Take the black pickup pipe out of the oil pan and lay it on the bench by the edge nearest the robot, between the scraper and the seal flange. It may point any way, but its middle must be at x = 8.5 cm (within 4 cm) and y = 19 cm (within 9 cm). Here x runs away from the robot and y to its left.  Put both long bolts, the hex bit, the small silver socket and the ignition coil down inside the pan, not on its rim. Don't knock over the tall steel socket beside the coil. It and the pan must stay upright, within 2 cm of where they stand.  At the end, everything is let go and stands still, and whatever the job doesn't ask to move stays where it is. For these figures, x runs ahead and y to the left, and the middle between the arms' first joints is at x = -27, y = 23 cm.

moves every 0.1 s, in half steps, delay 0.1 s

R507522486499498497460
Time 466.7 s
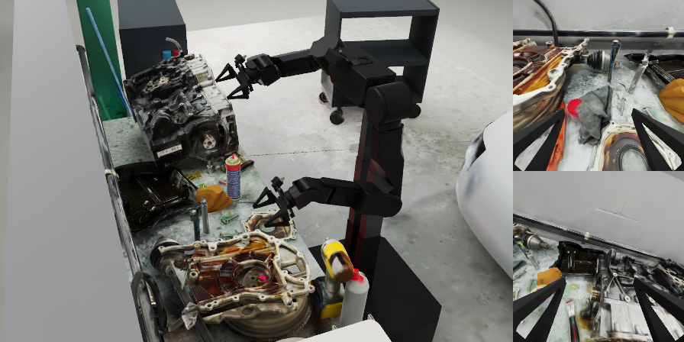C535 R465716688413534466456474586099e497725772 L499775581413536466463500593099e612787612

R515546471499498497460
R535592445498494489460
R548626426498492482479
R554640422499492478495
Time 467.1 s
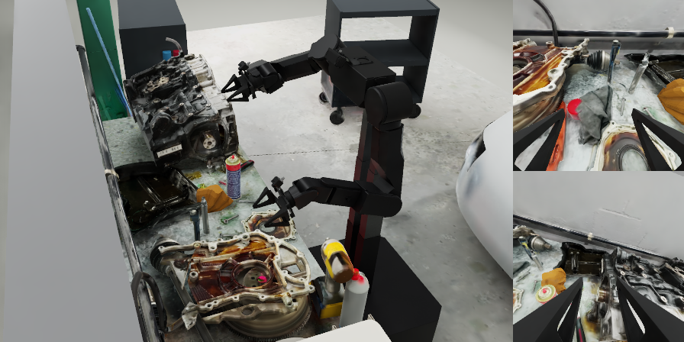C535 R470726680413533463455478586043e497734765 L499775581413536466463500593099e612787612

R558640423500494477500e523602425
R559636426499496478500
R562638423500496477500
R565640426501502473500
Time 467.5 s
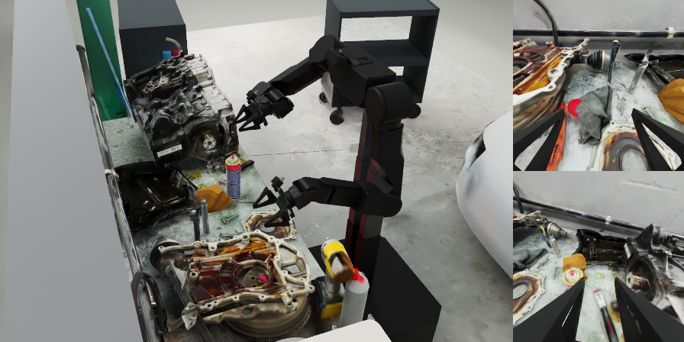C535 R481750666420543459449487585043e503754750 L499775581413536466463500593099e612787612

R567636429504508472500
R572634426505516468500e599610404
R573634429507522464500e624610400
R568634436504530461500
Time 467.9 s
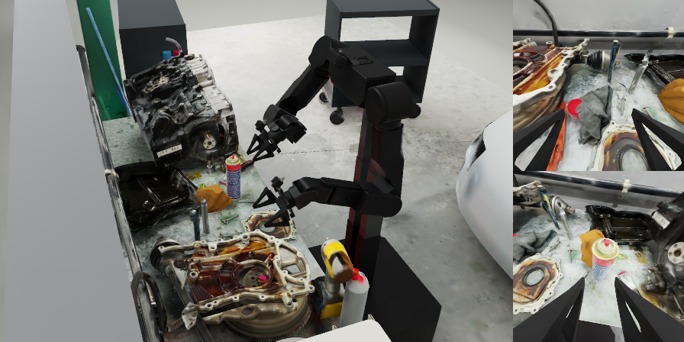C535 R496774652427559466456496590043e518772734 L499775581413536466463500593099e612787612

R554622445506534466500
R528602465506522477500e595544443
R512584479506512485500e576530472
R505554504504510489500
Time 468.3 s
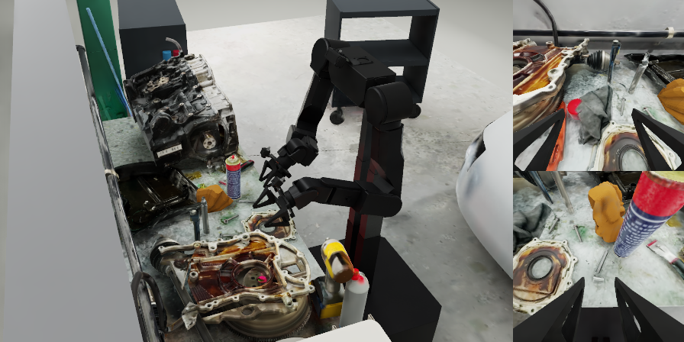C535 R502792643432570477469501595043e535783721 L499775581413536466463500593099e612787612

R499526504504504495500
R501504498
R503504499
R501504498
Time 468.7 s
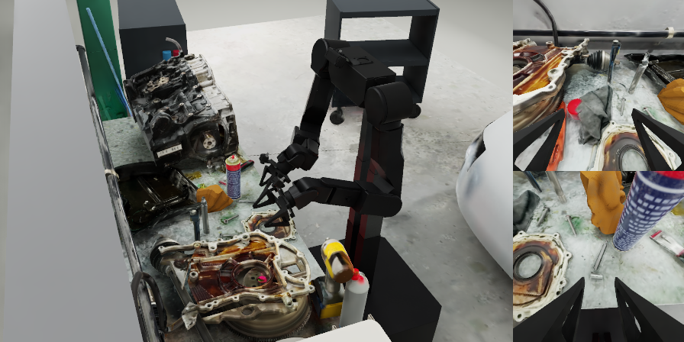C535 R502795644433571479471500596043e539784721 L499775581413536466463500593099e612787612

R501504498
R503504499
R503504499
R503504499
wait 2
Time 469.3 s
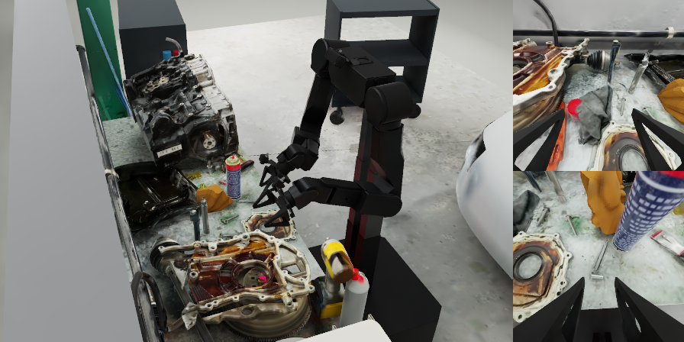C535 R502795643433571479471500596043e539784720 L499775581413536466463500593099e612787612

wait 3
R495520496500504500500
R488540493503508499500
R489552494504506499500
R489552496503504499500e513504494
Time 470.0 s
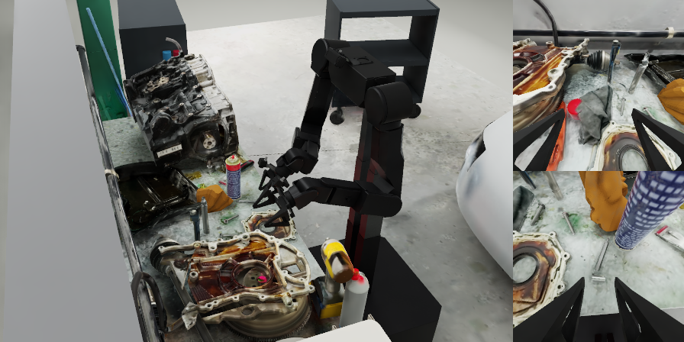C535 R500801642433572481474501597043e540784719 L499775581413536466463500593099e612787612

R493540502
R497528503
R496514499
R498508499
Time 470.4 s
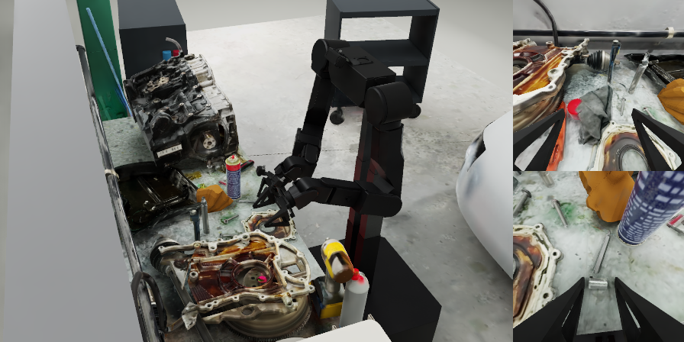C535 R499807642433572482475500597043e542785719 L499775581413536466463500593099e612787612

R500508500
R501508503
R501508503
R501508503
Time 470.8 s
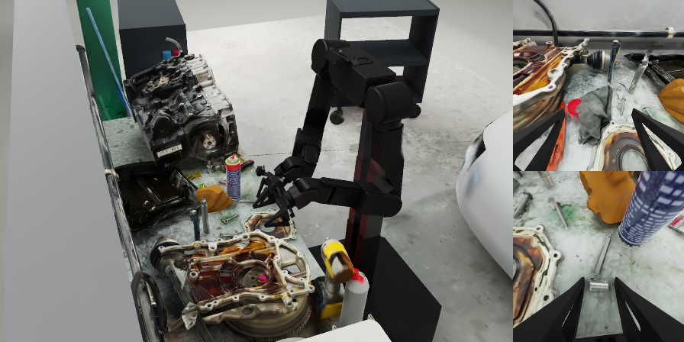C535 R499807642432572482475501597043e542785719 L499775581413536466463500593099e612787612

R501508503503500499490
R501510503503502499490
R501510503503500499461
R504510501503500499467
R506498502503500499477
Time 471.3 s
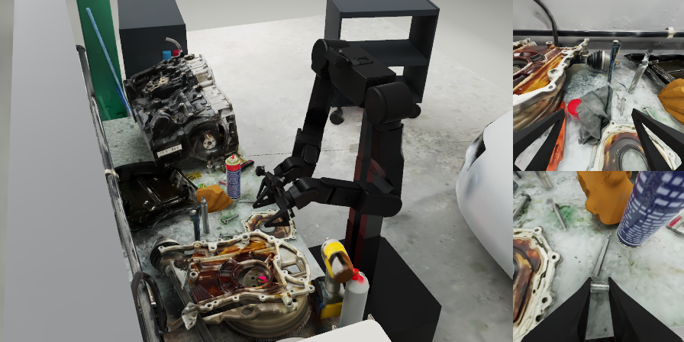C535 R498807642432571483476501597024e542785718 L499775581413536466463500593099e612787612

R506486500503498499477
R506470500500498500477
R504452499
R501444496496498505490
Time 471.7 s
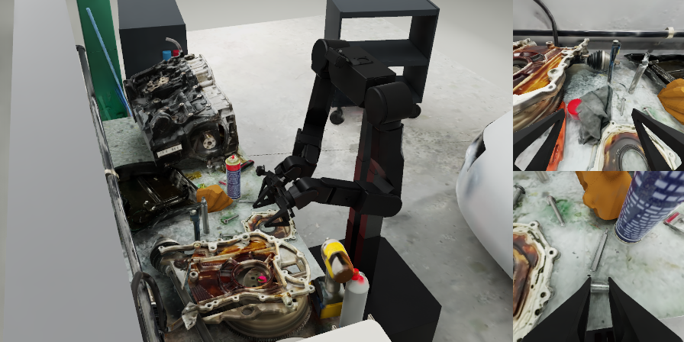C535 R501806644434574486477498597024e542785718 L499775581413536466463500593099e612787612

R502442494493498506490
R498456493493498506490
R495468490493498506490
R495476492494498504490
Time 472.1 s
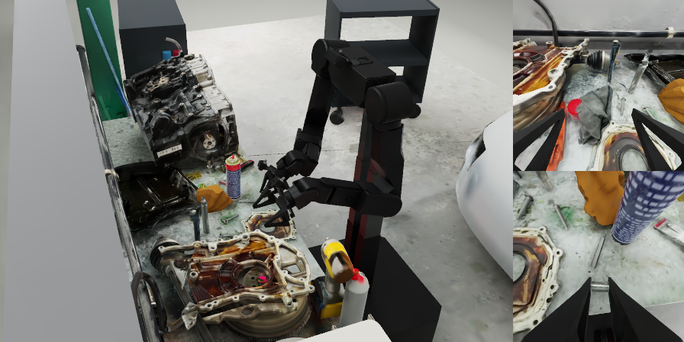C535 R502801644434574486477498597024e542785718 L499775581413536466463500593099e612787612

R495476492494498504490
R495476492496498505490
R495476492495498507490
R492480493496498505490
R498488493
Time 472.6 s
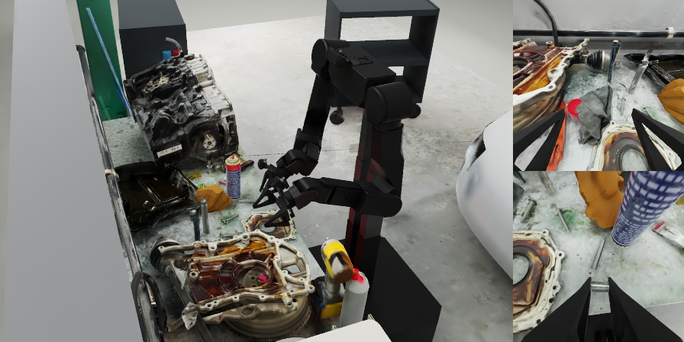C535 R501799643433573485477499597024e541785718 L499775581413536466463500593099e612787612

R499494497e507502498
Re509502499
hold
R503504503
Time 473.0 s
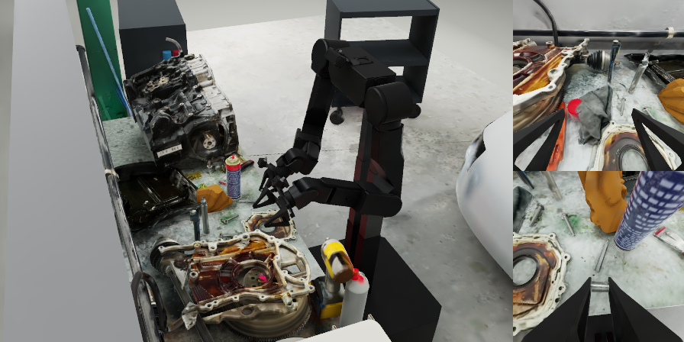C535 R501798642433572483475499597024e541785718 L499775581413536466463500593099e612787612

R503504503
R503504503
hold
hold
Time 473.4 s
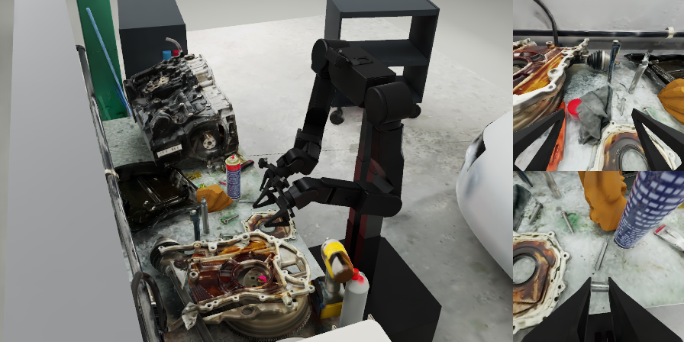C535 R501799642433573484475499597024e542785718 L499775581413536466463500593099e612787612

hold
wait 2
R487480489501500503490
R474460478502498505490
R438442448503496510490
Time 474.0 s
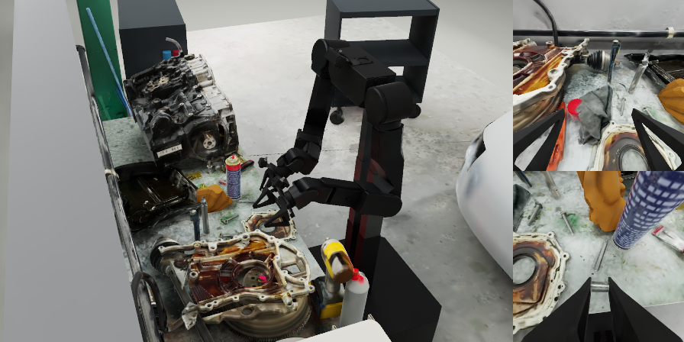C535 R501796641433573484474498597024e540784714 L499775581413536466463500593099e612787612

R405432427505496515490e445472422
R385436419509500510490e433458409
R387450425510502502490
R371450438511502498490
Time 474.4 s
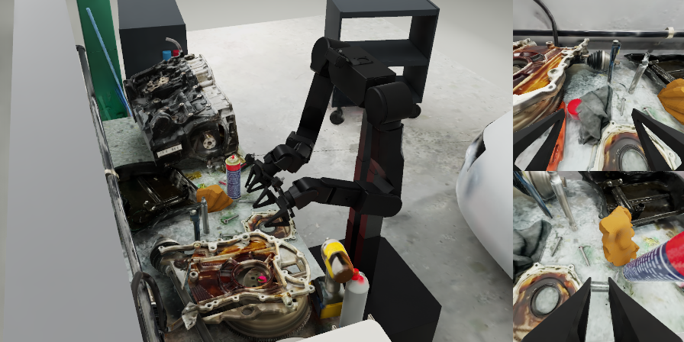C535 R483783625430570484471494596024e529777701 L499775581413536466463500593099e612787612

R362448454510506491490
R357456477506512477490
R353466495506516466490
R349488528507520458490e394392480
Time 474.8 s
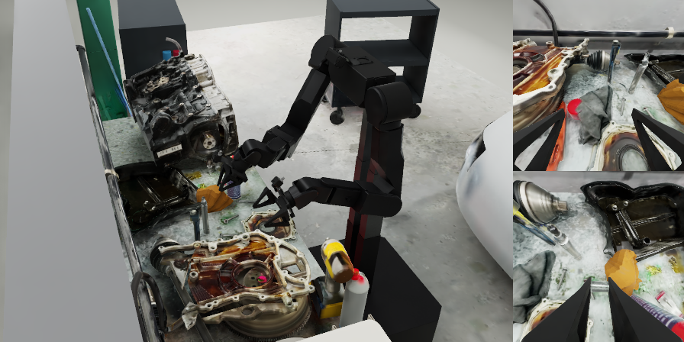C535 R458774618441580488474496596024e512761690 L499775581413536466463500593099e612787612

R352508550507522451490e396384494
R352528584510524461490
R352552614511526464490
R373572626511522476490
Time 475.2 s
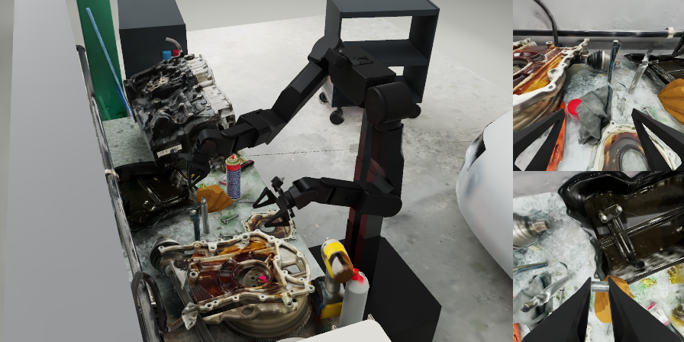C535 R433776625466594491482503598024e497744688 L499775581413536466463500593099e612787612

R387574629510518491490
R406582623505510508490e470488559
R414590624503508520490e482512568
R439586603509502522490
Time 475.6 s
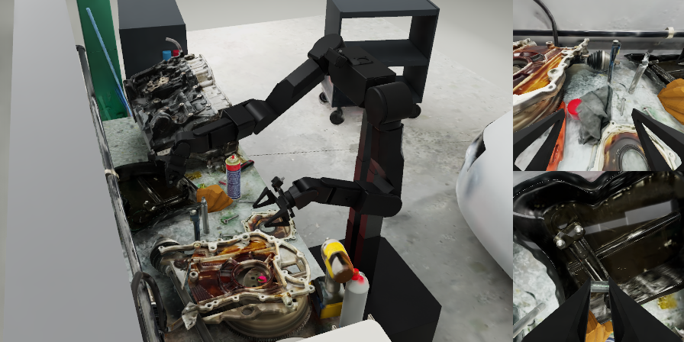C535 R413788642457590493487502599024e492739694 L499775581413536466463500593099e612787612

R474598576507504509490
R492574544506504502490
R500550530504504495490
R499522515501502496516
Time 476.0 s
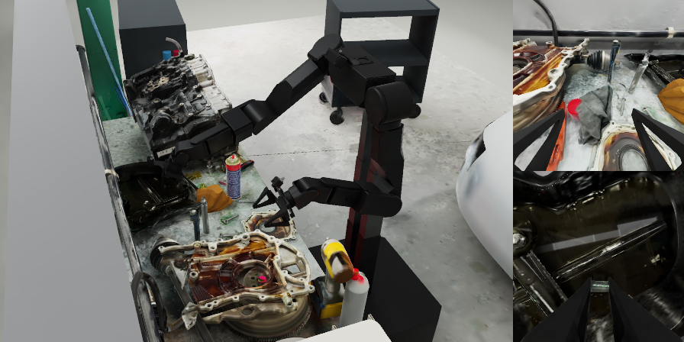C535 R409802652452588496487498599024e492742698 L499775581413536466463500593099e612787612

R499508508501502498516
R495496502500502500515
R495496502
R497496503
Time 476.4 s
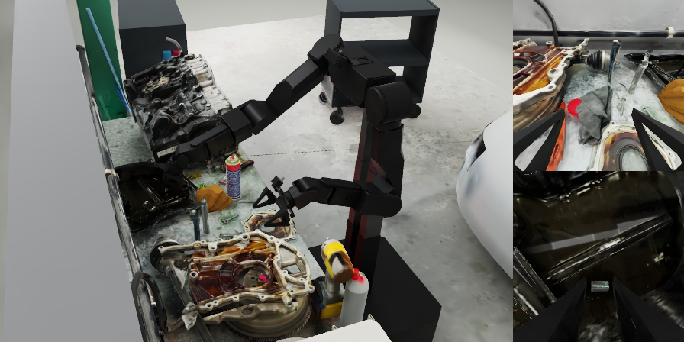C535 R410804652453588497487497599038e492742698 L499775581413536466463500593099e612787612

R494496504
R492494504
R495494502
hold
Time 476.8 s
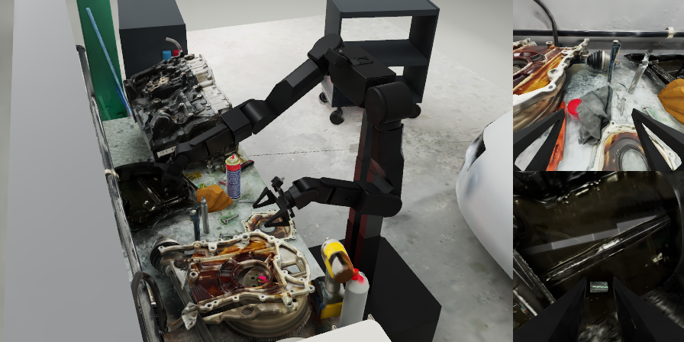C535 R409803653453588497488497599038e491741698 L499775581413536466463500593099e612787612

hold
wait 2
R508482496499500496500
R514462492500500494500
R523424460499502485500
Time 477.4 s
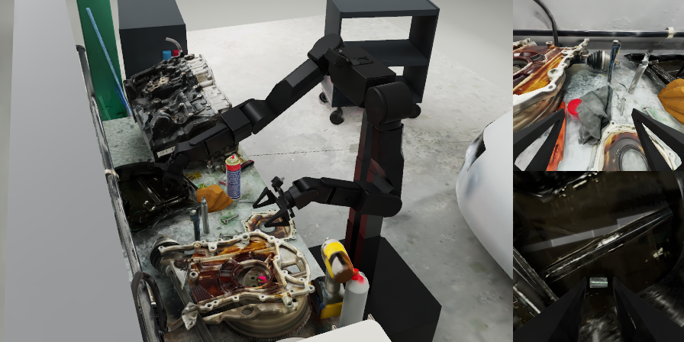C535 R412801651458591497489499599038e491739697 L499775581413536466463500593099e612787612

R540408436500504470500
R551396412501500479489
R567396392501494492489
R588428400499488515494
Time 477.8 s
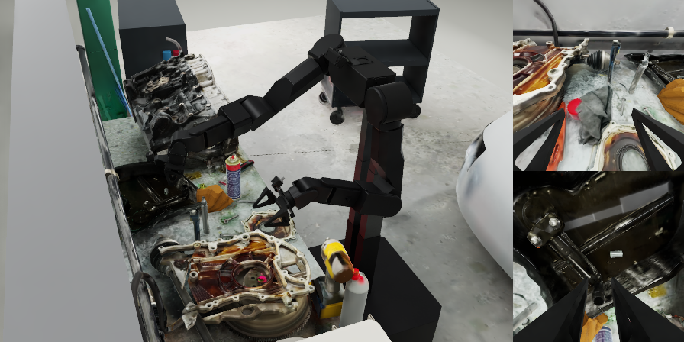C535 R423783638477597499493500600026e491736692 L499775581413536466463500593099e612787612

R595446415500484530500
R621464421497480544500e532570518
R630462424495480556500e531558515
R638472442496476563500
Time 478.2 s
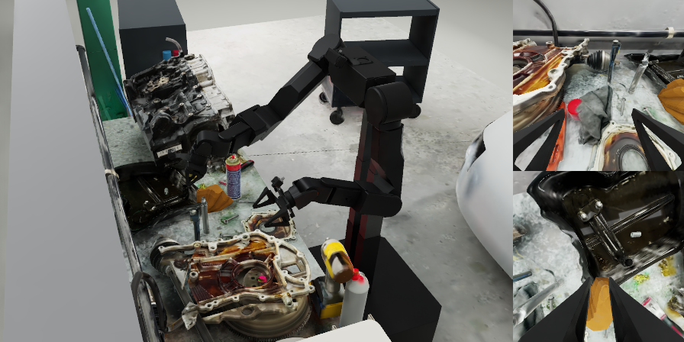C535 R444773623451587497488497599026e498746690 L499775581413536466463500593099e612787612

R642500473493484559500
R647542511493490542500
R648560531492492529500
R626564563493498514500
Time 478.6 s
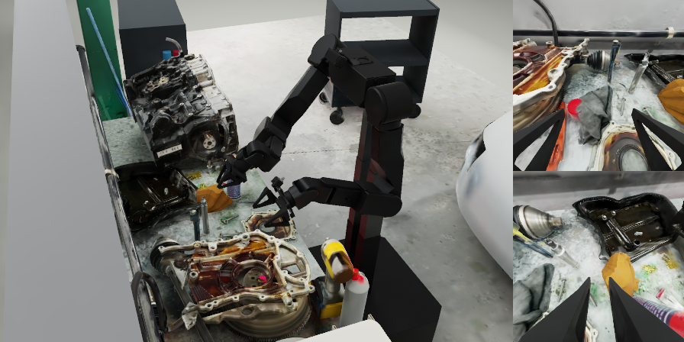C535 R470775621424564490485498599026e509761694 L499775581413536466463500593099e612787612

R617572581496500501500e596600580
R593574589498502495500e603594587
R588584592495506483500
R541560568499506491500
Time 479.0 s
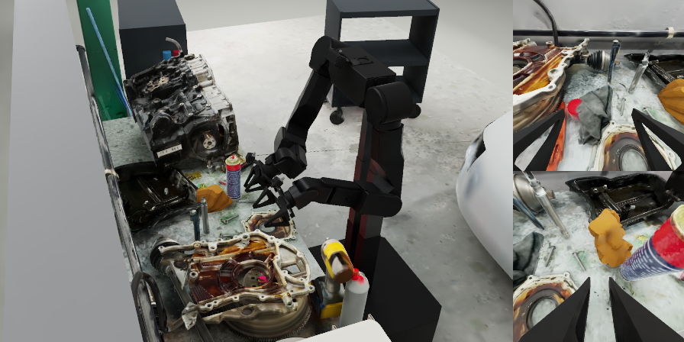C535 R491790636426566490486500599026e524776705 L499775581413536466463500593099e612787612

R510544542e538524542
R502524518e528516521
R515522516500502494500
R508504507
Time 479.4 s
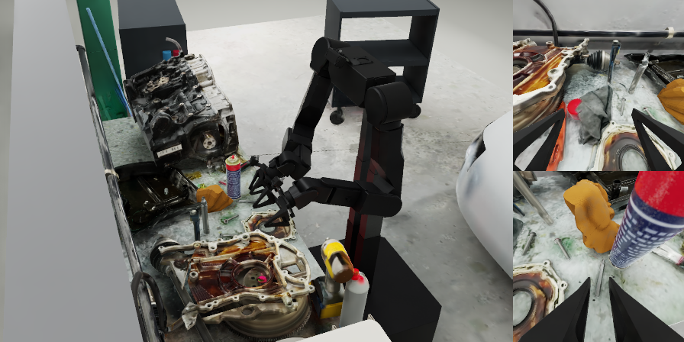C535 R491796641426567492488500599026e530780711 L499775581413536466463500593099e612787612

R502498507
R500498506
R500498506
R501496503
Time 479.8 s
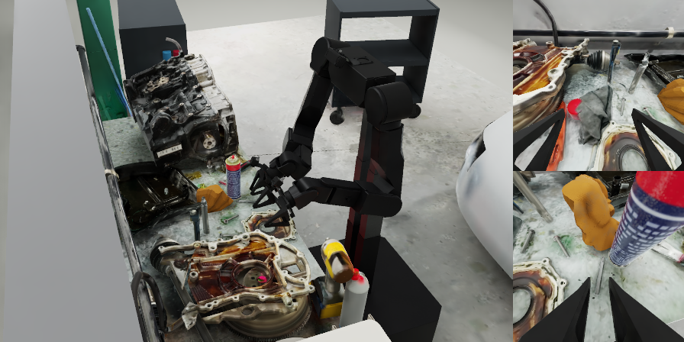C535 R492796640426567491488500599026e531780711 L499775581413536466463500593099e612787612

R501500504
R501502504
R501504504
R501504504
R501504504
R501502503
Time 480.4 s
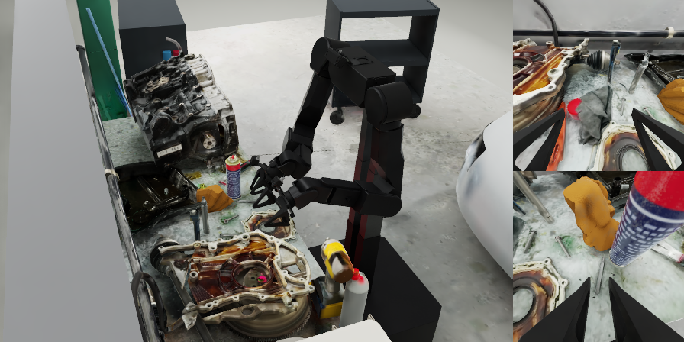C535 R492795641426567491488501599026e531780711 L499775581413536466463500593099e612787612

hold
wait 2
R490518498499502502500
R481536495499506504500
R479548494504506506500e528510489
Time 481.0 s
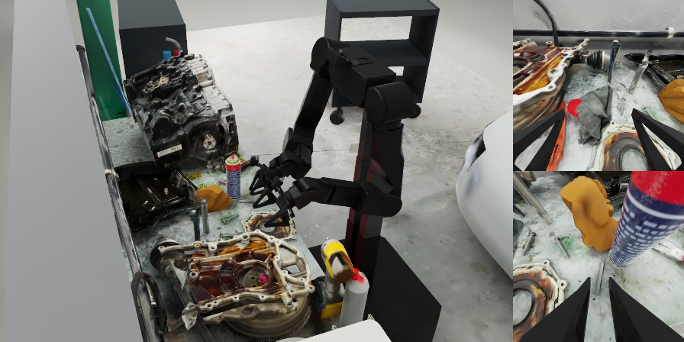C535 R490798641426566491491504600026e532781712 L499775581413536466463500593099e612787612

R482548491507502505500e542516485
R502550494500506494500
R506536489
R502518488
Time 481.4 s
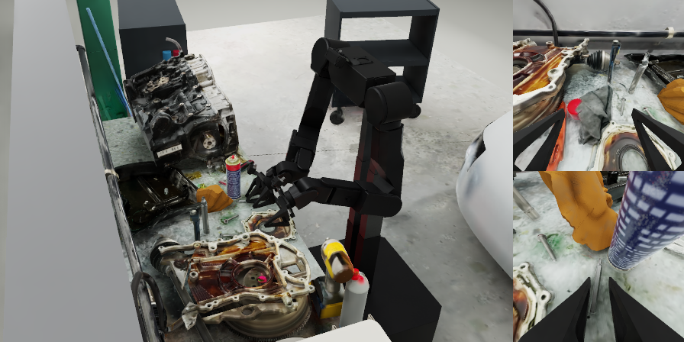C535 R487805642423563493492501600026e536782712 L499775581413536466463500593099e612787612

R502512490
R507510488e526508486
R509510488e528508487
R512510490
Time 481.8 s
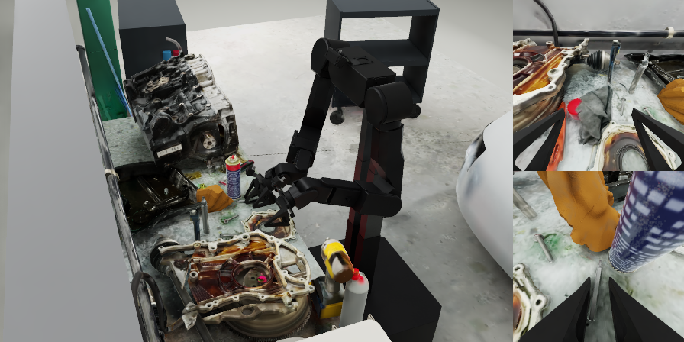C535 R487807642423563494492501600026e538783711 L499775581413536466463500593099e612787612

R507506488
R504506489501500496492
R504506489501500496492
R504506489501498498476
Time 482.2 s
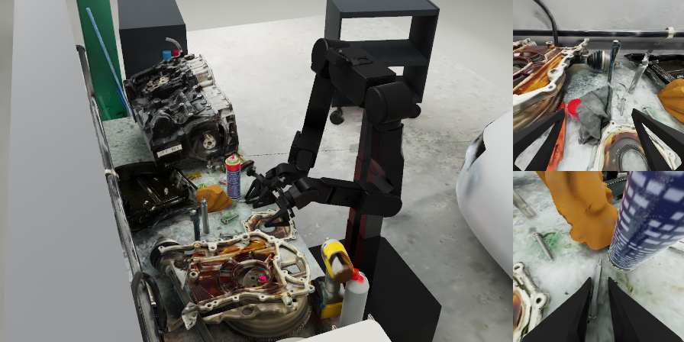C535 R487807641423564494493501600019e540784711 L499775581413536466463500593099e612787612

R503506491501498498482e512502491
R504496495501500496491e508502495
R504484499501502498492
R505468498500500500492
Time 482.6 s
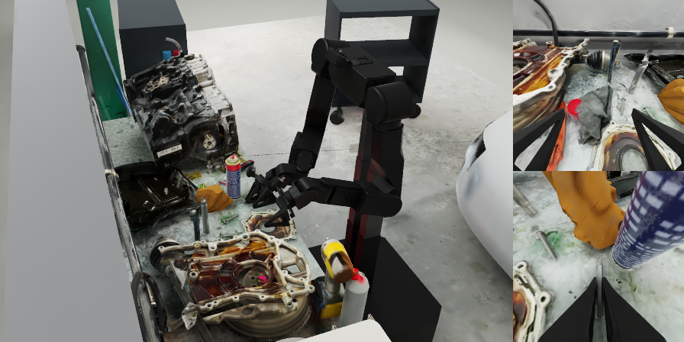C535 R488807641424565495492499600010e541784710 L499775581413536466463500593099e612787612

R506452496
R505444493494498504492
R502442490493496506492
R499458491495496507492
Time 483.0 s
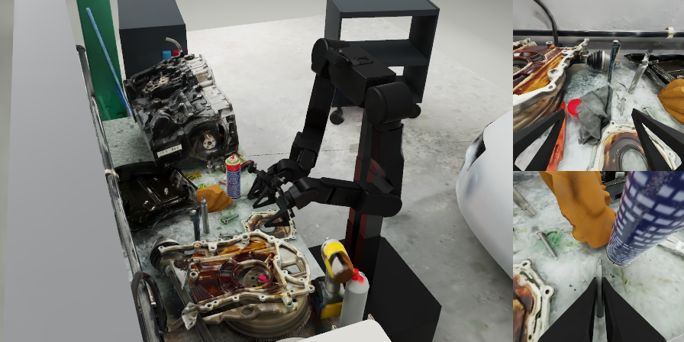C535 R490801642426567497494498600010e541784710 L499775581413536466463500593099e612787612

R495472492495496507492
R495480492498496506492
R494480493496496505492
R492480493496498505492
R495480492496498505492
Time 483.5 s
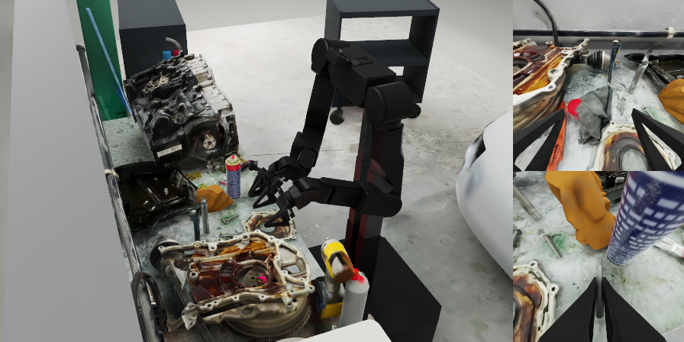C535 R490800641425567495493500600010e541784709 L499775581413536466463500593099e612787612

R494484493
R496492499
R498494499
hold
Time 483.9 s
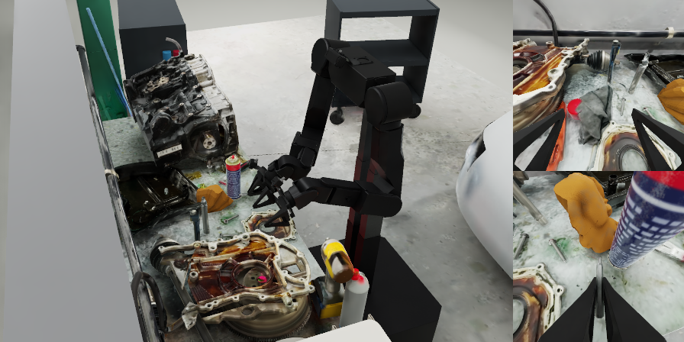C535 R489798640425565494493501600010e540783709 L499775581413536466463500593099e612787612

hold
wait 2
R495482490504496501492
R490464479506492500492
R468446448509482499492
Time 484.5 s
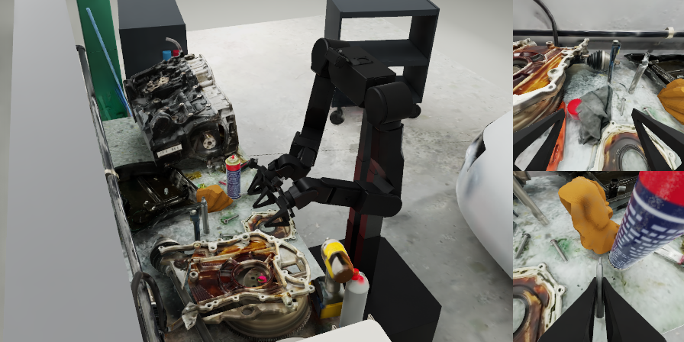C535 R489795639425566494490497599010e536781707 L499775581413536466463500593099e612787612

R450434420513472498492
R425426409513474494492
R410434414514478490491e412432432
R389446442509492480492
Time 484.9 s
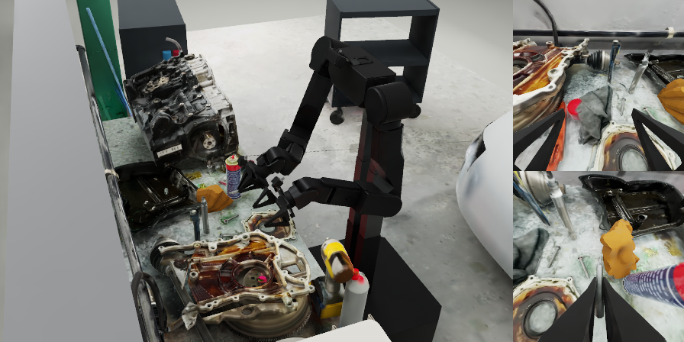C535 R477781622429569484467488594010e522772699 L499775581413536466463500593099e612787612

R375454469504506472492
R360466500502516465492
R360480515501520458492e411398476
R361506536504520455492e414398490
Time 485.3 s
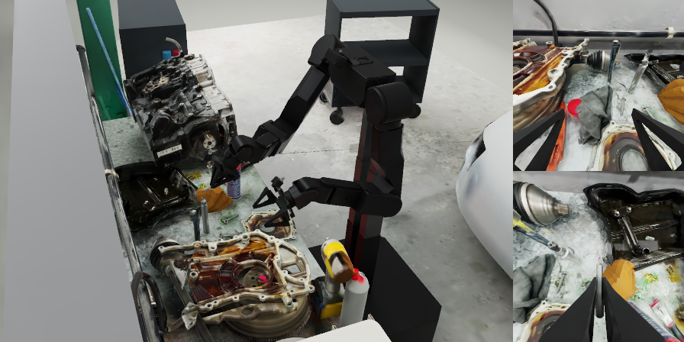C535 R453772617449584485468498595010e506755690 L499775581413536466463500593099e612787612

R355520558509520458492
R363550584509522463491
R376568595509520469492
R390584598505512487492
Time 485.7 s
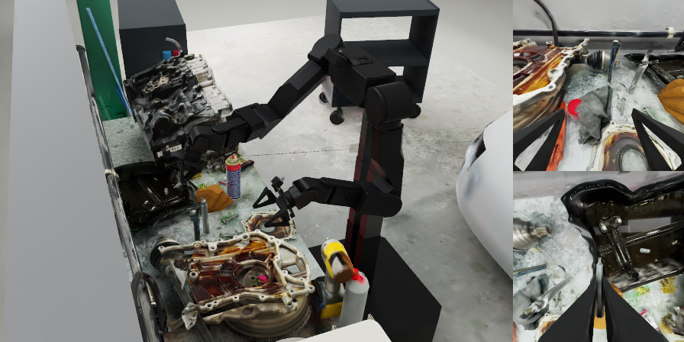C535 R428773624465593489474501596010e493738689 L499775581413536466463500593099e612787612

R392588603501506503492e467466537
R413602603495502519492e486518563
R424606609498500535492
R464608574497496526492
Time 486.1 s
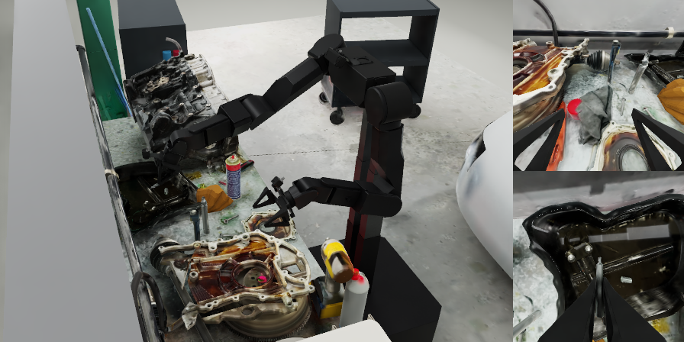C535 R405785639447583484472501596010e489735695 L499775581413536466463500593099e612787612

R498606542498498512492
R505572517
R507552509
R512538502500502494514
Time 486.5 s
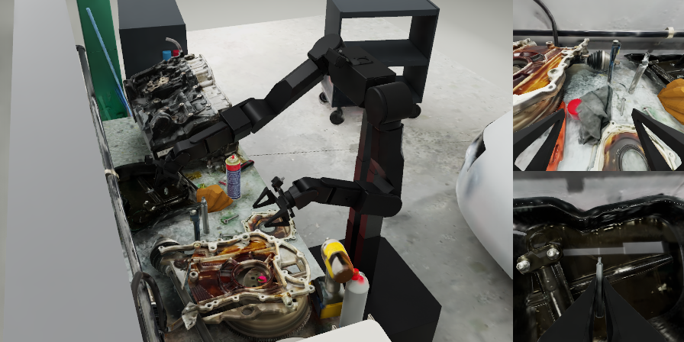C535 R403798646440578483470498595010e490741700 L499775581413536466463500593099e612787612

R512522496500502494514
R508510495497500497513
R508512495
R508512496
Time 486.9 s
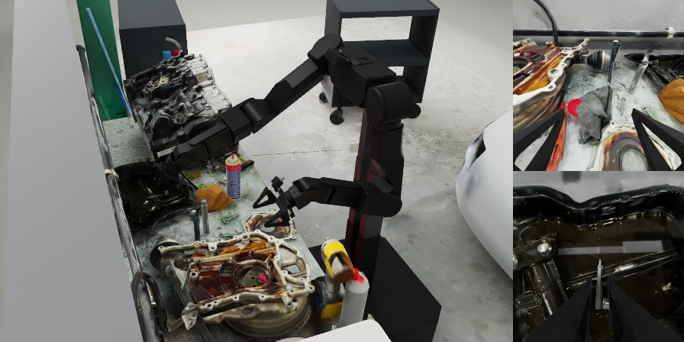C535 R404799645441579483470498595022e490740700 L499775581413536466463500593099e612787612

R509514499
R509512499
R507510498
R505510498
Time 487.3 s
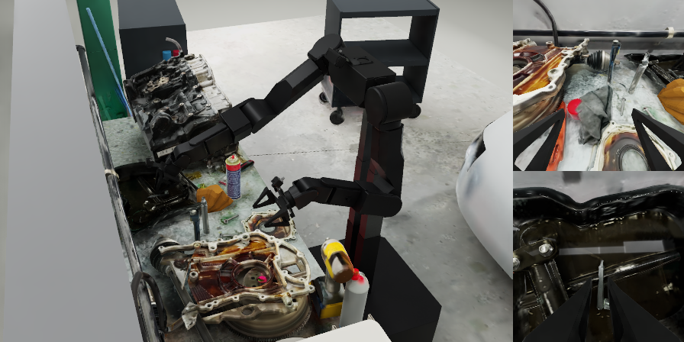C535 R404799645441579482470499596022e491740699 L499775581413536466463500593099e612787612

R507510498
R504506501
R501504503
hold
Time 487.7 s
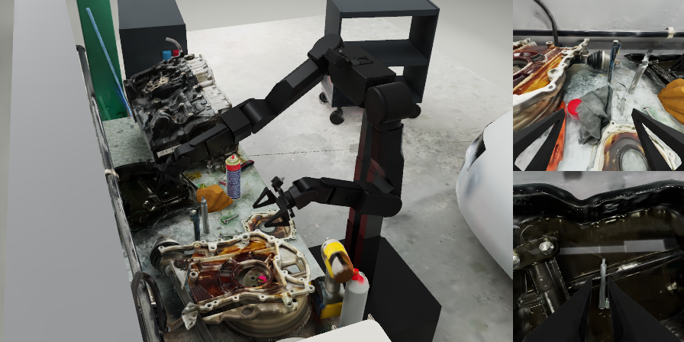C535 R404800645442579482470500596022e491741699 L499775581413536466463500593099e612787612

hold
hold
hold
hold
hold
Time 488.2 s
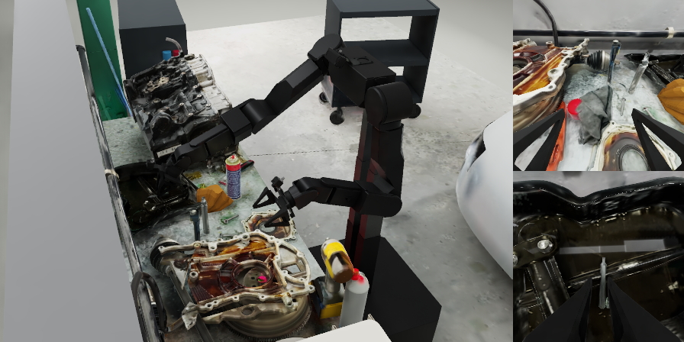C535 R405801645442580482470500596022e491741699 L499775581413536466463500593099e612787612

R504484501501504498500
R508468501499506496500
R508448479495512485500
R503434474494522476500
R497436467495518479540
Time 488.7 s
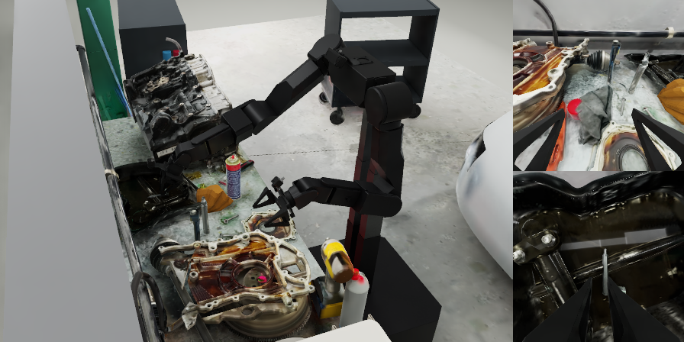C535 R408797646452587488482504598022e491739697 L499775581413536466463500593099e612787612

R501446451497506486540
R515474469504492489538
R522486487510480491518
R519480488508462507508
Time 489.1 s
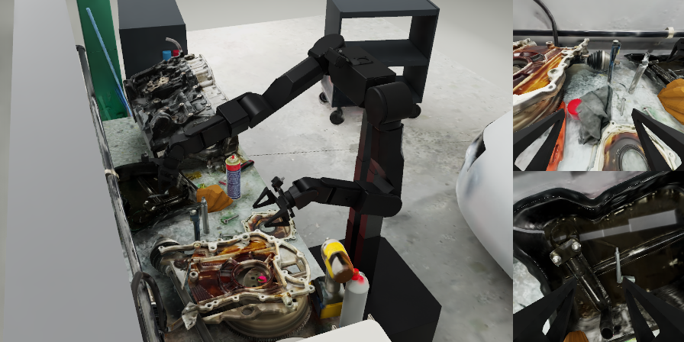C535 R412790636463592485478507597073e489732693 L499775581413536466463500593099e612787612

R515468493507454515500
R510472502503470516500
R509472493502484513500
R511476476497508503500
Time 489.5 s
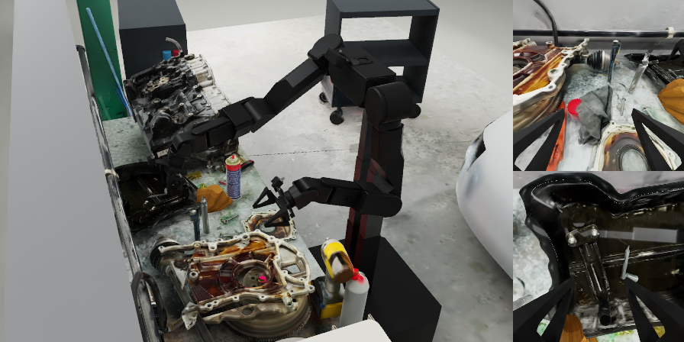C535 R417786634462590479458503591074e490739697 L499775581413536466463500593099e612787612

R507484475495530496500
R508486471495526492500e498470459
R510476467495516492500e493466466
R492460499504492508500
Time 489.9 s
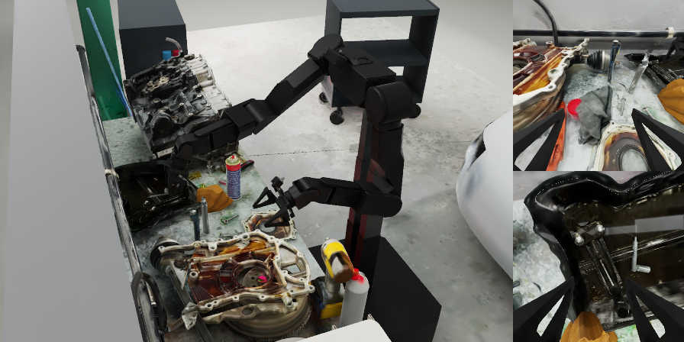C535 R419786630464591481474510596074e491739695 L499775581413536466463500593099e612787612

R493460512506470513500
R491474524508456520500
R486494539507452522500
R489522530507468515500
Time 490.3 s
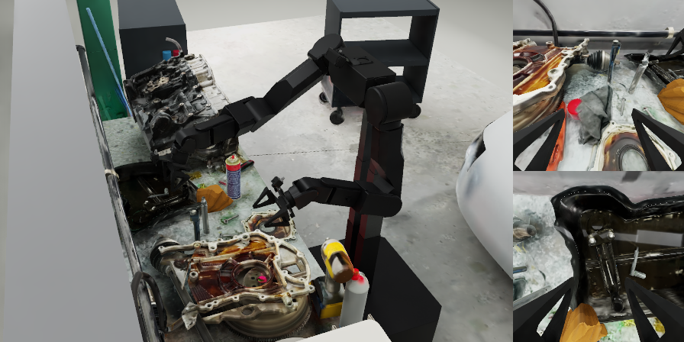C535 R419781630462588473447504585074e489739700 L499775581413536466463500593099e612787612

R492538516505484508500
R496528505505492504500
R499518508
R501508504
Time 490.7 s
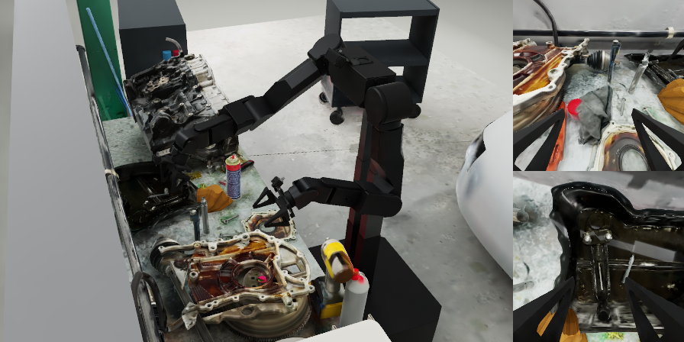C535 R418784632460587471442501581074e489740705 L499775581413536466463500593099e612787612

R501506504
R501506504
R501506504
R499506504
R499504504
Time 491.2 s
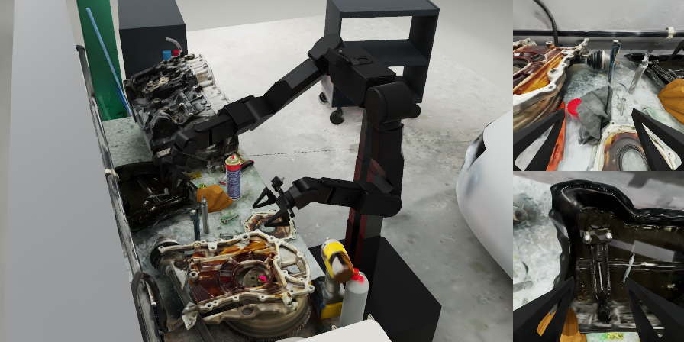C535 R418785632460587471441500581074e489740705 L499775581413536466463500593099e612787612

R499504504
hold
hold
R495522496501504498500
R492544493501506496500
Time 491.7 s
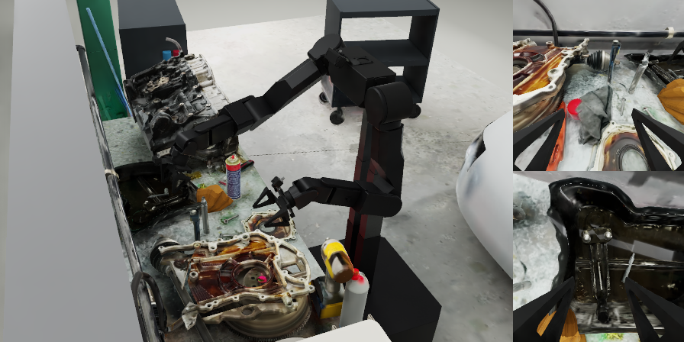C535 R418786633460587472442499581074e489740704 L499775581413536466463500593099e612787612

R494560487503506492500
R493552478501504496500
R491530484
R496522492
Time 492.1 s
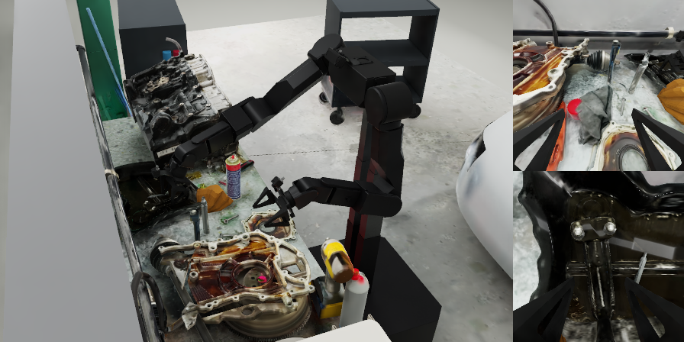C535 R417799631461588474444500583074e490738697 L499775581413536466463500593099e612787612

R495510496
R497502490
R497488484497500501460
R498480482497500501460
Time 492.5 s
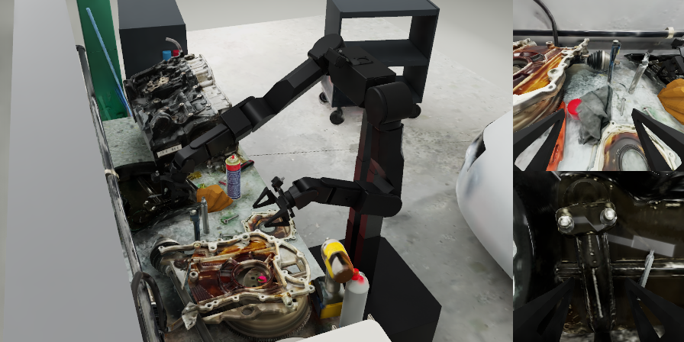C535 R416803633462589476445499584060e490736694 L499775581413536466463500593099e612787612

R496478482496498501460
R496478482496498501460
R495478485497500501460
R495478483497500503460
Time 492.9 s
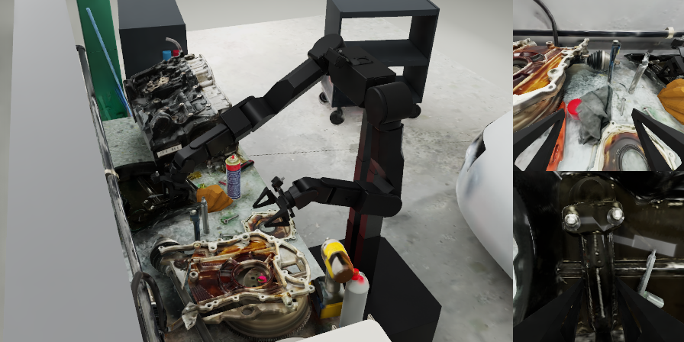C535 R417803633462589476445500584044e490735694 L499775581413536466463500593099e612787612

R495472483
R496470488
R494454487
R494448493
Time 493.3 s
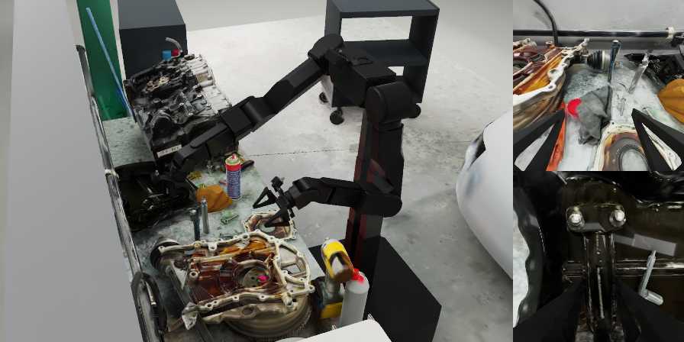C535 R418799630463590476445500584044e489735695 L499775581413536466463500593099e612787612

R491440501
R487440512e487496536
R488452515e486494531
R489460513502498505490
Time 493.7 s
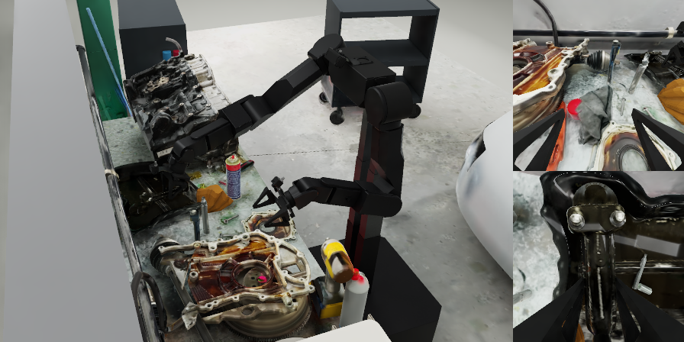C535 R418790630464590475445501584043e489735697 L499775581413536466463500593099e612787612

R490468505
R488478504
R486484508
R488486509
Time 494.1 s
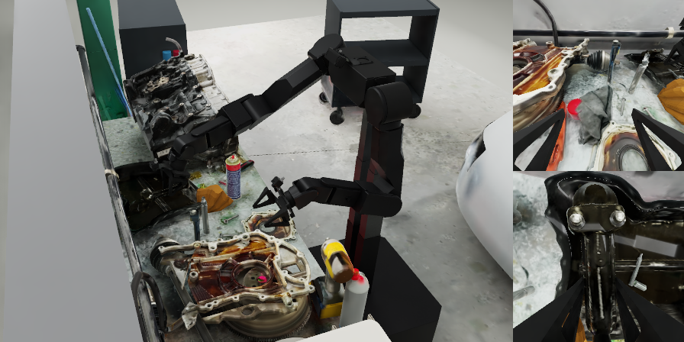C535 R418788629464590474444501583043e488735699 L499775581413536466463500593099e612787612

R488486509
R488486510
R488488509
R492490504
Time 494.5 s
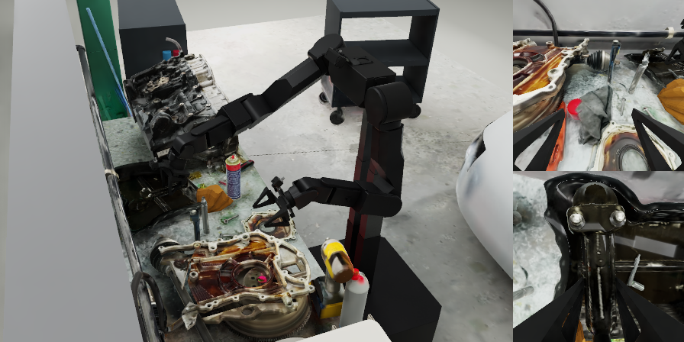C535 R417787630462589474445501583043e488735699 L499775581413536466463500593099e612787612

R498496499
hold
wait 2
R505484498496510499490
R508466495493520495490
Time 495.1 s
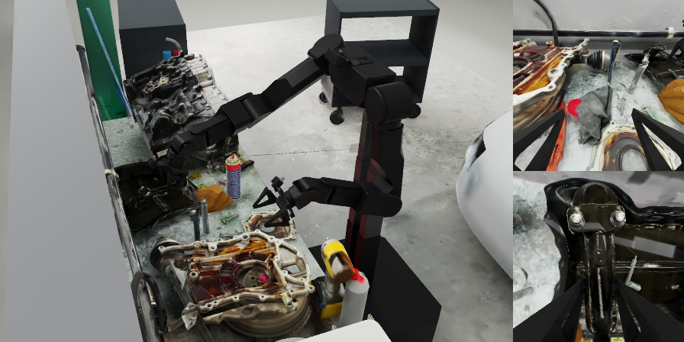C535 R416785631462589476448501586043e487734699 L499775581413536466463500593099e612787612

R520452482486532493490
R527452478481544489490
R544452467474546488490
R562450452472546490490
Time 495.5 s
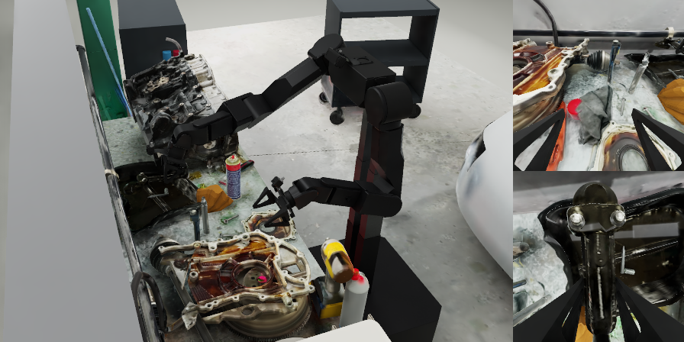C535 R417774633459589481480512597043e488736699 L499775581413536466463500593099e612787612

R578446456471538492490
R582440468470532495490
R588436485471514504490
R598436495473494509490e505536555
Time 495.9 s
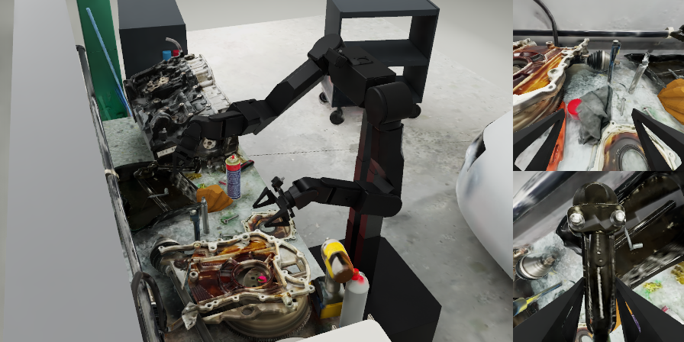C535 R432762629457587475506530595043e491741700 L499775581413536466463500593099e612787612

R603442514479476518490e497532590
R595446543488464526490
R613456548491448524490
R630464541494434528490
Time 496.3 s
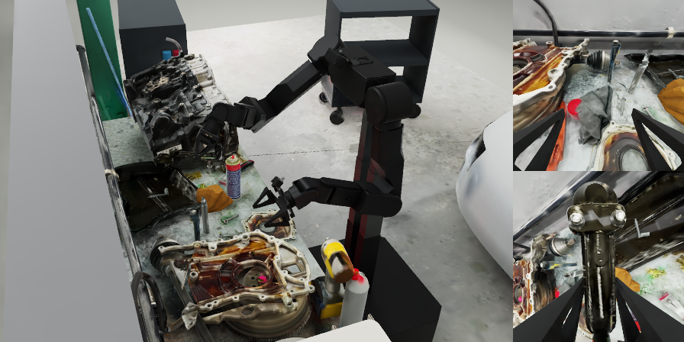C535 R451751634454577456479539590043e492746716 L499775581413536466463500593099e612787612

R632480546500428528490e508506631
R626492551507426528490e503484631
R609506557517428534490
R605516549517432530490
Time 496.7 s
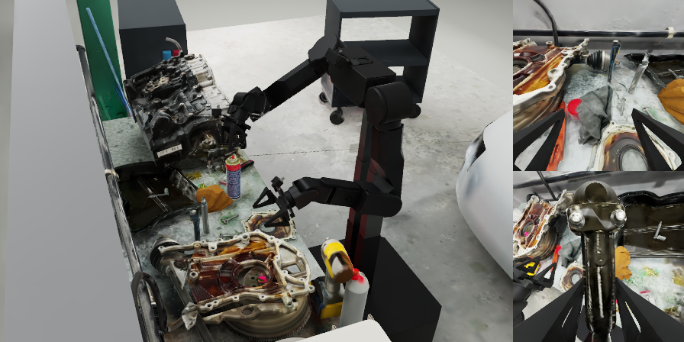C535 R473748641466572440434528570043e493747737 L499775581413536466463500593099e612787612

R604548547525432524490
R597566548528432523490e504456582
R576588553529438519490e504454576
R559604560531444520490
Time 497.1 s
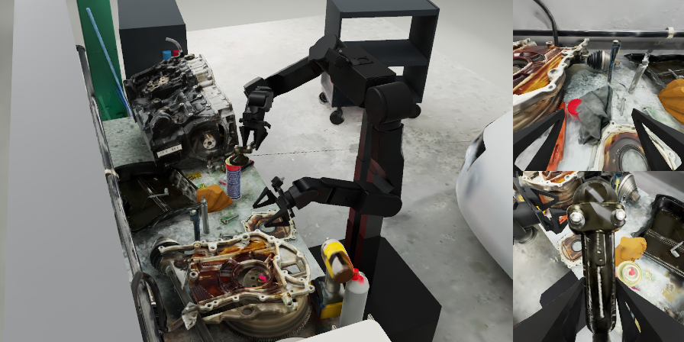C535 R496760651486579440403501523043e495741755 L499775581413536466463500593099e612787612

R528620553524464509490
R505640551525482496490
R480660548525502490490
R467656543519510488490
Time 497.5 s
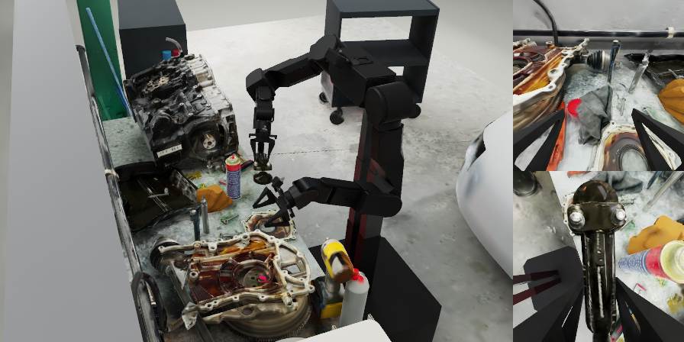C535 R500781659495585448400495502043e497738762 L499775581413536466463500593099e612787612

R472630535514512490490
R474610531513512494490
R487578519508508495490
R491560512506506496490
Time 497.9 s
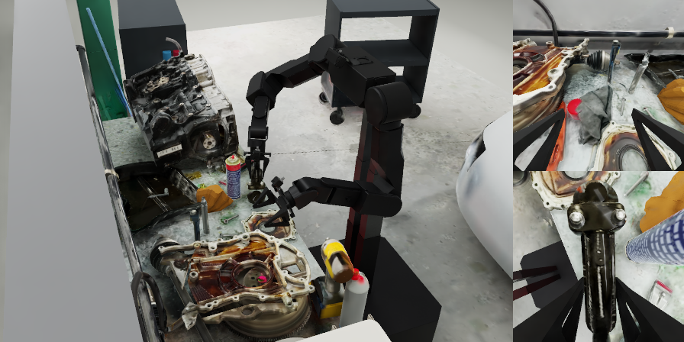C535 R496800664496588453400499507043e500742763 L499775581413536466463500593099e612787612

R498536506503504497520
R503526503503502497520
R504518499503500499518
R504518499
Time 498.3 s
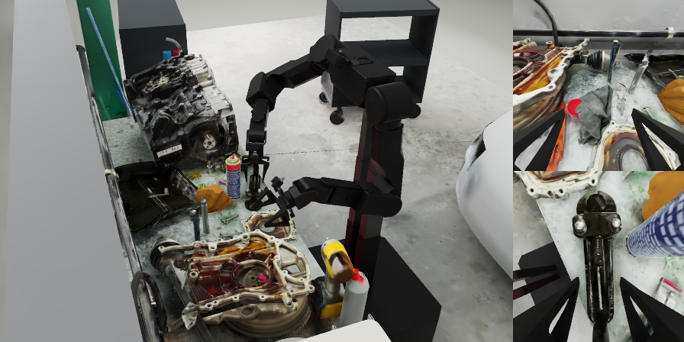C535 R495802664495588453400499508061e500742763 L499775581413536466463500593099e612787612

R504518499
R504518499
R506516500
R504510499
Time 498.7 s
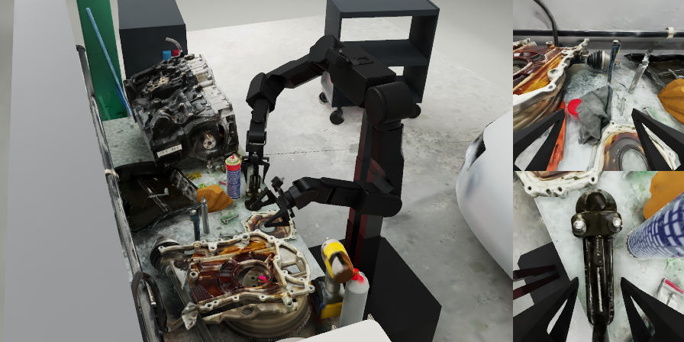C535 R495803664496589454400499508061e500743763 L499775581413536466463500593099e612787612

R502506501
hold
hold
hold
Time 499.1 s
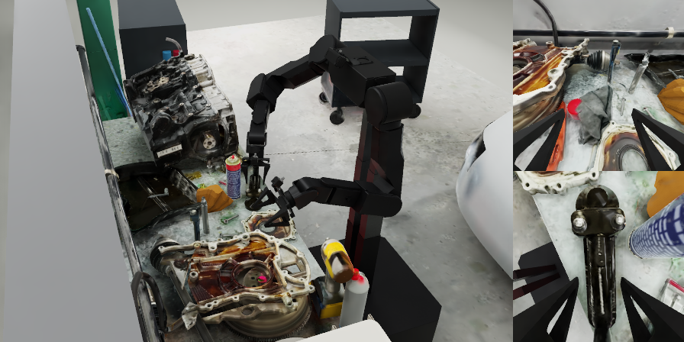C535 R496804664496589454400500508061e500744763 L499775581413536466463500593099e612787612

hold
hold
R501470504497498501500 L485510512504504489460
R503442510495496502500 L468522522509508476460
R504396508485486512500 L430530545513518460460
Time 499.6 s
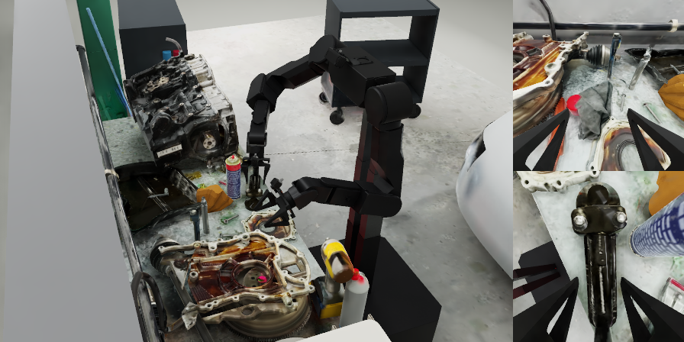C535 R498803665498589454400501507061e501742765 L498779583417546469465500594065e606786610

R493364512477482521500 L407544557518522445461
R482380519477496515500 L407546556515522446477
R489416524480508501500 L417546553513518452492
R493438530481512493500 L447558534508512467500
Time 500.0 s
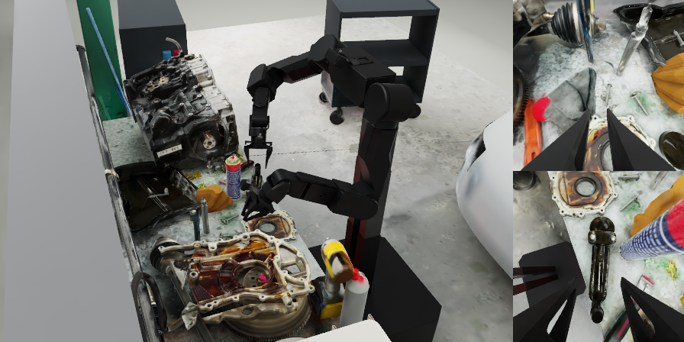C535 R497784667495582443400496502061e502735772 L484787592438577485478501598025e588785606

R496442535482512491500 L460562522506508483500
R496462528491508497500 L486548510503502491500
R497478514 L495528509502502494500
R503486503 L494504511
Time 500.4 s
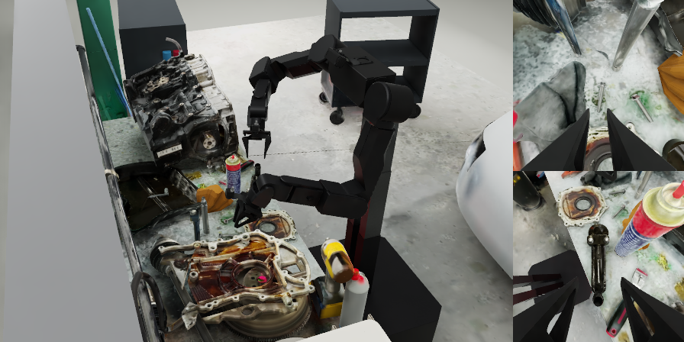C535 R496779671495578438400501508061e504731778 L479795593443581488481501598025e581783605

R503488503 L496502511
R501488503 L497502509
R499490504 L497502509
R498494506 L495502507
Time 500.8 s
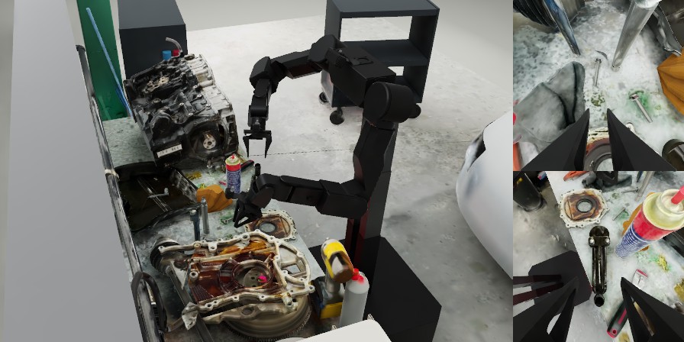C535 R497777671495577437400500508061e504731778 L479795594443581488481501598025e581783605

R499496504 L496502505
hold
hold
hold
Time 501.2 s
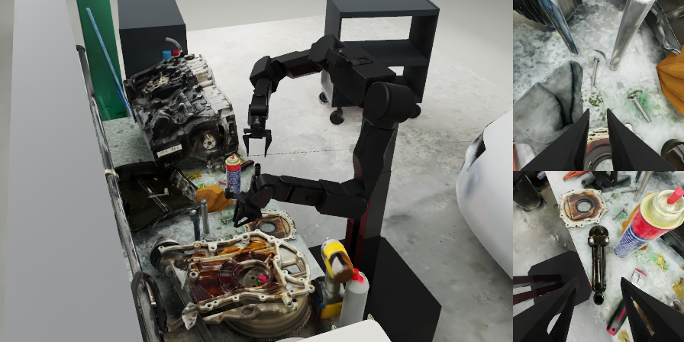C535 R497777671495577437400500508061e505730779 L479795594443581489481500598025e579783606

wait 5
L476500489499488504500
L454500479497476508500
L437508479499472508500
L436516477500472506500
L454546479502482501500e462486499
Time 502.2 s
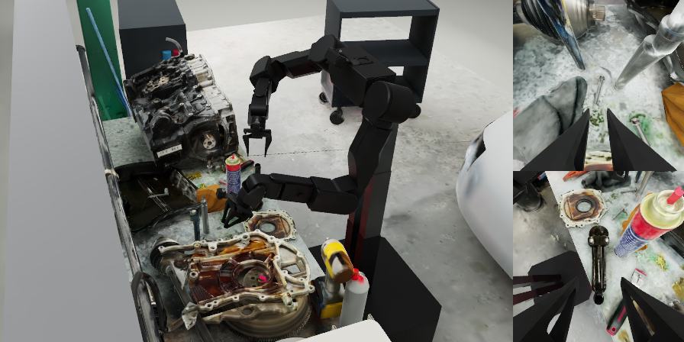C535 R497777671495577437400500508061e505730779 L467795591440576477465501594025e572781609

L471564481501490498500e480488486
L493566485498496493500
L504554482498498493500
L504530482
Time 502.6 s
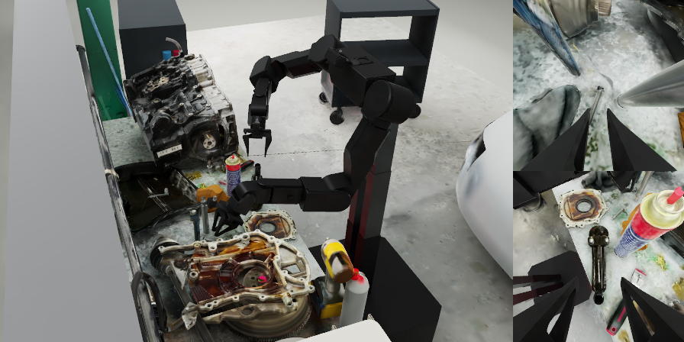C535 R497777671495577437400500508061e505730779 L462804591440576476461499592025e567780610

L506520483
L508514484
L510514484e507496475
L512514485499498496496e506496472
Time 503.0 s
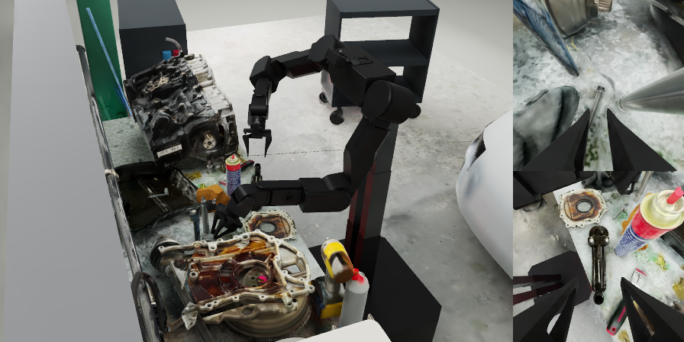C535 R497777671495577437400500508061e505730779 L461805591439576476461498592025e567779609

L513514481496500494500
L513510483499498497492
L509506486498498499495
L509508486499496497481
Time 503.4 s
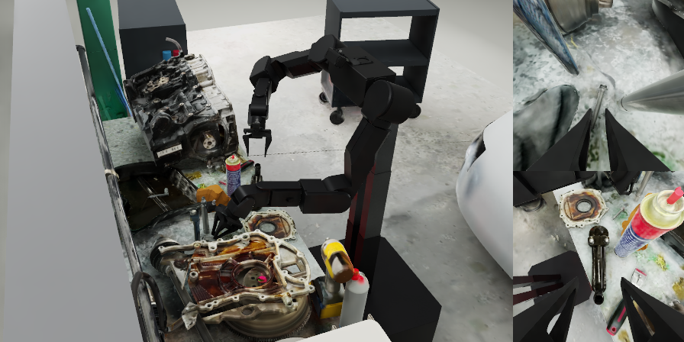C535 R497777671495577437400500508061e505730779 L461806590440576475461500592017e567779607

L508506490501498498483
L506494496500500500493e504496482
L506482496500500500493e503496480
L505462498496500499493
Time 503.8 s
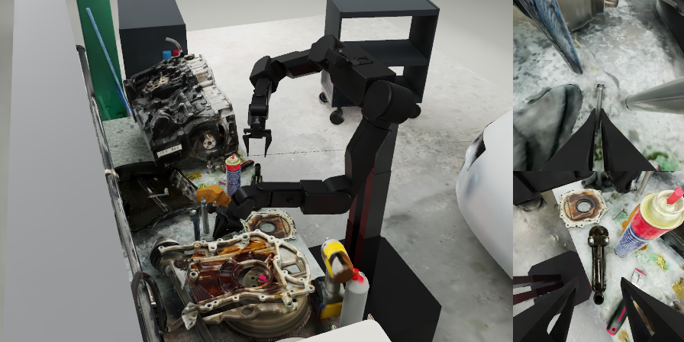C535 R497777671495577437400500508061e505730779 L463806588442577475461500592007e567779605

L504452506
L498444510498502506494
L499446508497502508494
L499462504498502506494
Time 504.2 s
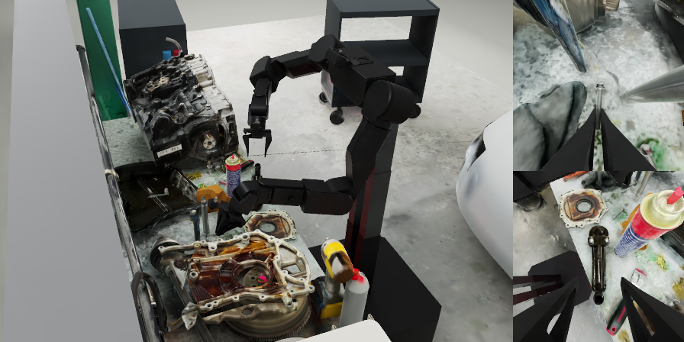C535 R497777671495577437400500508061e505730779 L464800589443579476460500592007e568778604

L497478501
L497488501
L497488503
L497488503
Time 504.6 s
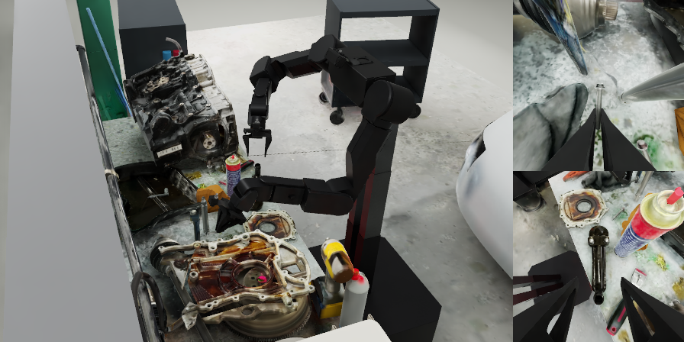C535 R497777671495577437400500508061e505730779 L464798589442578475460500592007e568778603

L497488503
L499490504
L499494502
hold
hold
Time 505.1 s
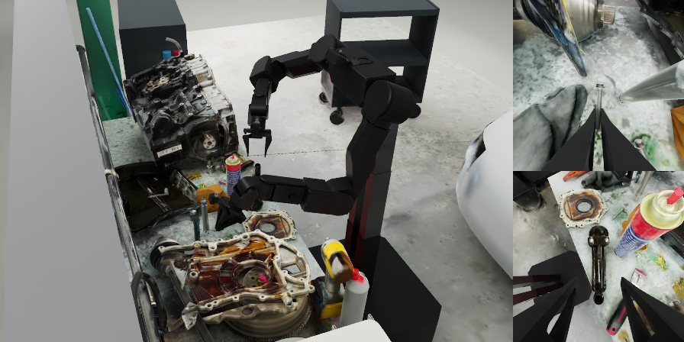C535 R497777671495577437400500508061e505730779 L464797589442577475461500592007e568778603

hold
L514478503505490504494
L530456505511482506494
L551436529519474513494
L573440550528468517494
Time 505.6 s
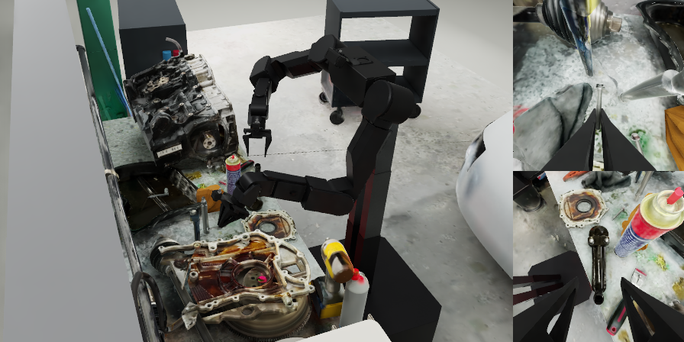C535 R497777671495577437400500508061e505730779 L470789588443577471449495586007e570780606

L554446592524494515494
L525442605513516511494e514510524
L479442603505532504494e473488488
L448446607500544500494
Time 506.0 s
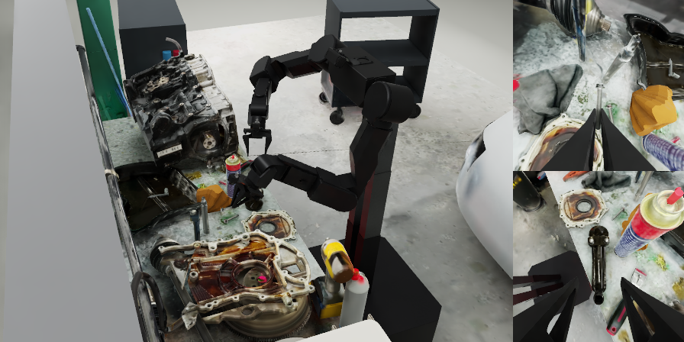C535 R497777671495577437400500508061e505730779 L477780608438577485455481587007e570781612

L404454569499536491494
L376470555504530482494
L360496540504522476494e358406476
L364514535506518472494e365394478
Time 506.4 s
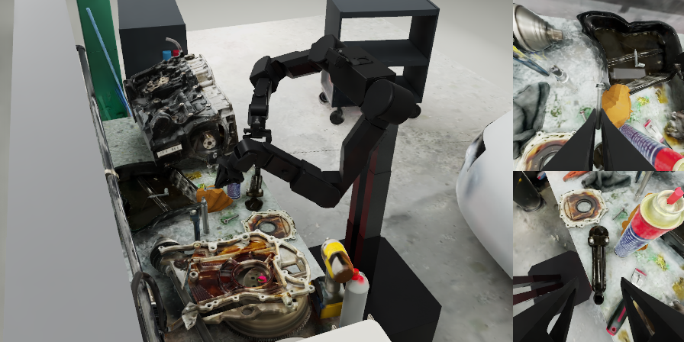C535 R497777671495577437400500508061e505730779 L456771620442581501476481595007e552770608

L379536517497516473494
L389546517499516478494
L408572537501528485494
L419586541498534493494e433412508
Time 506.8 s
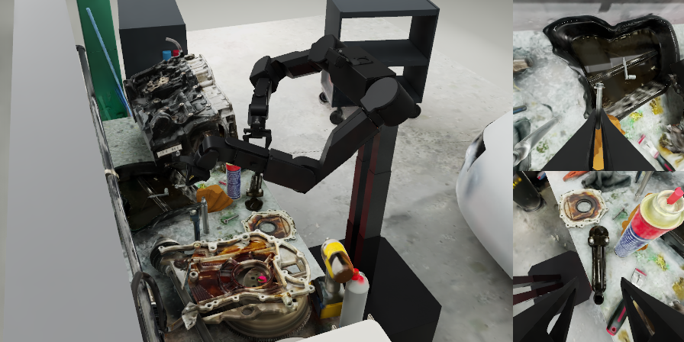C535 R497777671495577437400500508061e505730779 L432776625448585508492485599007e533753606

L453606530497530497494e454434504
L474614518492526499494
L496596516498514495494
L507568515502504490494
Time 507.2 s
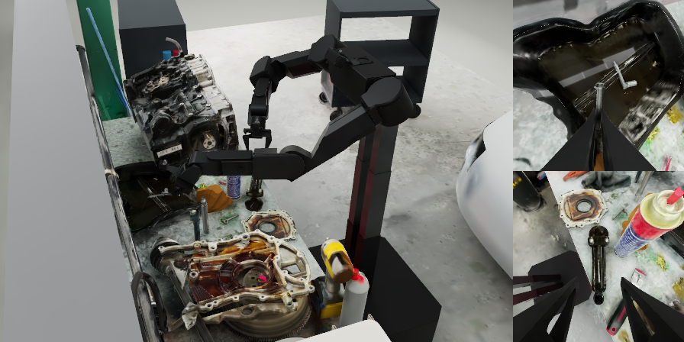C535 R497777671495577437400500508061e505730779 L424794628449584516510487599007e526742607

L502530513
L497510514
L497502514501500498516
L498500516501502498516
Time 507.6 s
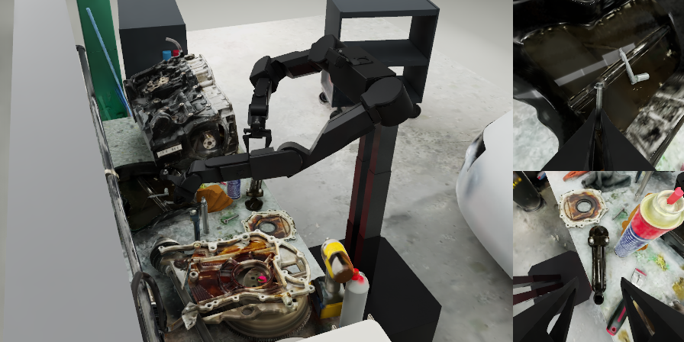C535 R497777671495577437400500508061e505730779 L424799628450585516510487599008e524740608

L496498516500502500513
L497498514
L497498514
L498498516
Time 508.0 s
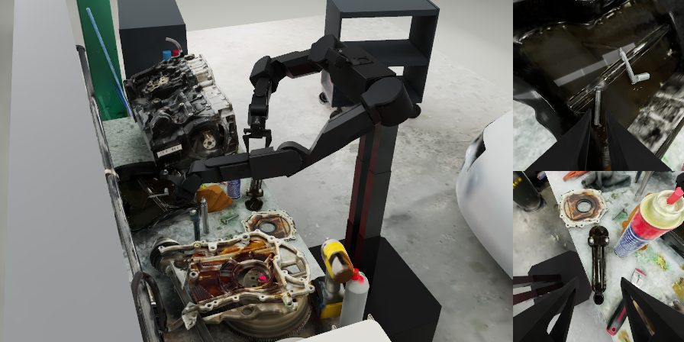C535 R497777671495577437400500508061e505730779 L424799629450585516510487599021e524740609

L498498512
L499498504
hold
hold
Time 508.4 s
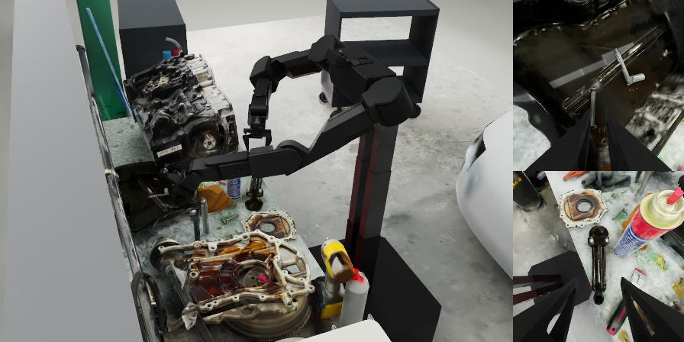C535 R497777671495577437400500508061e505730779 L424798630450585517511487599021e523740610

hold
L503486497501498498500
L507470494501496498500
L500440489501484496500
L503434474502472488500
L519438466504462489505
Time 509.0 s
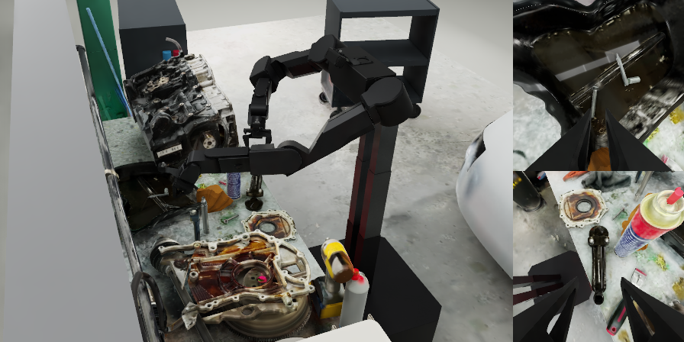C535 R497777671495577437400500508061e505730779 L426790628456589510498488599021e524741609

L530434464503456492505
L549436476500466506500
L578466478498474510500e560574458
L606490473495482513500e584586439
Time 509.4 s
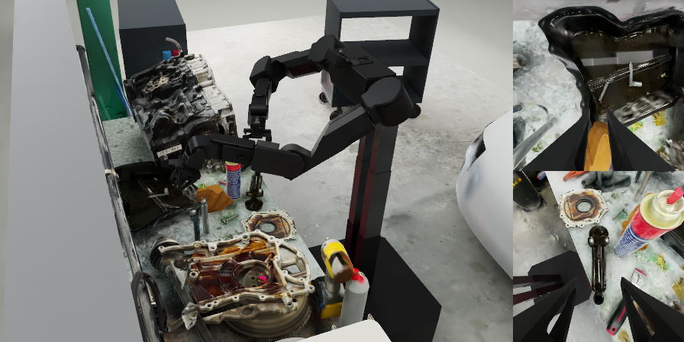C535 R497777671495577437400500508061e505730779 L435778622458591498469487594024e530747606

L614488467485490518500
L625500473484496522500
L637522482484502520500
L631542491484490513500
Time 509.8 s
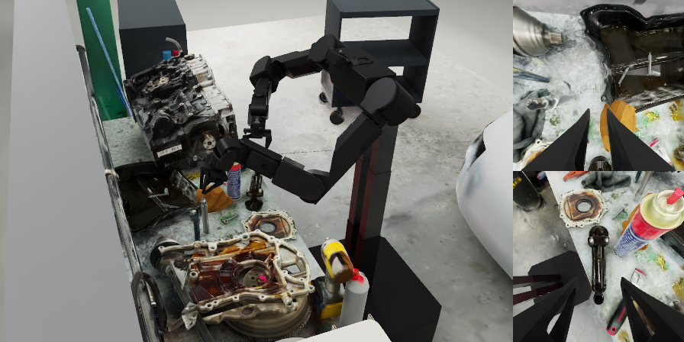C535 R497777671495577437400500508061e505730779 L454777615449585485463494593024e544761598

L616548504487476512500e587560500
L582548537492470510500e551550540
L566550546493466508500
L539564544501476503500
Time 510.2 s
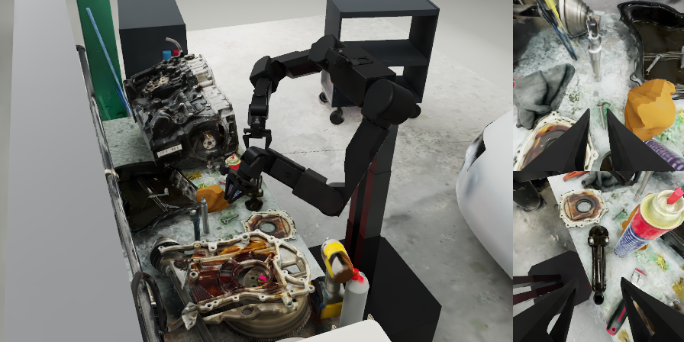C535 R497777671495577437400500508061e505730779 L474785613447575461441500580024e559772599

L522578534503488497500
L517558506501492492500
L516534502503496492500
L510514502
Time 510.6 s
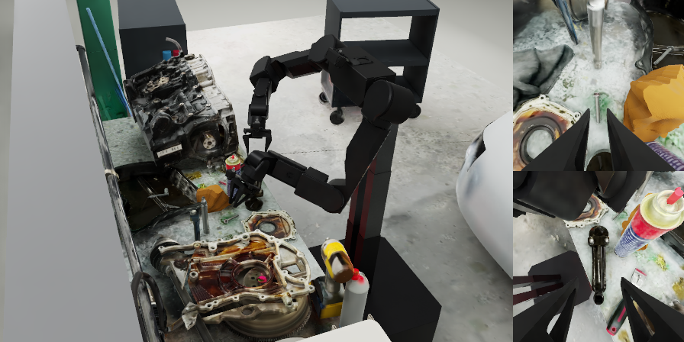C535 R497777671495577437400500508061e505730779 L476793617449576458437500577024e561776606

L509512503
L511512504
L511512504
L509510503
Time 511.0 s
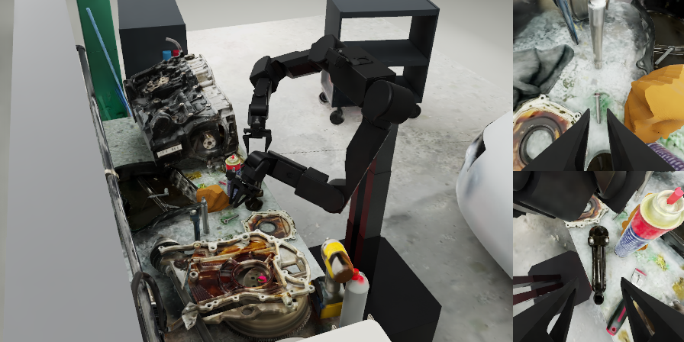C535 R497777671495577437400500508061e505730779 L477794617450576458437500577024e562776606

L504504501
hold
hold
hold
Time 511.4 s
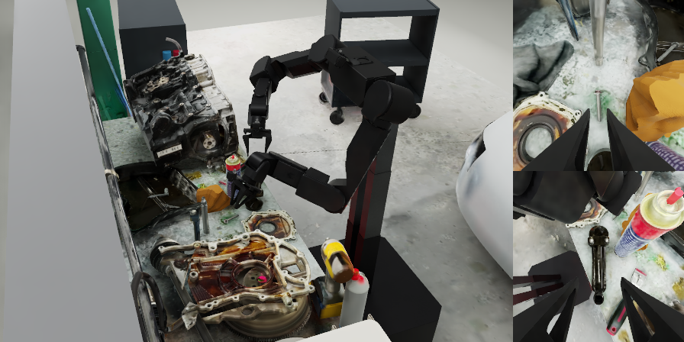C535 R497777671495577437400500508061e505730779 L477794617450576459436500577024e562777607

hold
L499522497500496500500
L496542494500492500500
L498558493499492496500
L499560491498496495500
L500546489
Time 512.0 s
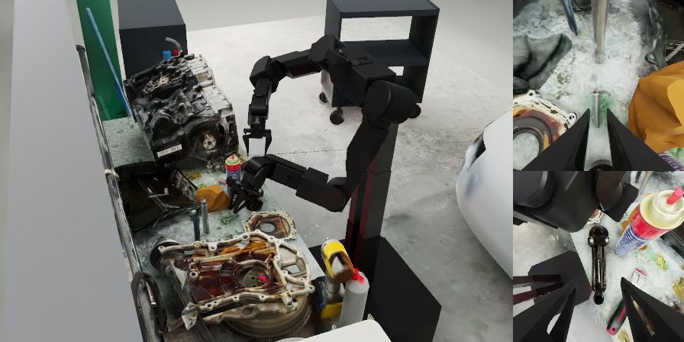C535 R497777671495577437400500508061e505730779 L475802616450575457433498575024e563778610

L502536494
L501522498
L500516500e492496493
L501510498e491494488
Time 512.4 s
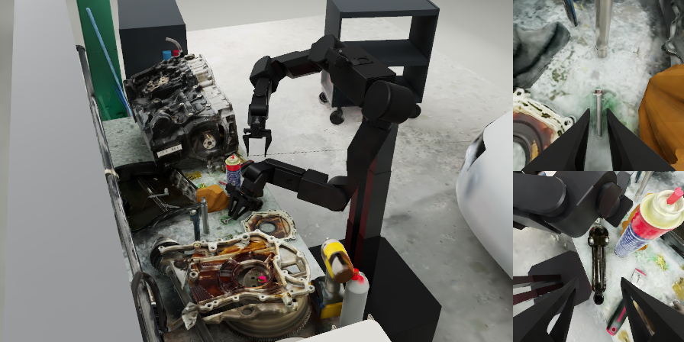C535 R497777671495577437400500508061e505730779 L476807616451576458432498574024e564779611

L498502495
L498504495
L498506495
L498506495497500497492
L498506495497500497492
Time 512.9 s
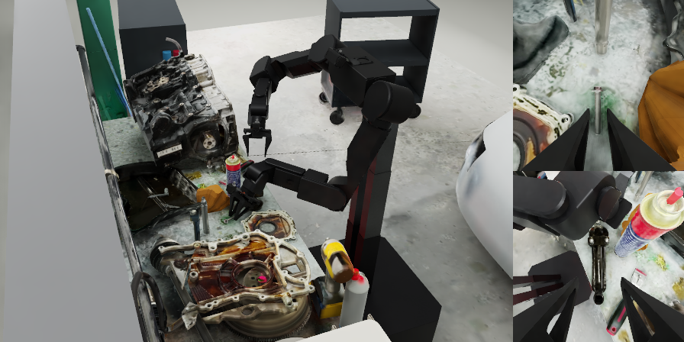C535 R497777671495577437400500508061e505730779 L476807617451576457432498573023e564779611

L498506495497502497477e488490481
L498508493497502497482e489490479
L498494495495506496493
L498480487492504497493e486486469
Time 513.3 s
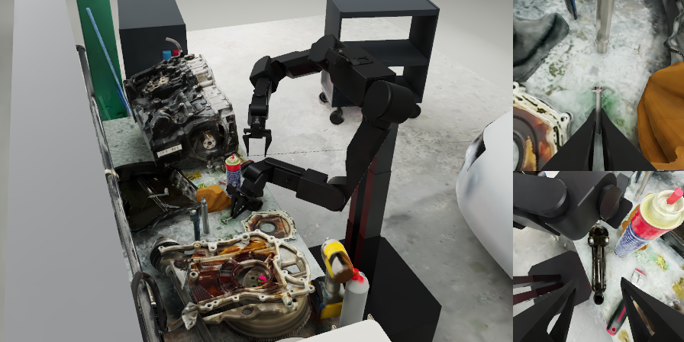C535 R497777671495577437400500508061e505730779 L476807617452577458432497573008e563778610

L498462493496504499493e480482467
L497448490495504502493
L495444492493502506493
L490444498495502507493
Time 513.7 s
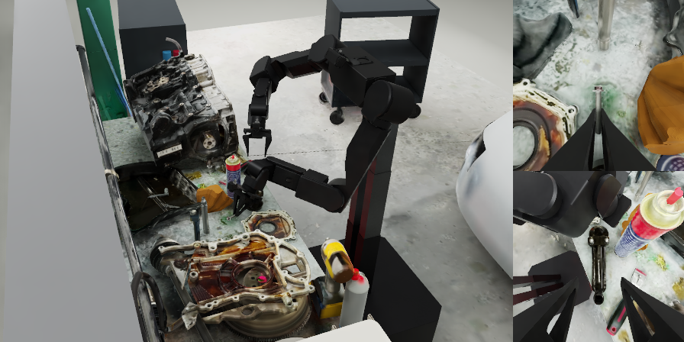C535 R497777671495577437400500508061e505730779 L479803619455579459432500573008e562776607

L488456493493502506493
L487472489493502506493
L490482486494502504493e498498493
L490484486494502504493
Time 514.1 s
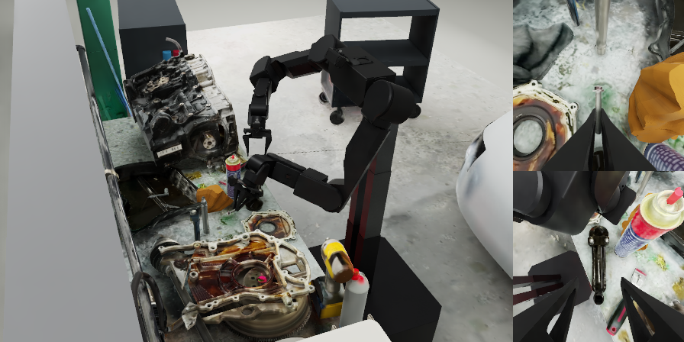C535 R497777671495577437400500508061e505730779 L478800619454578458433500574008e560776606

L494486487
L493486491
L496490492
L496492492
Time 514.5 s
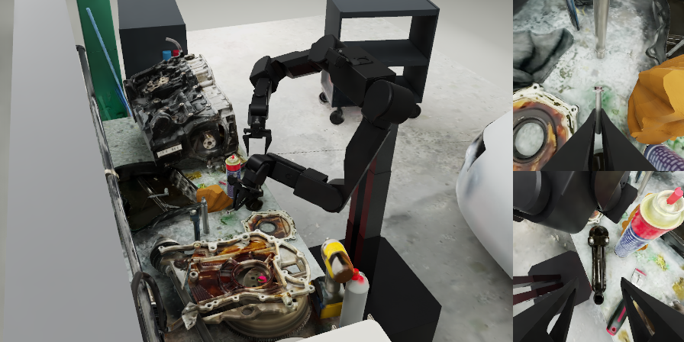C535 R497777671495577437400500508061e505730779 L478799618453577458433500574008e560776606

L496494494
L495494496
L496496499
L498496499
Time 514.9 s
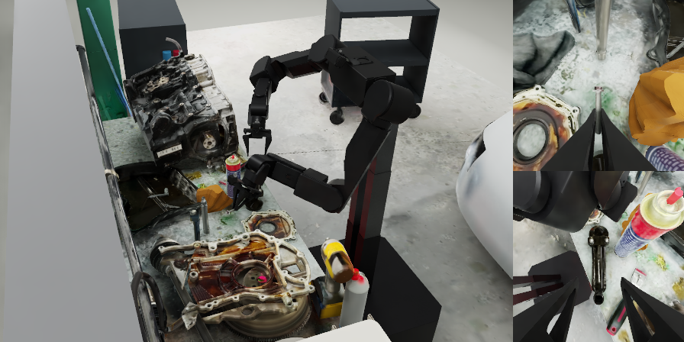C535 R497777671495577437400500508061e505730779 L478798618453577457433500574008e560775606

hold
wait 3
L495482496501510496493
L489462494502520494493
L468444482503540492493
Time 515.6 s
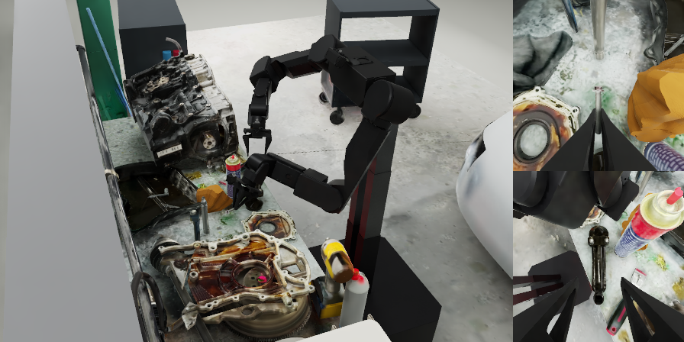C535 R497777671495577437400500508061e505730779 L477795617452578460438502578008e559773601

L454446485506558485493
L439438480503554486493
L426436486506546485493
L397436501509528486493
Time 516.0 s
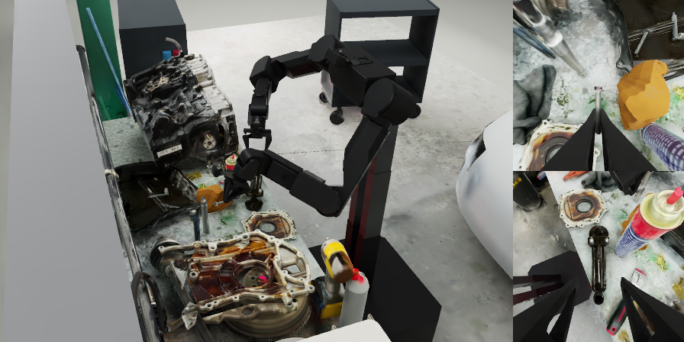C535 R497777671495577437400500508061e505730779 L466784616451586485477503597007e551762590

L380446507513512483493
L378478530516506478493
L385502541515506478493
L407534534513506477493e413416562
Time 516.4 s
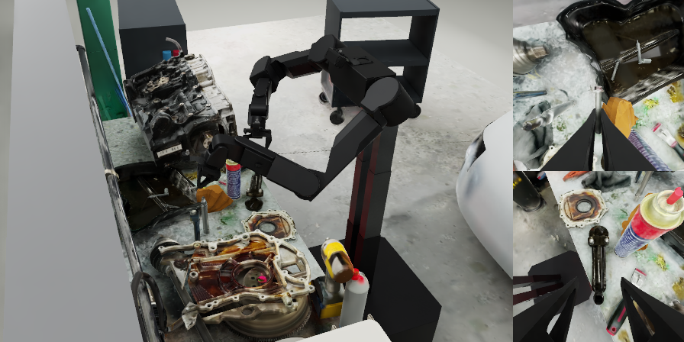C535 R497777671495577437400500508061e505730779 L442774621457590498488496599007e534746593

L422550527509506480493e426416562
L444554518500508489493
L463560531504510495493
L478578543509516505493
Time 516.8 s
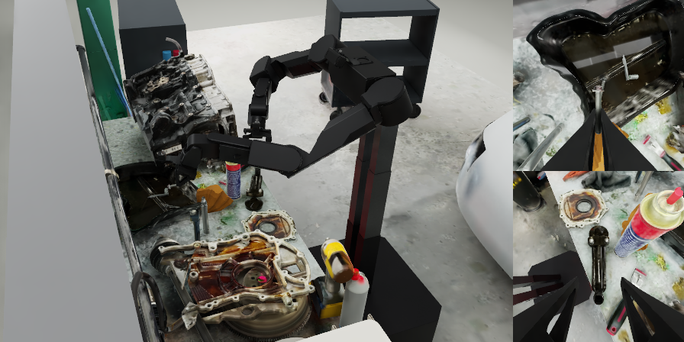C535 R497777671495577437400500508061e505730779 L427779627459591506497492600007e523734602

L482586543512516513493
L499588532512510509493
L513592522509504499493
L520584520507502494493
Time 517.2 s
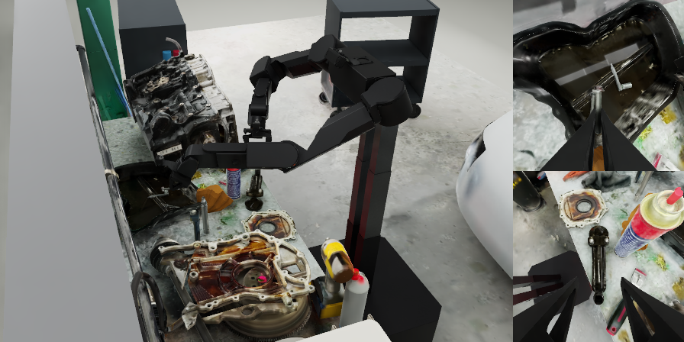C535 R497777671495577437400500508061e505730779 L422788631449585515509488599007e521733606

L523568519506500489493
L518546520505500493493
L515536518503498492493
L515532518502500494515e497500514
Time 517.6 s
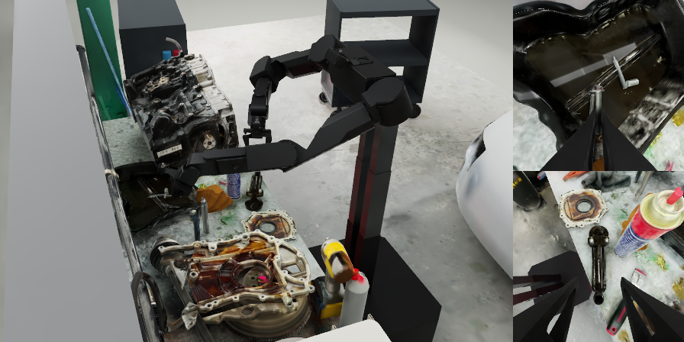C535 R497777671495577437400500508061e505730779 L423794631450585515508487599007e521734608

L515528518502500494515
L512524509498502495513
L509518510
L511520506
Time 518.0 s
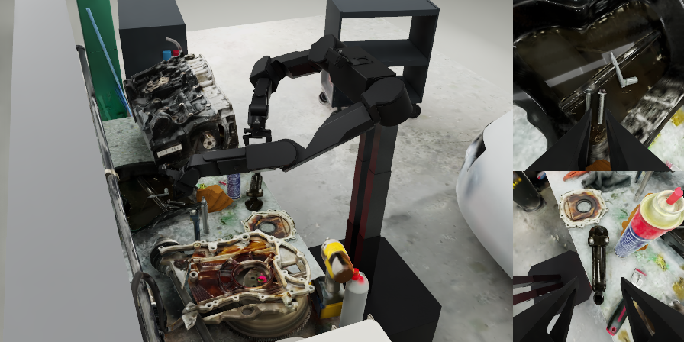C535 R497777671495577437400500508061e505730779 L424796633451586517508485599020e520733609

L510518508
L507516509
L505510508
L504508506
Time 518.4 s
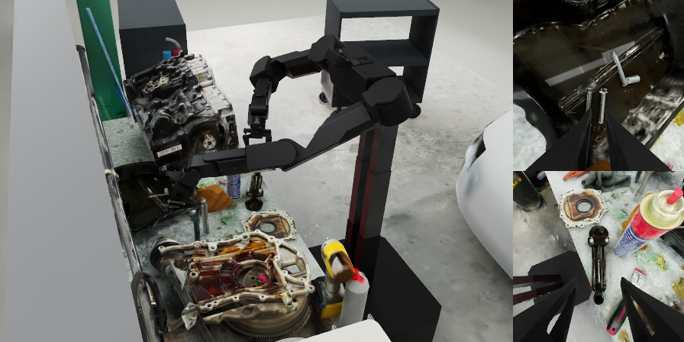C535 R497777671495577437400500508061e505730779 L424797633452586516508485599020e520733609

L501502504
L501502504
hold
hold
hold
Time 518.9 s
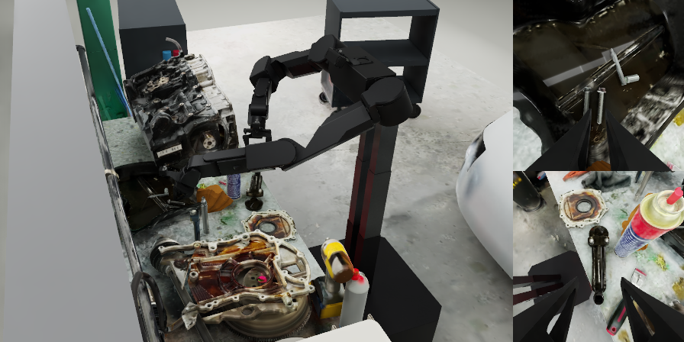C535 R497777671495577437400500508061e505730779 L424797633452586517508485599020e520733610

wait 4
L503486497
L505472493
L498436482501496496500
L498418448498486489500
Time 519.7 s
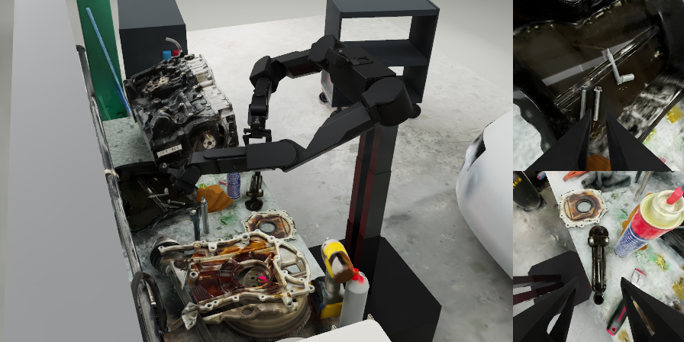C535 R497777671495577437400500508061e505730779 L426794634457589516506486599020e521733607

L496396418498486493535
L491368403497490501535
L511378395495498513523
L534398402496508522505
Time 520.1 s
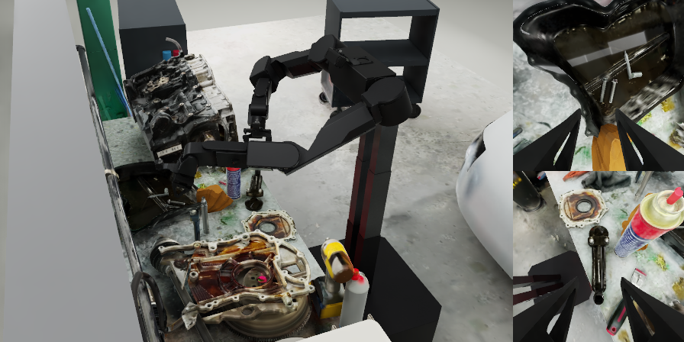C535 R497777671495577437400500508061e505730779 L428776617462592510498489599054e525732595

L560414407496514528500
L581434408495514530500
L588442406495510532500
L589438403496506535500
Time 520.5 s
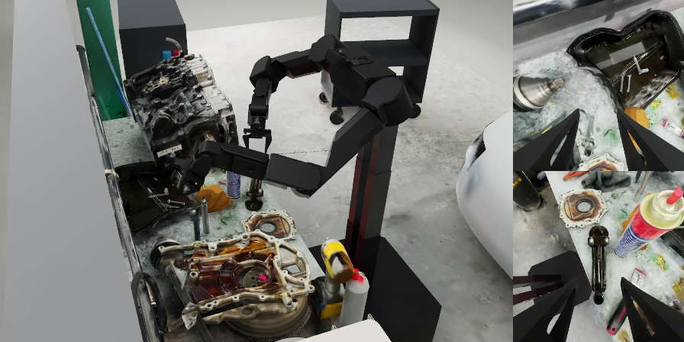C535 R497777671495577437400500508061e505730779 L441764598446584509507494600055e541736574

L585452401497504533500
L584470399495502532500
L561498416496500524500
L541516434496498518500
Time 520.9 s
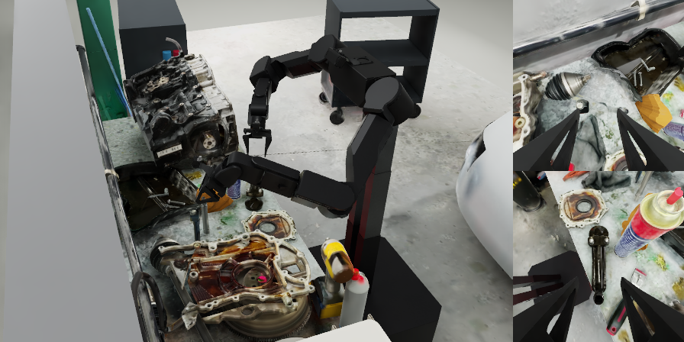C535 R497777671495577437400500508061e505730779 L453758581431572508510499600055e559741560

L507524462498498510500
L487532483499500504500
L487524484
L495514492
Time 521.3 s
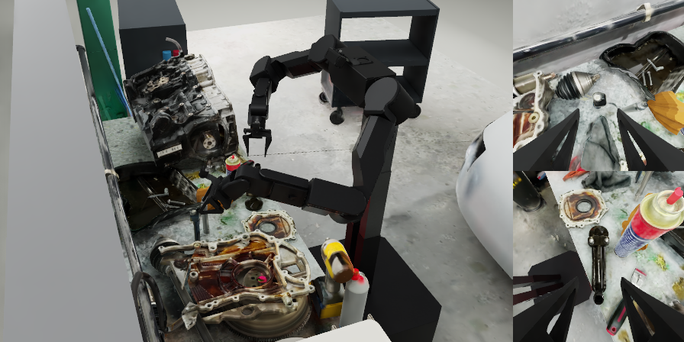C535 R497777671495577437400500508061e505730779 L455762574426567507510500600055e566742557

hold
hold
hold
L485514505499490502500
L472530511499480502500
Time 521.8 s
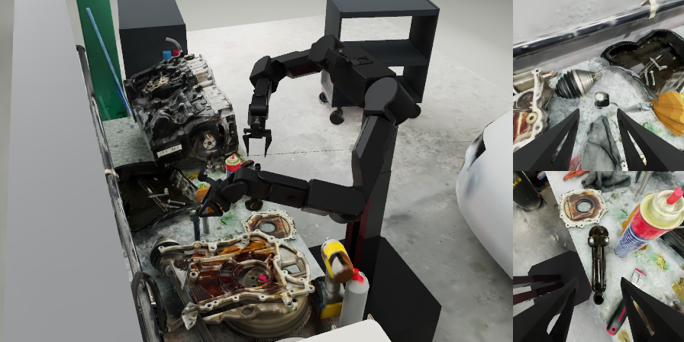C535 R497777671495577437400500508061e505730779 L453763572425567503505502600055e564743559

L464544523504488499500
L465552521503494499500
L476544496501492496500
L484530492501496496500
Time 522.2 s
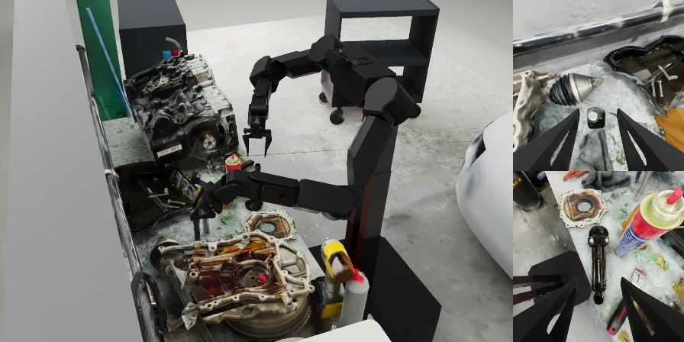C535 R497777671495577437400500508061e505730779 L446771576425566499499500600055e559746564

L489516494
L491508495
L491496497
L492490497
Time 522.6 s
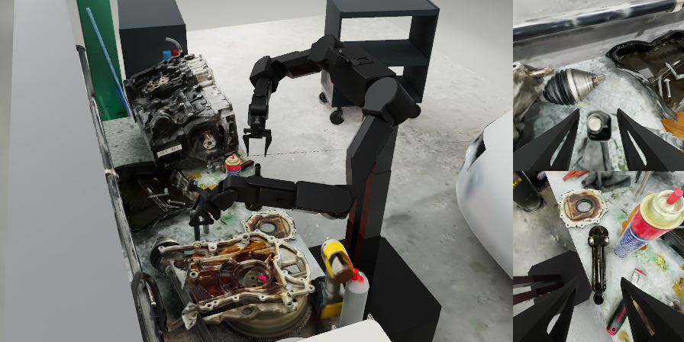C535 R497777671495577437400500508061e505730779 L445775575426567499498500600055e558747565

L494486498499500502493
L494486498499500502493
L494488498499500502485
L494486498499500502490
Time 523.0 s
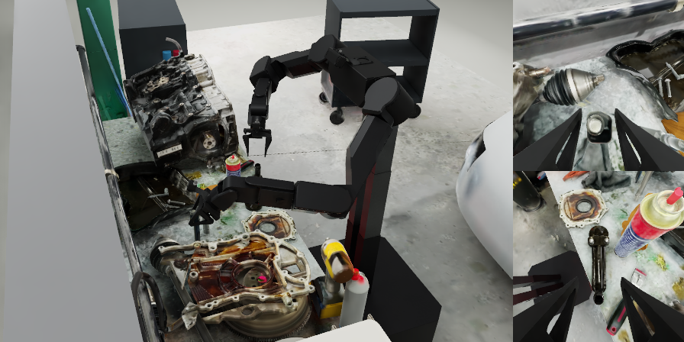C535 R497777671495577437400500508061e505730779 L445774575426567499498500600046e558746565

L496490499499500502460
L498496499500500500463
L501492498500500500475
L498484495500500500475
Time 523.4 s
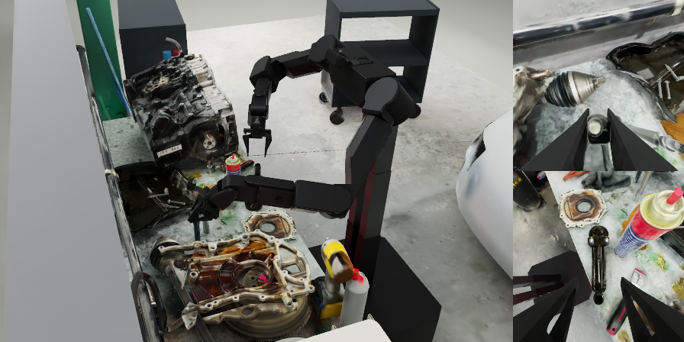C535 R497777671495577437400500508061e505730779 L444773575426567499498500600026e557745565

L498468489500500500475
L495452483
L494446481
L494450481500498506490
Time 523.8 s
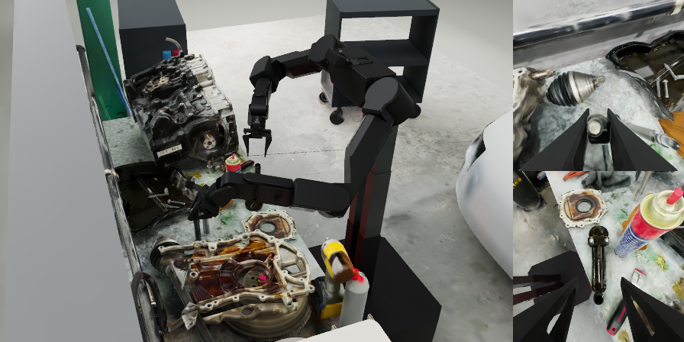C535 R497777671495577437400500508061e505730779 L444770575427569499499500600026e556744565

L498464482
L501472485
L500472487
L500472487
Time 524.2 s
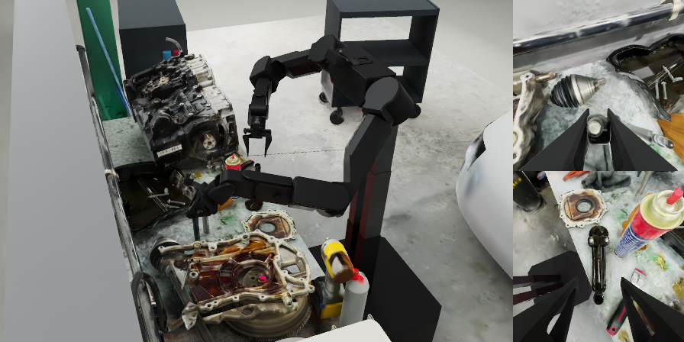C535 R497777671495577437400500508061e505730779 L444768574427569499499500600026e556743564

L500472487
L500472487
L500478489
L499488496
L499496502
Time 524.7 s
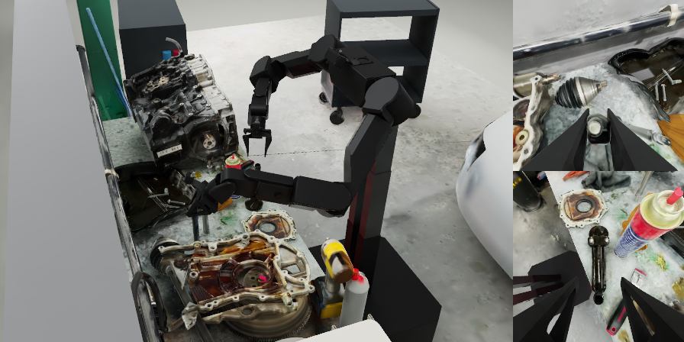C535 R497777671495577437400500508061e505730779 L444765573426567498498500600026e556742563

hold
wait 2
L493484512494506498490
L488468527491512497490
L468466571475532497490
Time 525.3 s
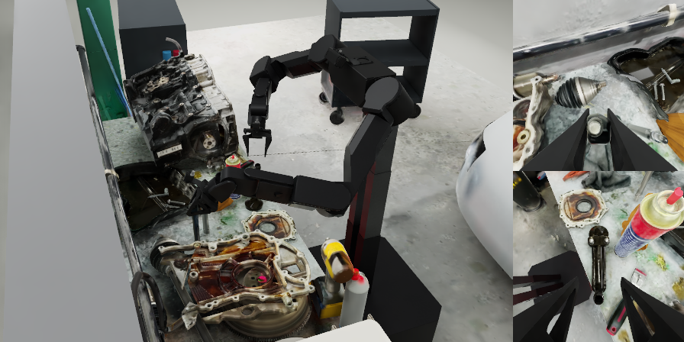C535 R497777671495577437400500508061e505730779 L443762574427568499501502600026e554740564

L453478611463548497490
L445506638455558496490
L443522645449562499490
L450534618445558499490
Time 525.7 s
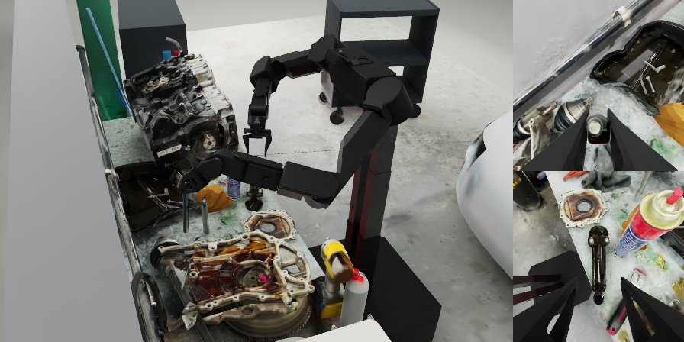C535 R497777671495577437400500508061e505730779 L435757594426567506533529590026e545732566

L454536590442556500490
L455540564441554500490
L454544549441554500490e432442563
L458552540441554500490
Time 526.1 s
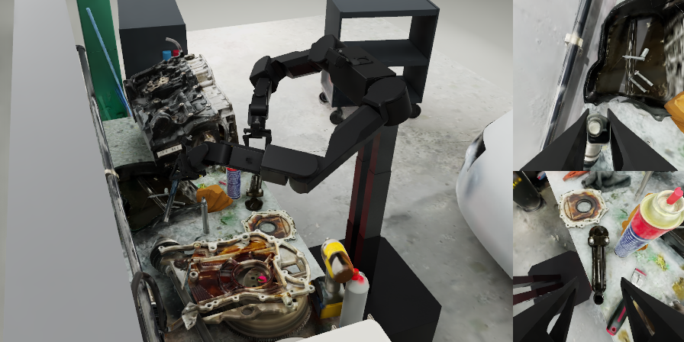C535 R497777671495577437400500508061e505730779 L425762614427567511565564541026e530720578

L459558536441552498490
L467570533439552499490
L471574532440552501490
L484598532446548502490
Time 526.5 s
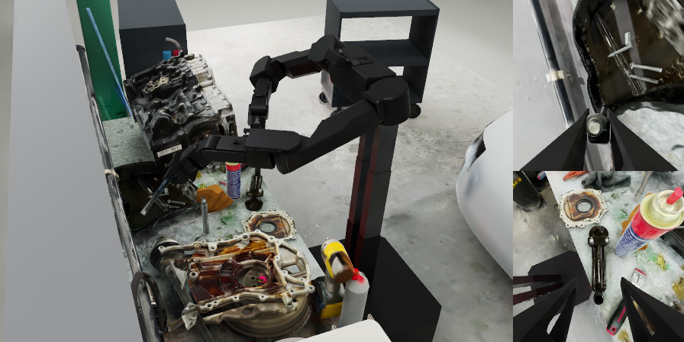C535 R497777671495577437400500508061e505730779 L418773624430570514568572484026e520712593

L493616530452544504490
L501618515468526501490
L514628503481508493490
L515596488489500494490
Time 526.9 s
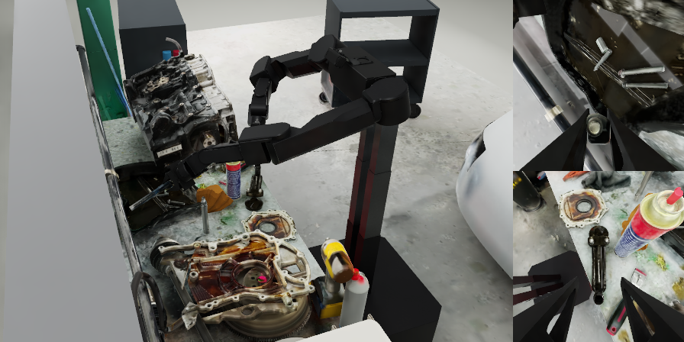C535 R497777671495577437400500508061e505730779 L416790631431570517557567453026e515715608

L506552483492496497490
L500520483494496500521
L499512485494496500521
L504514499496500501519
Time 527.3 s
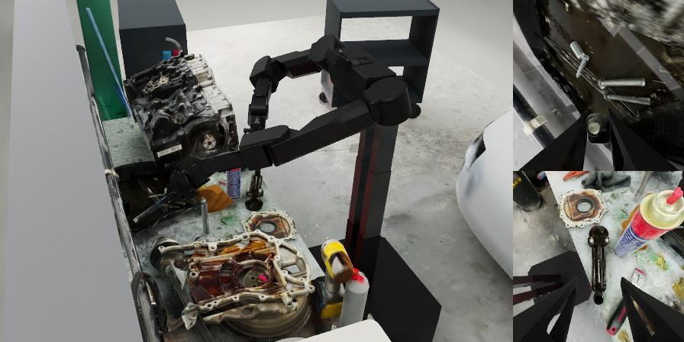C535 R497777671495577437400500508061e505730779 L417795629431571514559566454042e515720613

L504514501
L506516500
L506516500
L505514504
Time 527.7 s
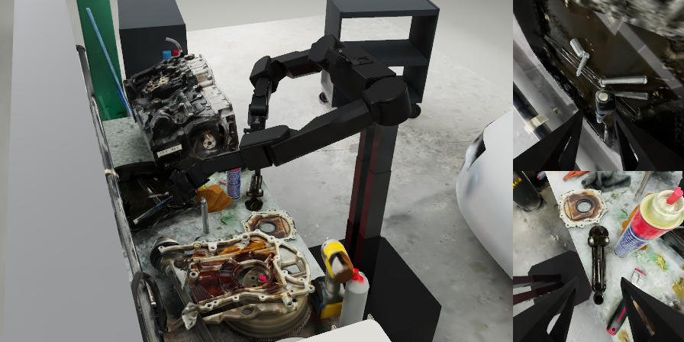C535 R497777671495577437400500508061e505730779 L417795628431571514558566453045e515720613

L503510503
L504510501
L504510499
L504508499
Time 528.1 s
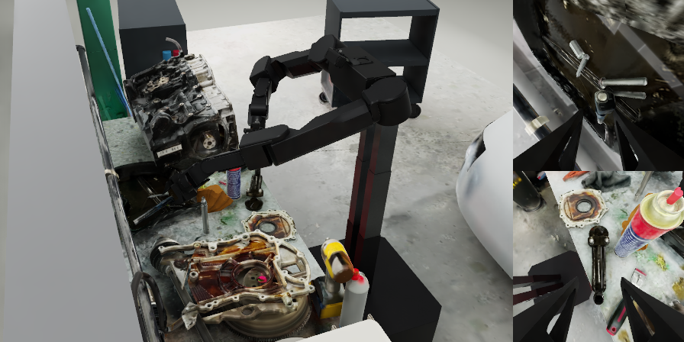C535 R497777671495577437400500508061e505730779 L417796629431571513558566452045e515720614

L503504499
hold
hold
L504492499
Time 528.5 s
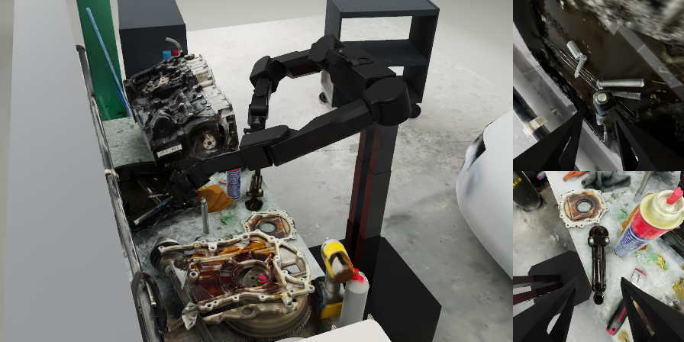C535 R497777671495577437400500508061e505730779 L417796629431571513558566452045e515720613

L507480498
L493454502507496498500
L474428490512486502500
L451408488511484510500
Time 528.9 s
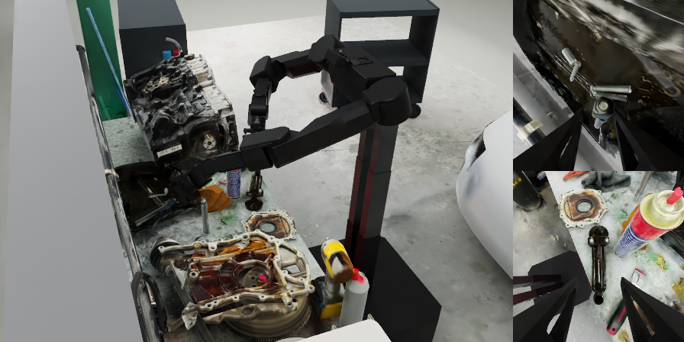C535 R497777671495577437400500508061e505730779 L419795629433573512563564456045e515719611

L451414488511486510500
L474438488507492509500
L493448495505498510500
L516438502502508513500
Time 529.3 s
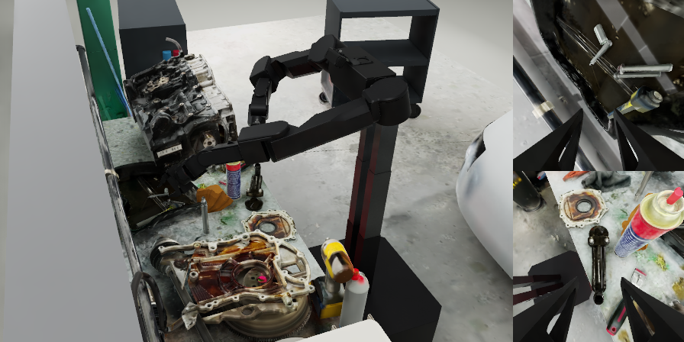C535 R497777671495577437400500508061e505730779 L414785629428569511561570462045e515714607

L531430490499510515500
L540414500499516515500
L544404514498516512500
L536402524500514511500
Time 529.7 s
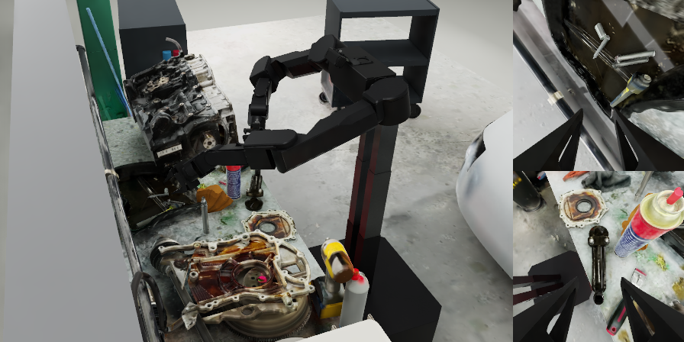C535 R497777671495577437400500508061e505730779 L422776625424564511554571456045e520711591

L528406521501512509500e525464443
L514436509502506507500
L501458504504502506500
L496472499
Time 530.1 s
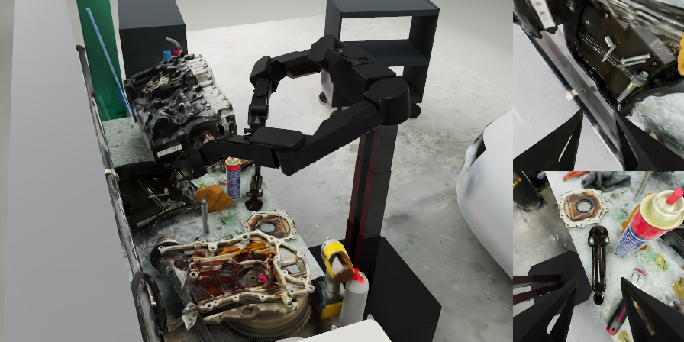C535 R497777671495577437400500508061e505730779 L426768628423562515550573453045e523708583

L495474496
L495474496
L495474496
L494478493
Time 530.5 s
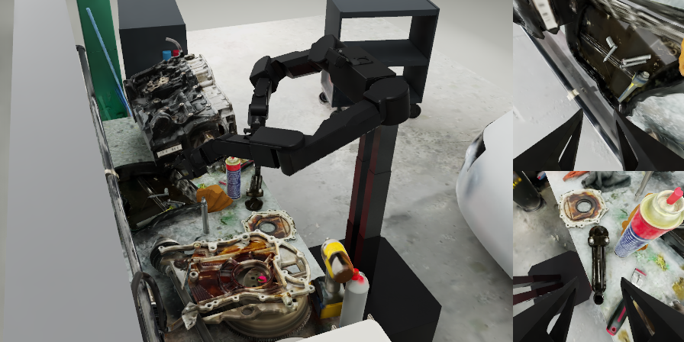C535 R497777671495577437400500508061e505730779 L426766628423562515550573454045e523707583

L496484494
L499494497
hold
hold
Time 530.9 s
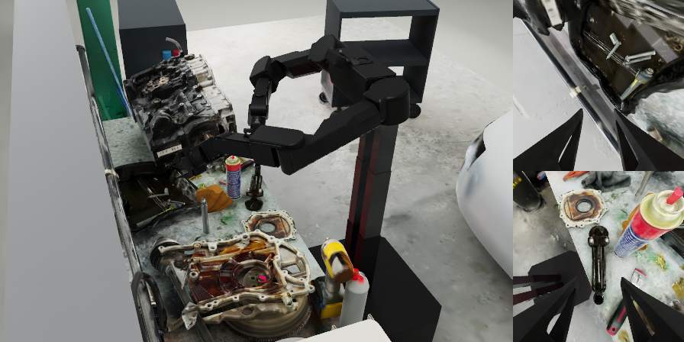C535 R497777671495577437400500508061e505730779 L426764627422561515549574454045e524706583

hold
hold
hold
hold
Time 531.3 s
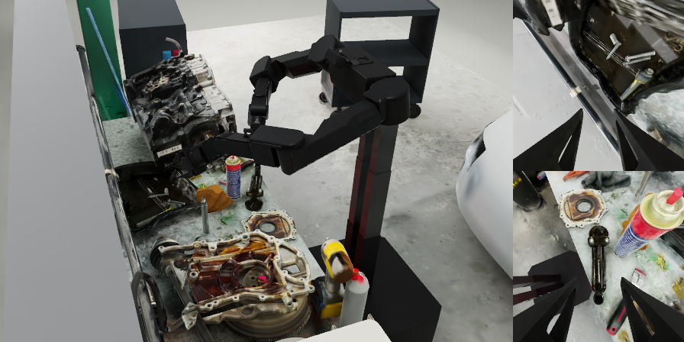C535 R497777671495577437400500508061e505730779 L426764628422561515549574454045e524706583

hold
hold
hold
hold
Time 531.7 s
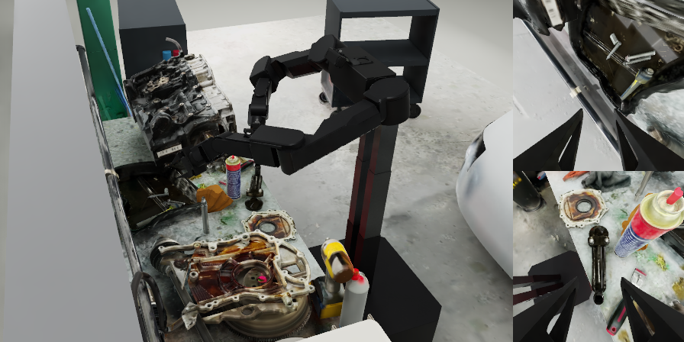C535 R497777671495577437400500508061e505730779 L426764628422561515549574454045e524706583

hold
hold
hold
hold
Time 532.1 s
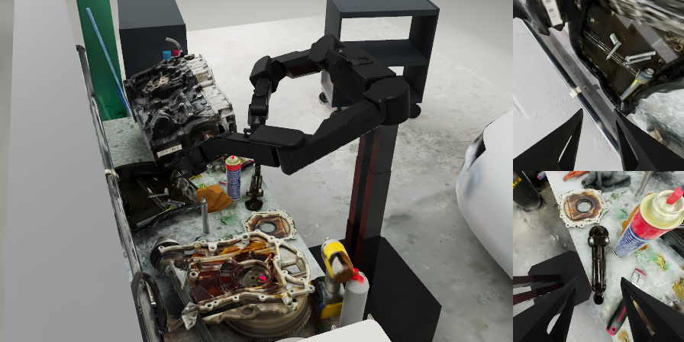C535 R497777671495577437400500508061e505730779 L426764627422561515549574454045e524706583

done
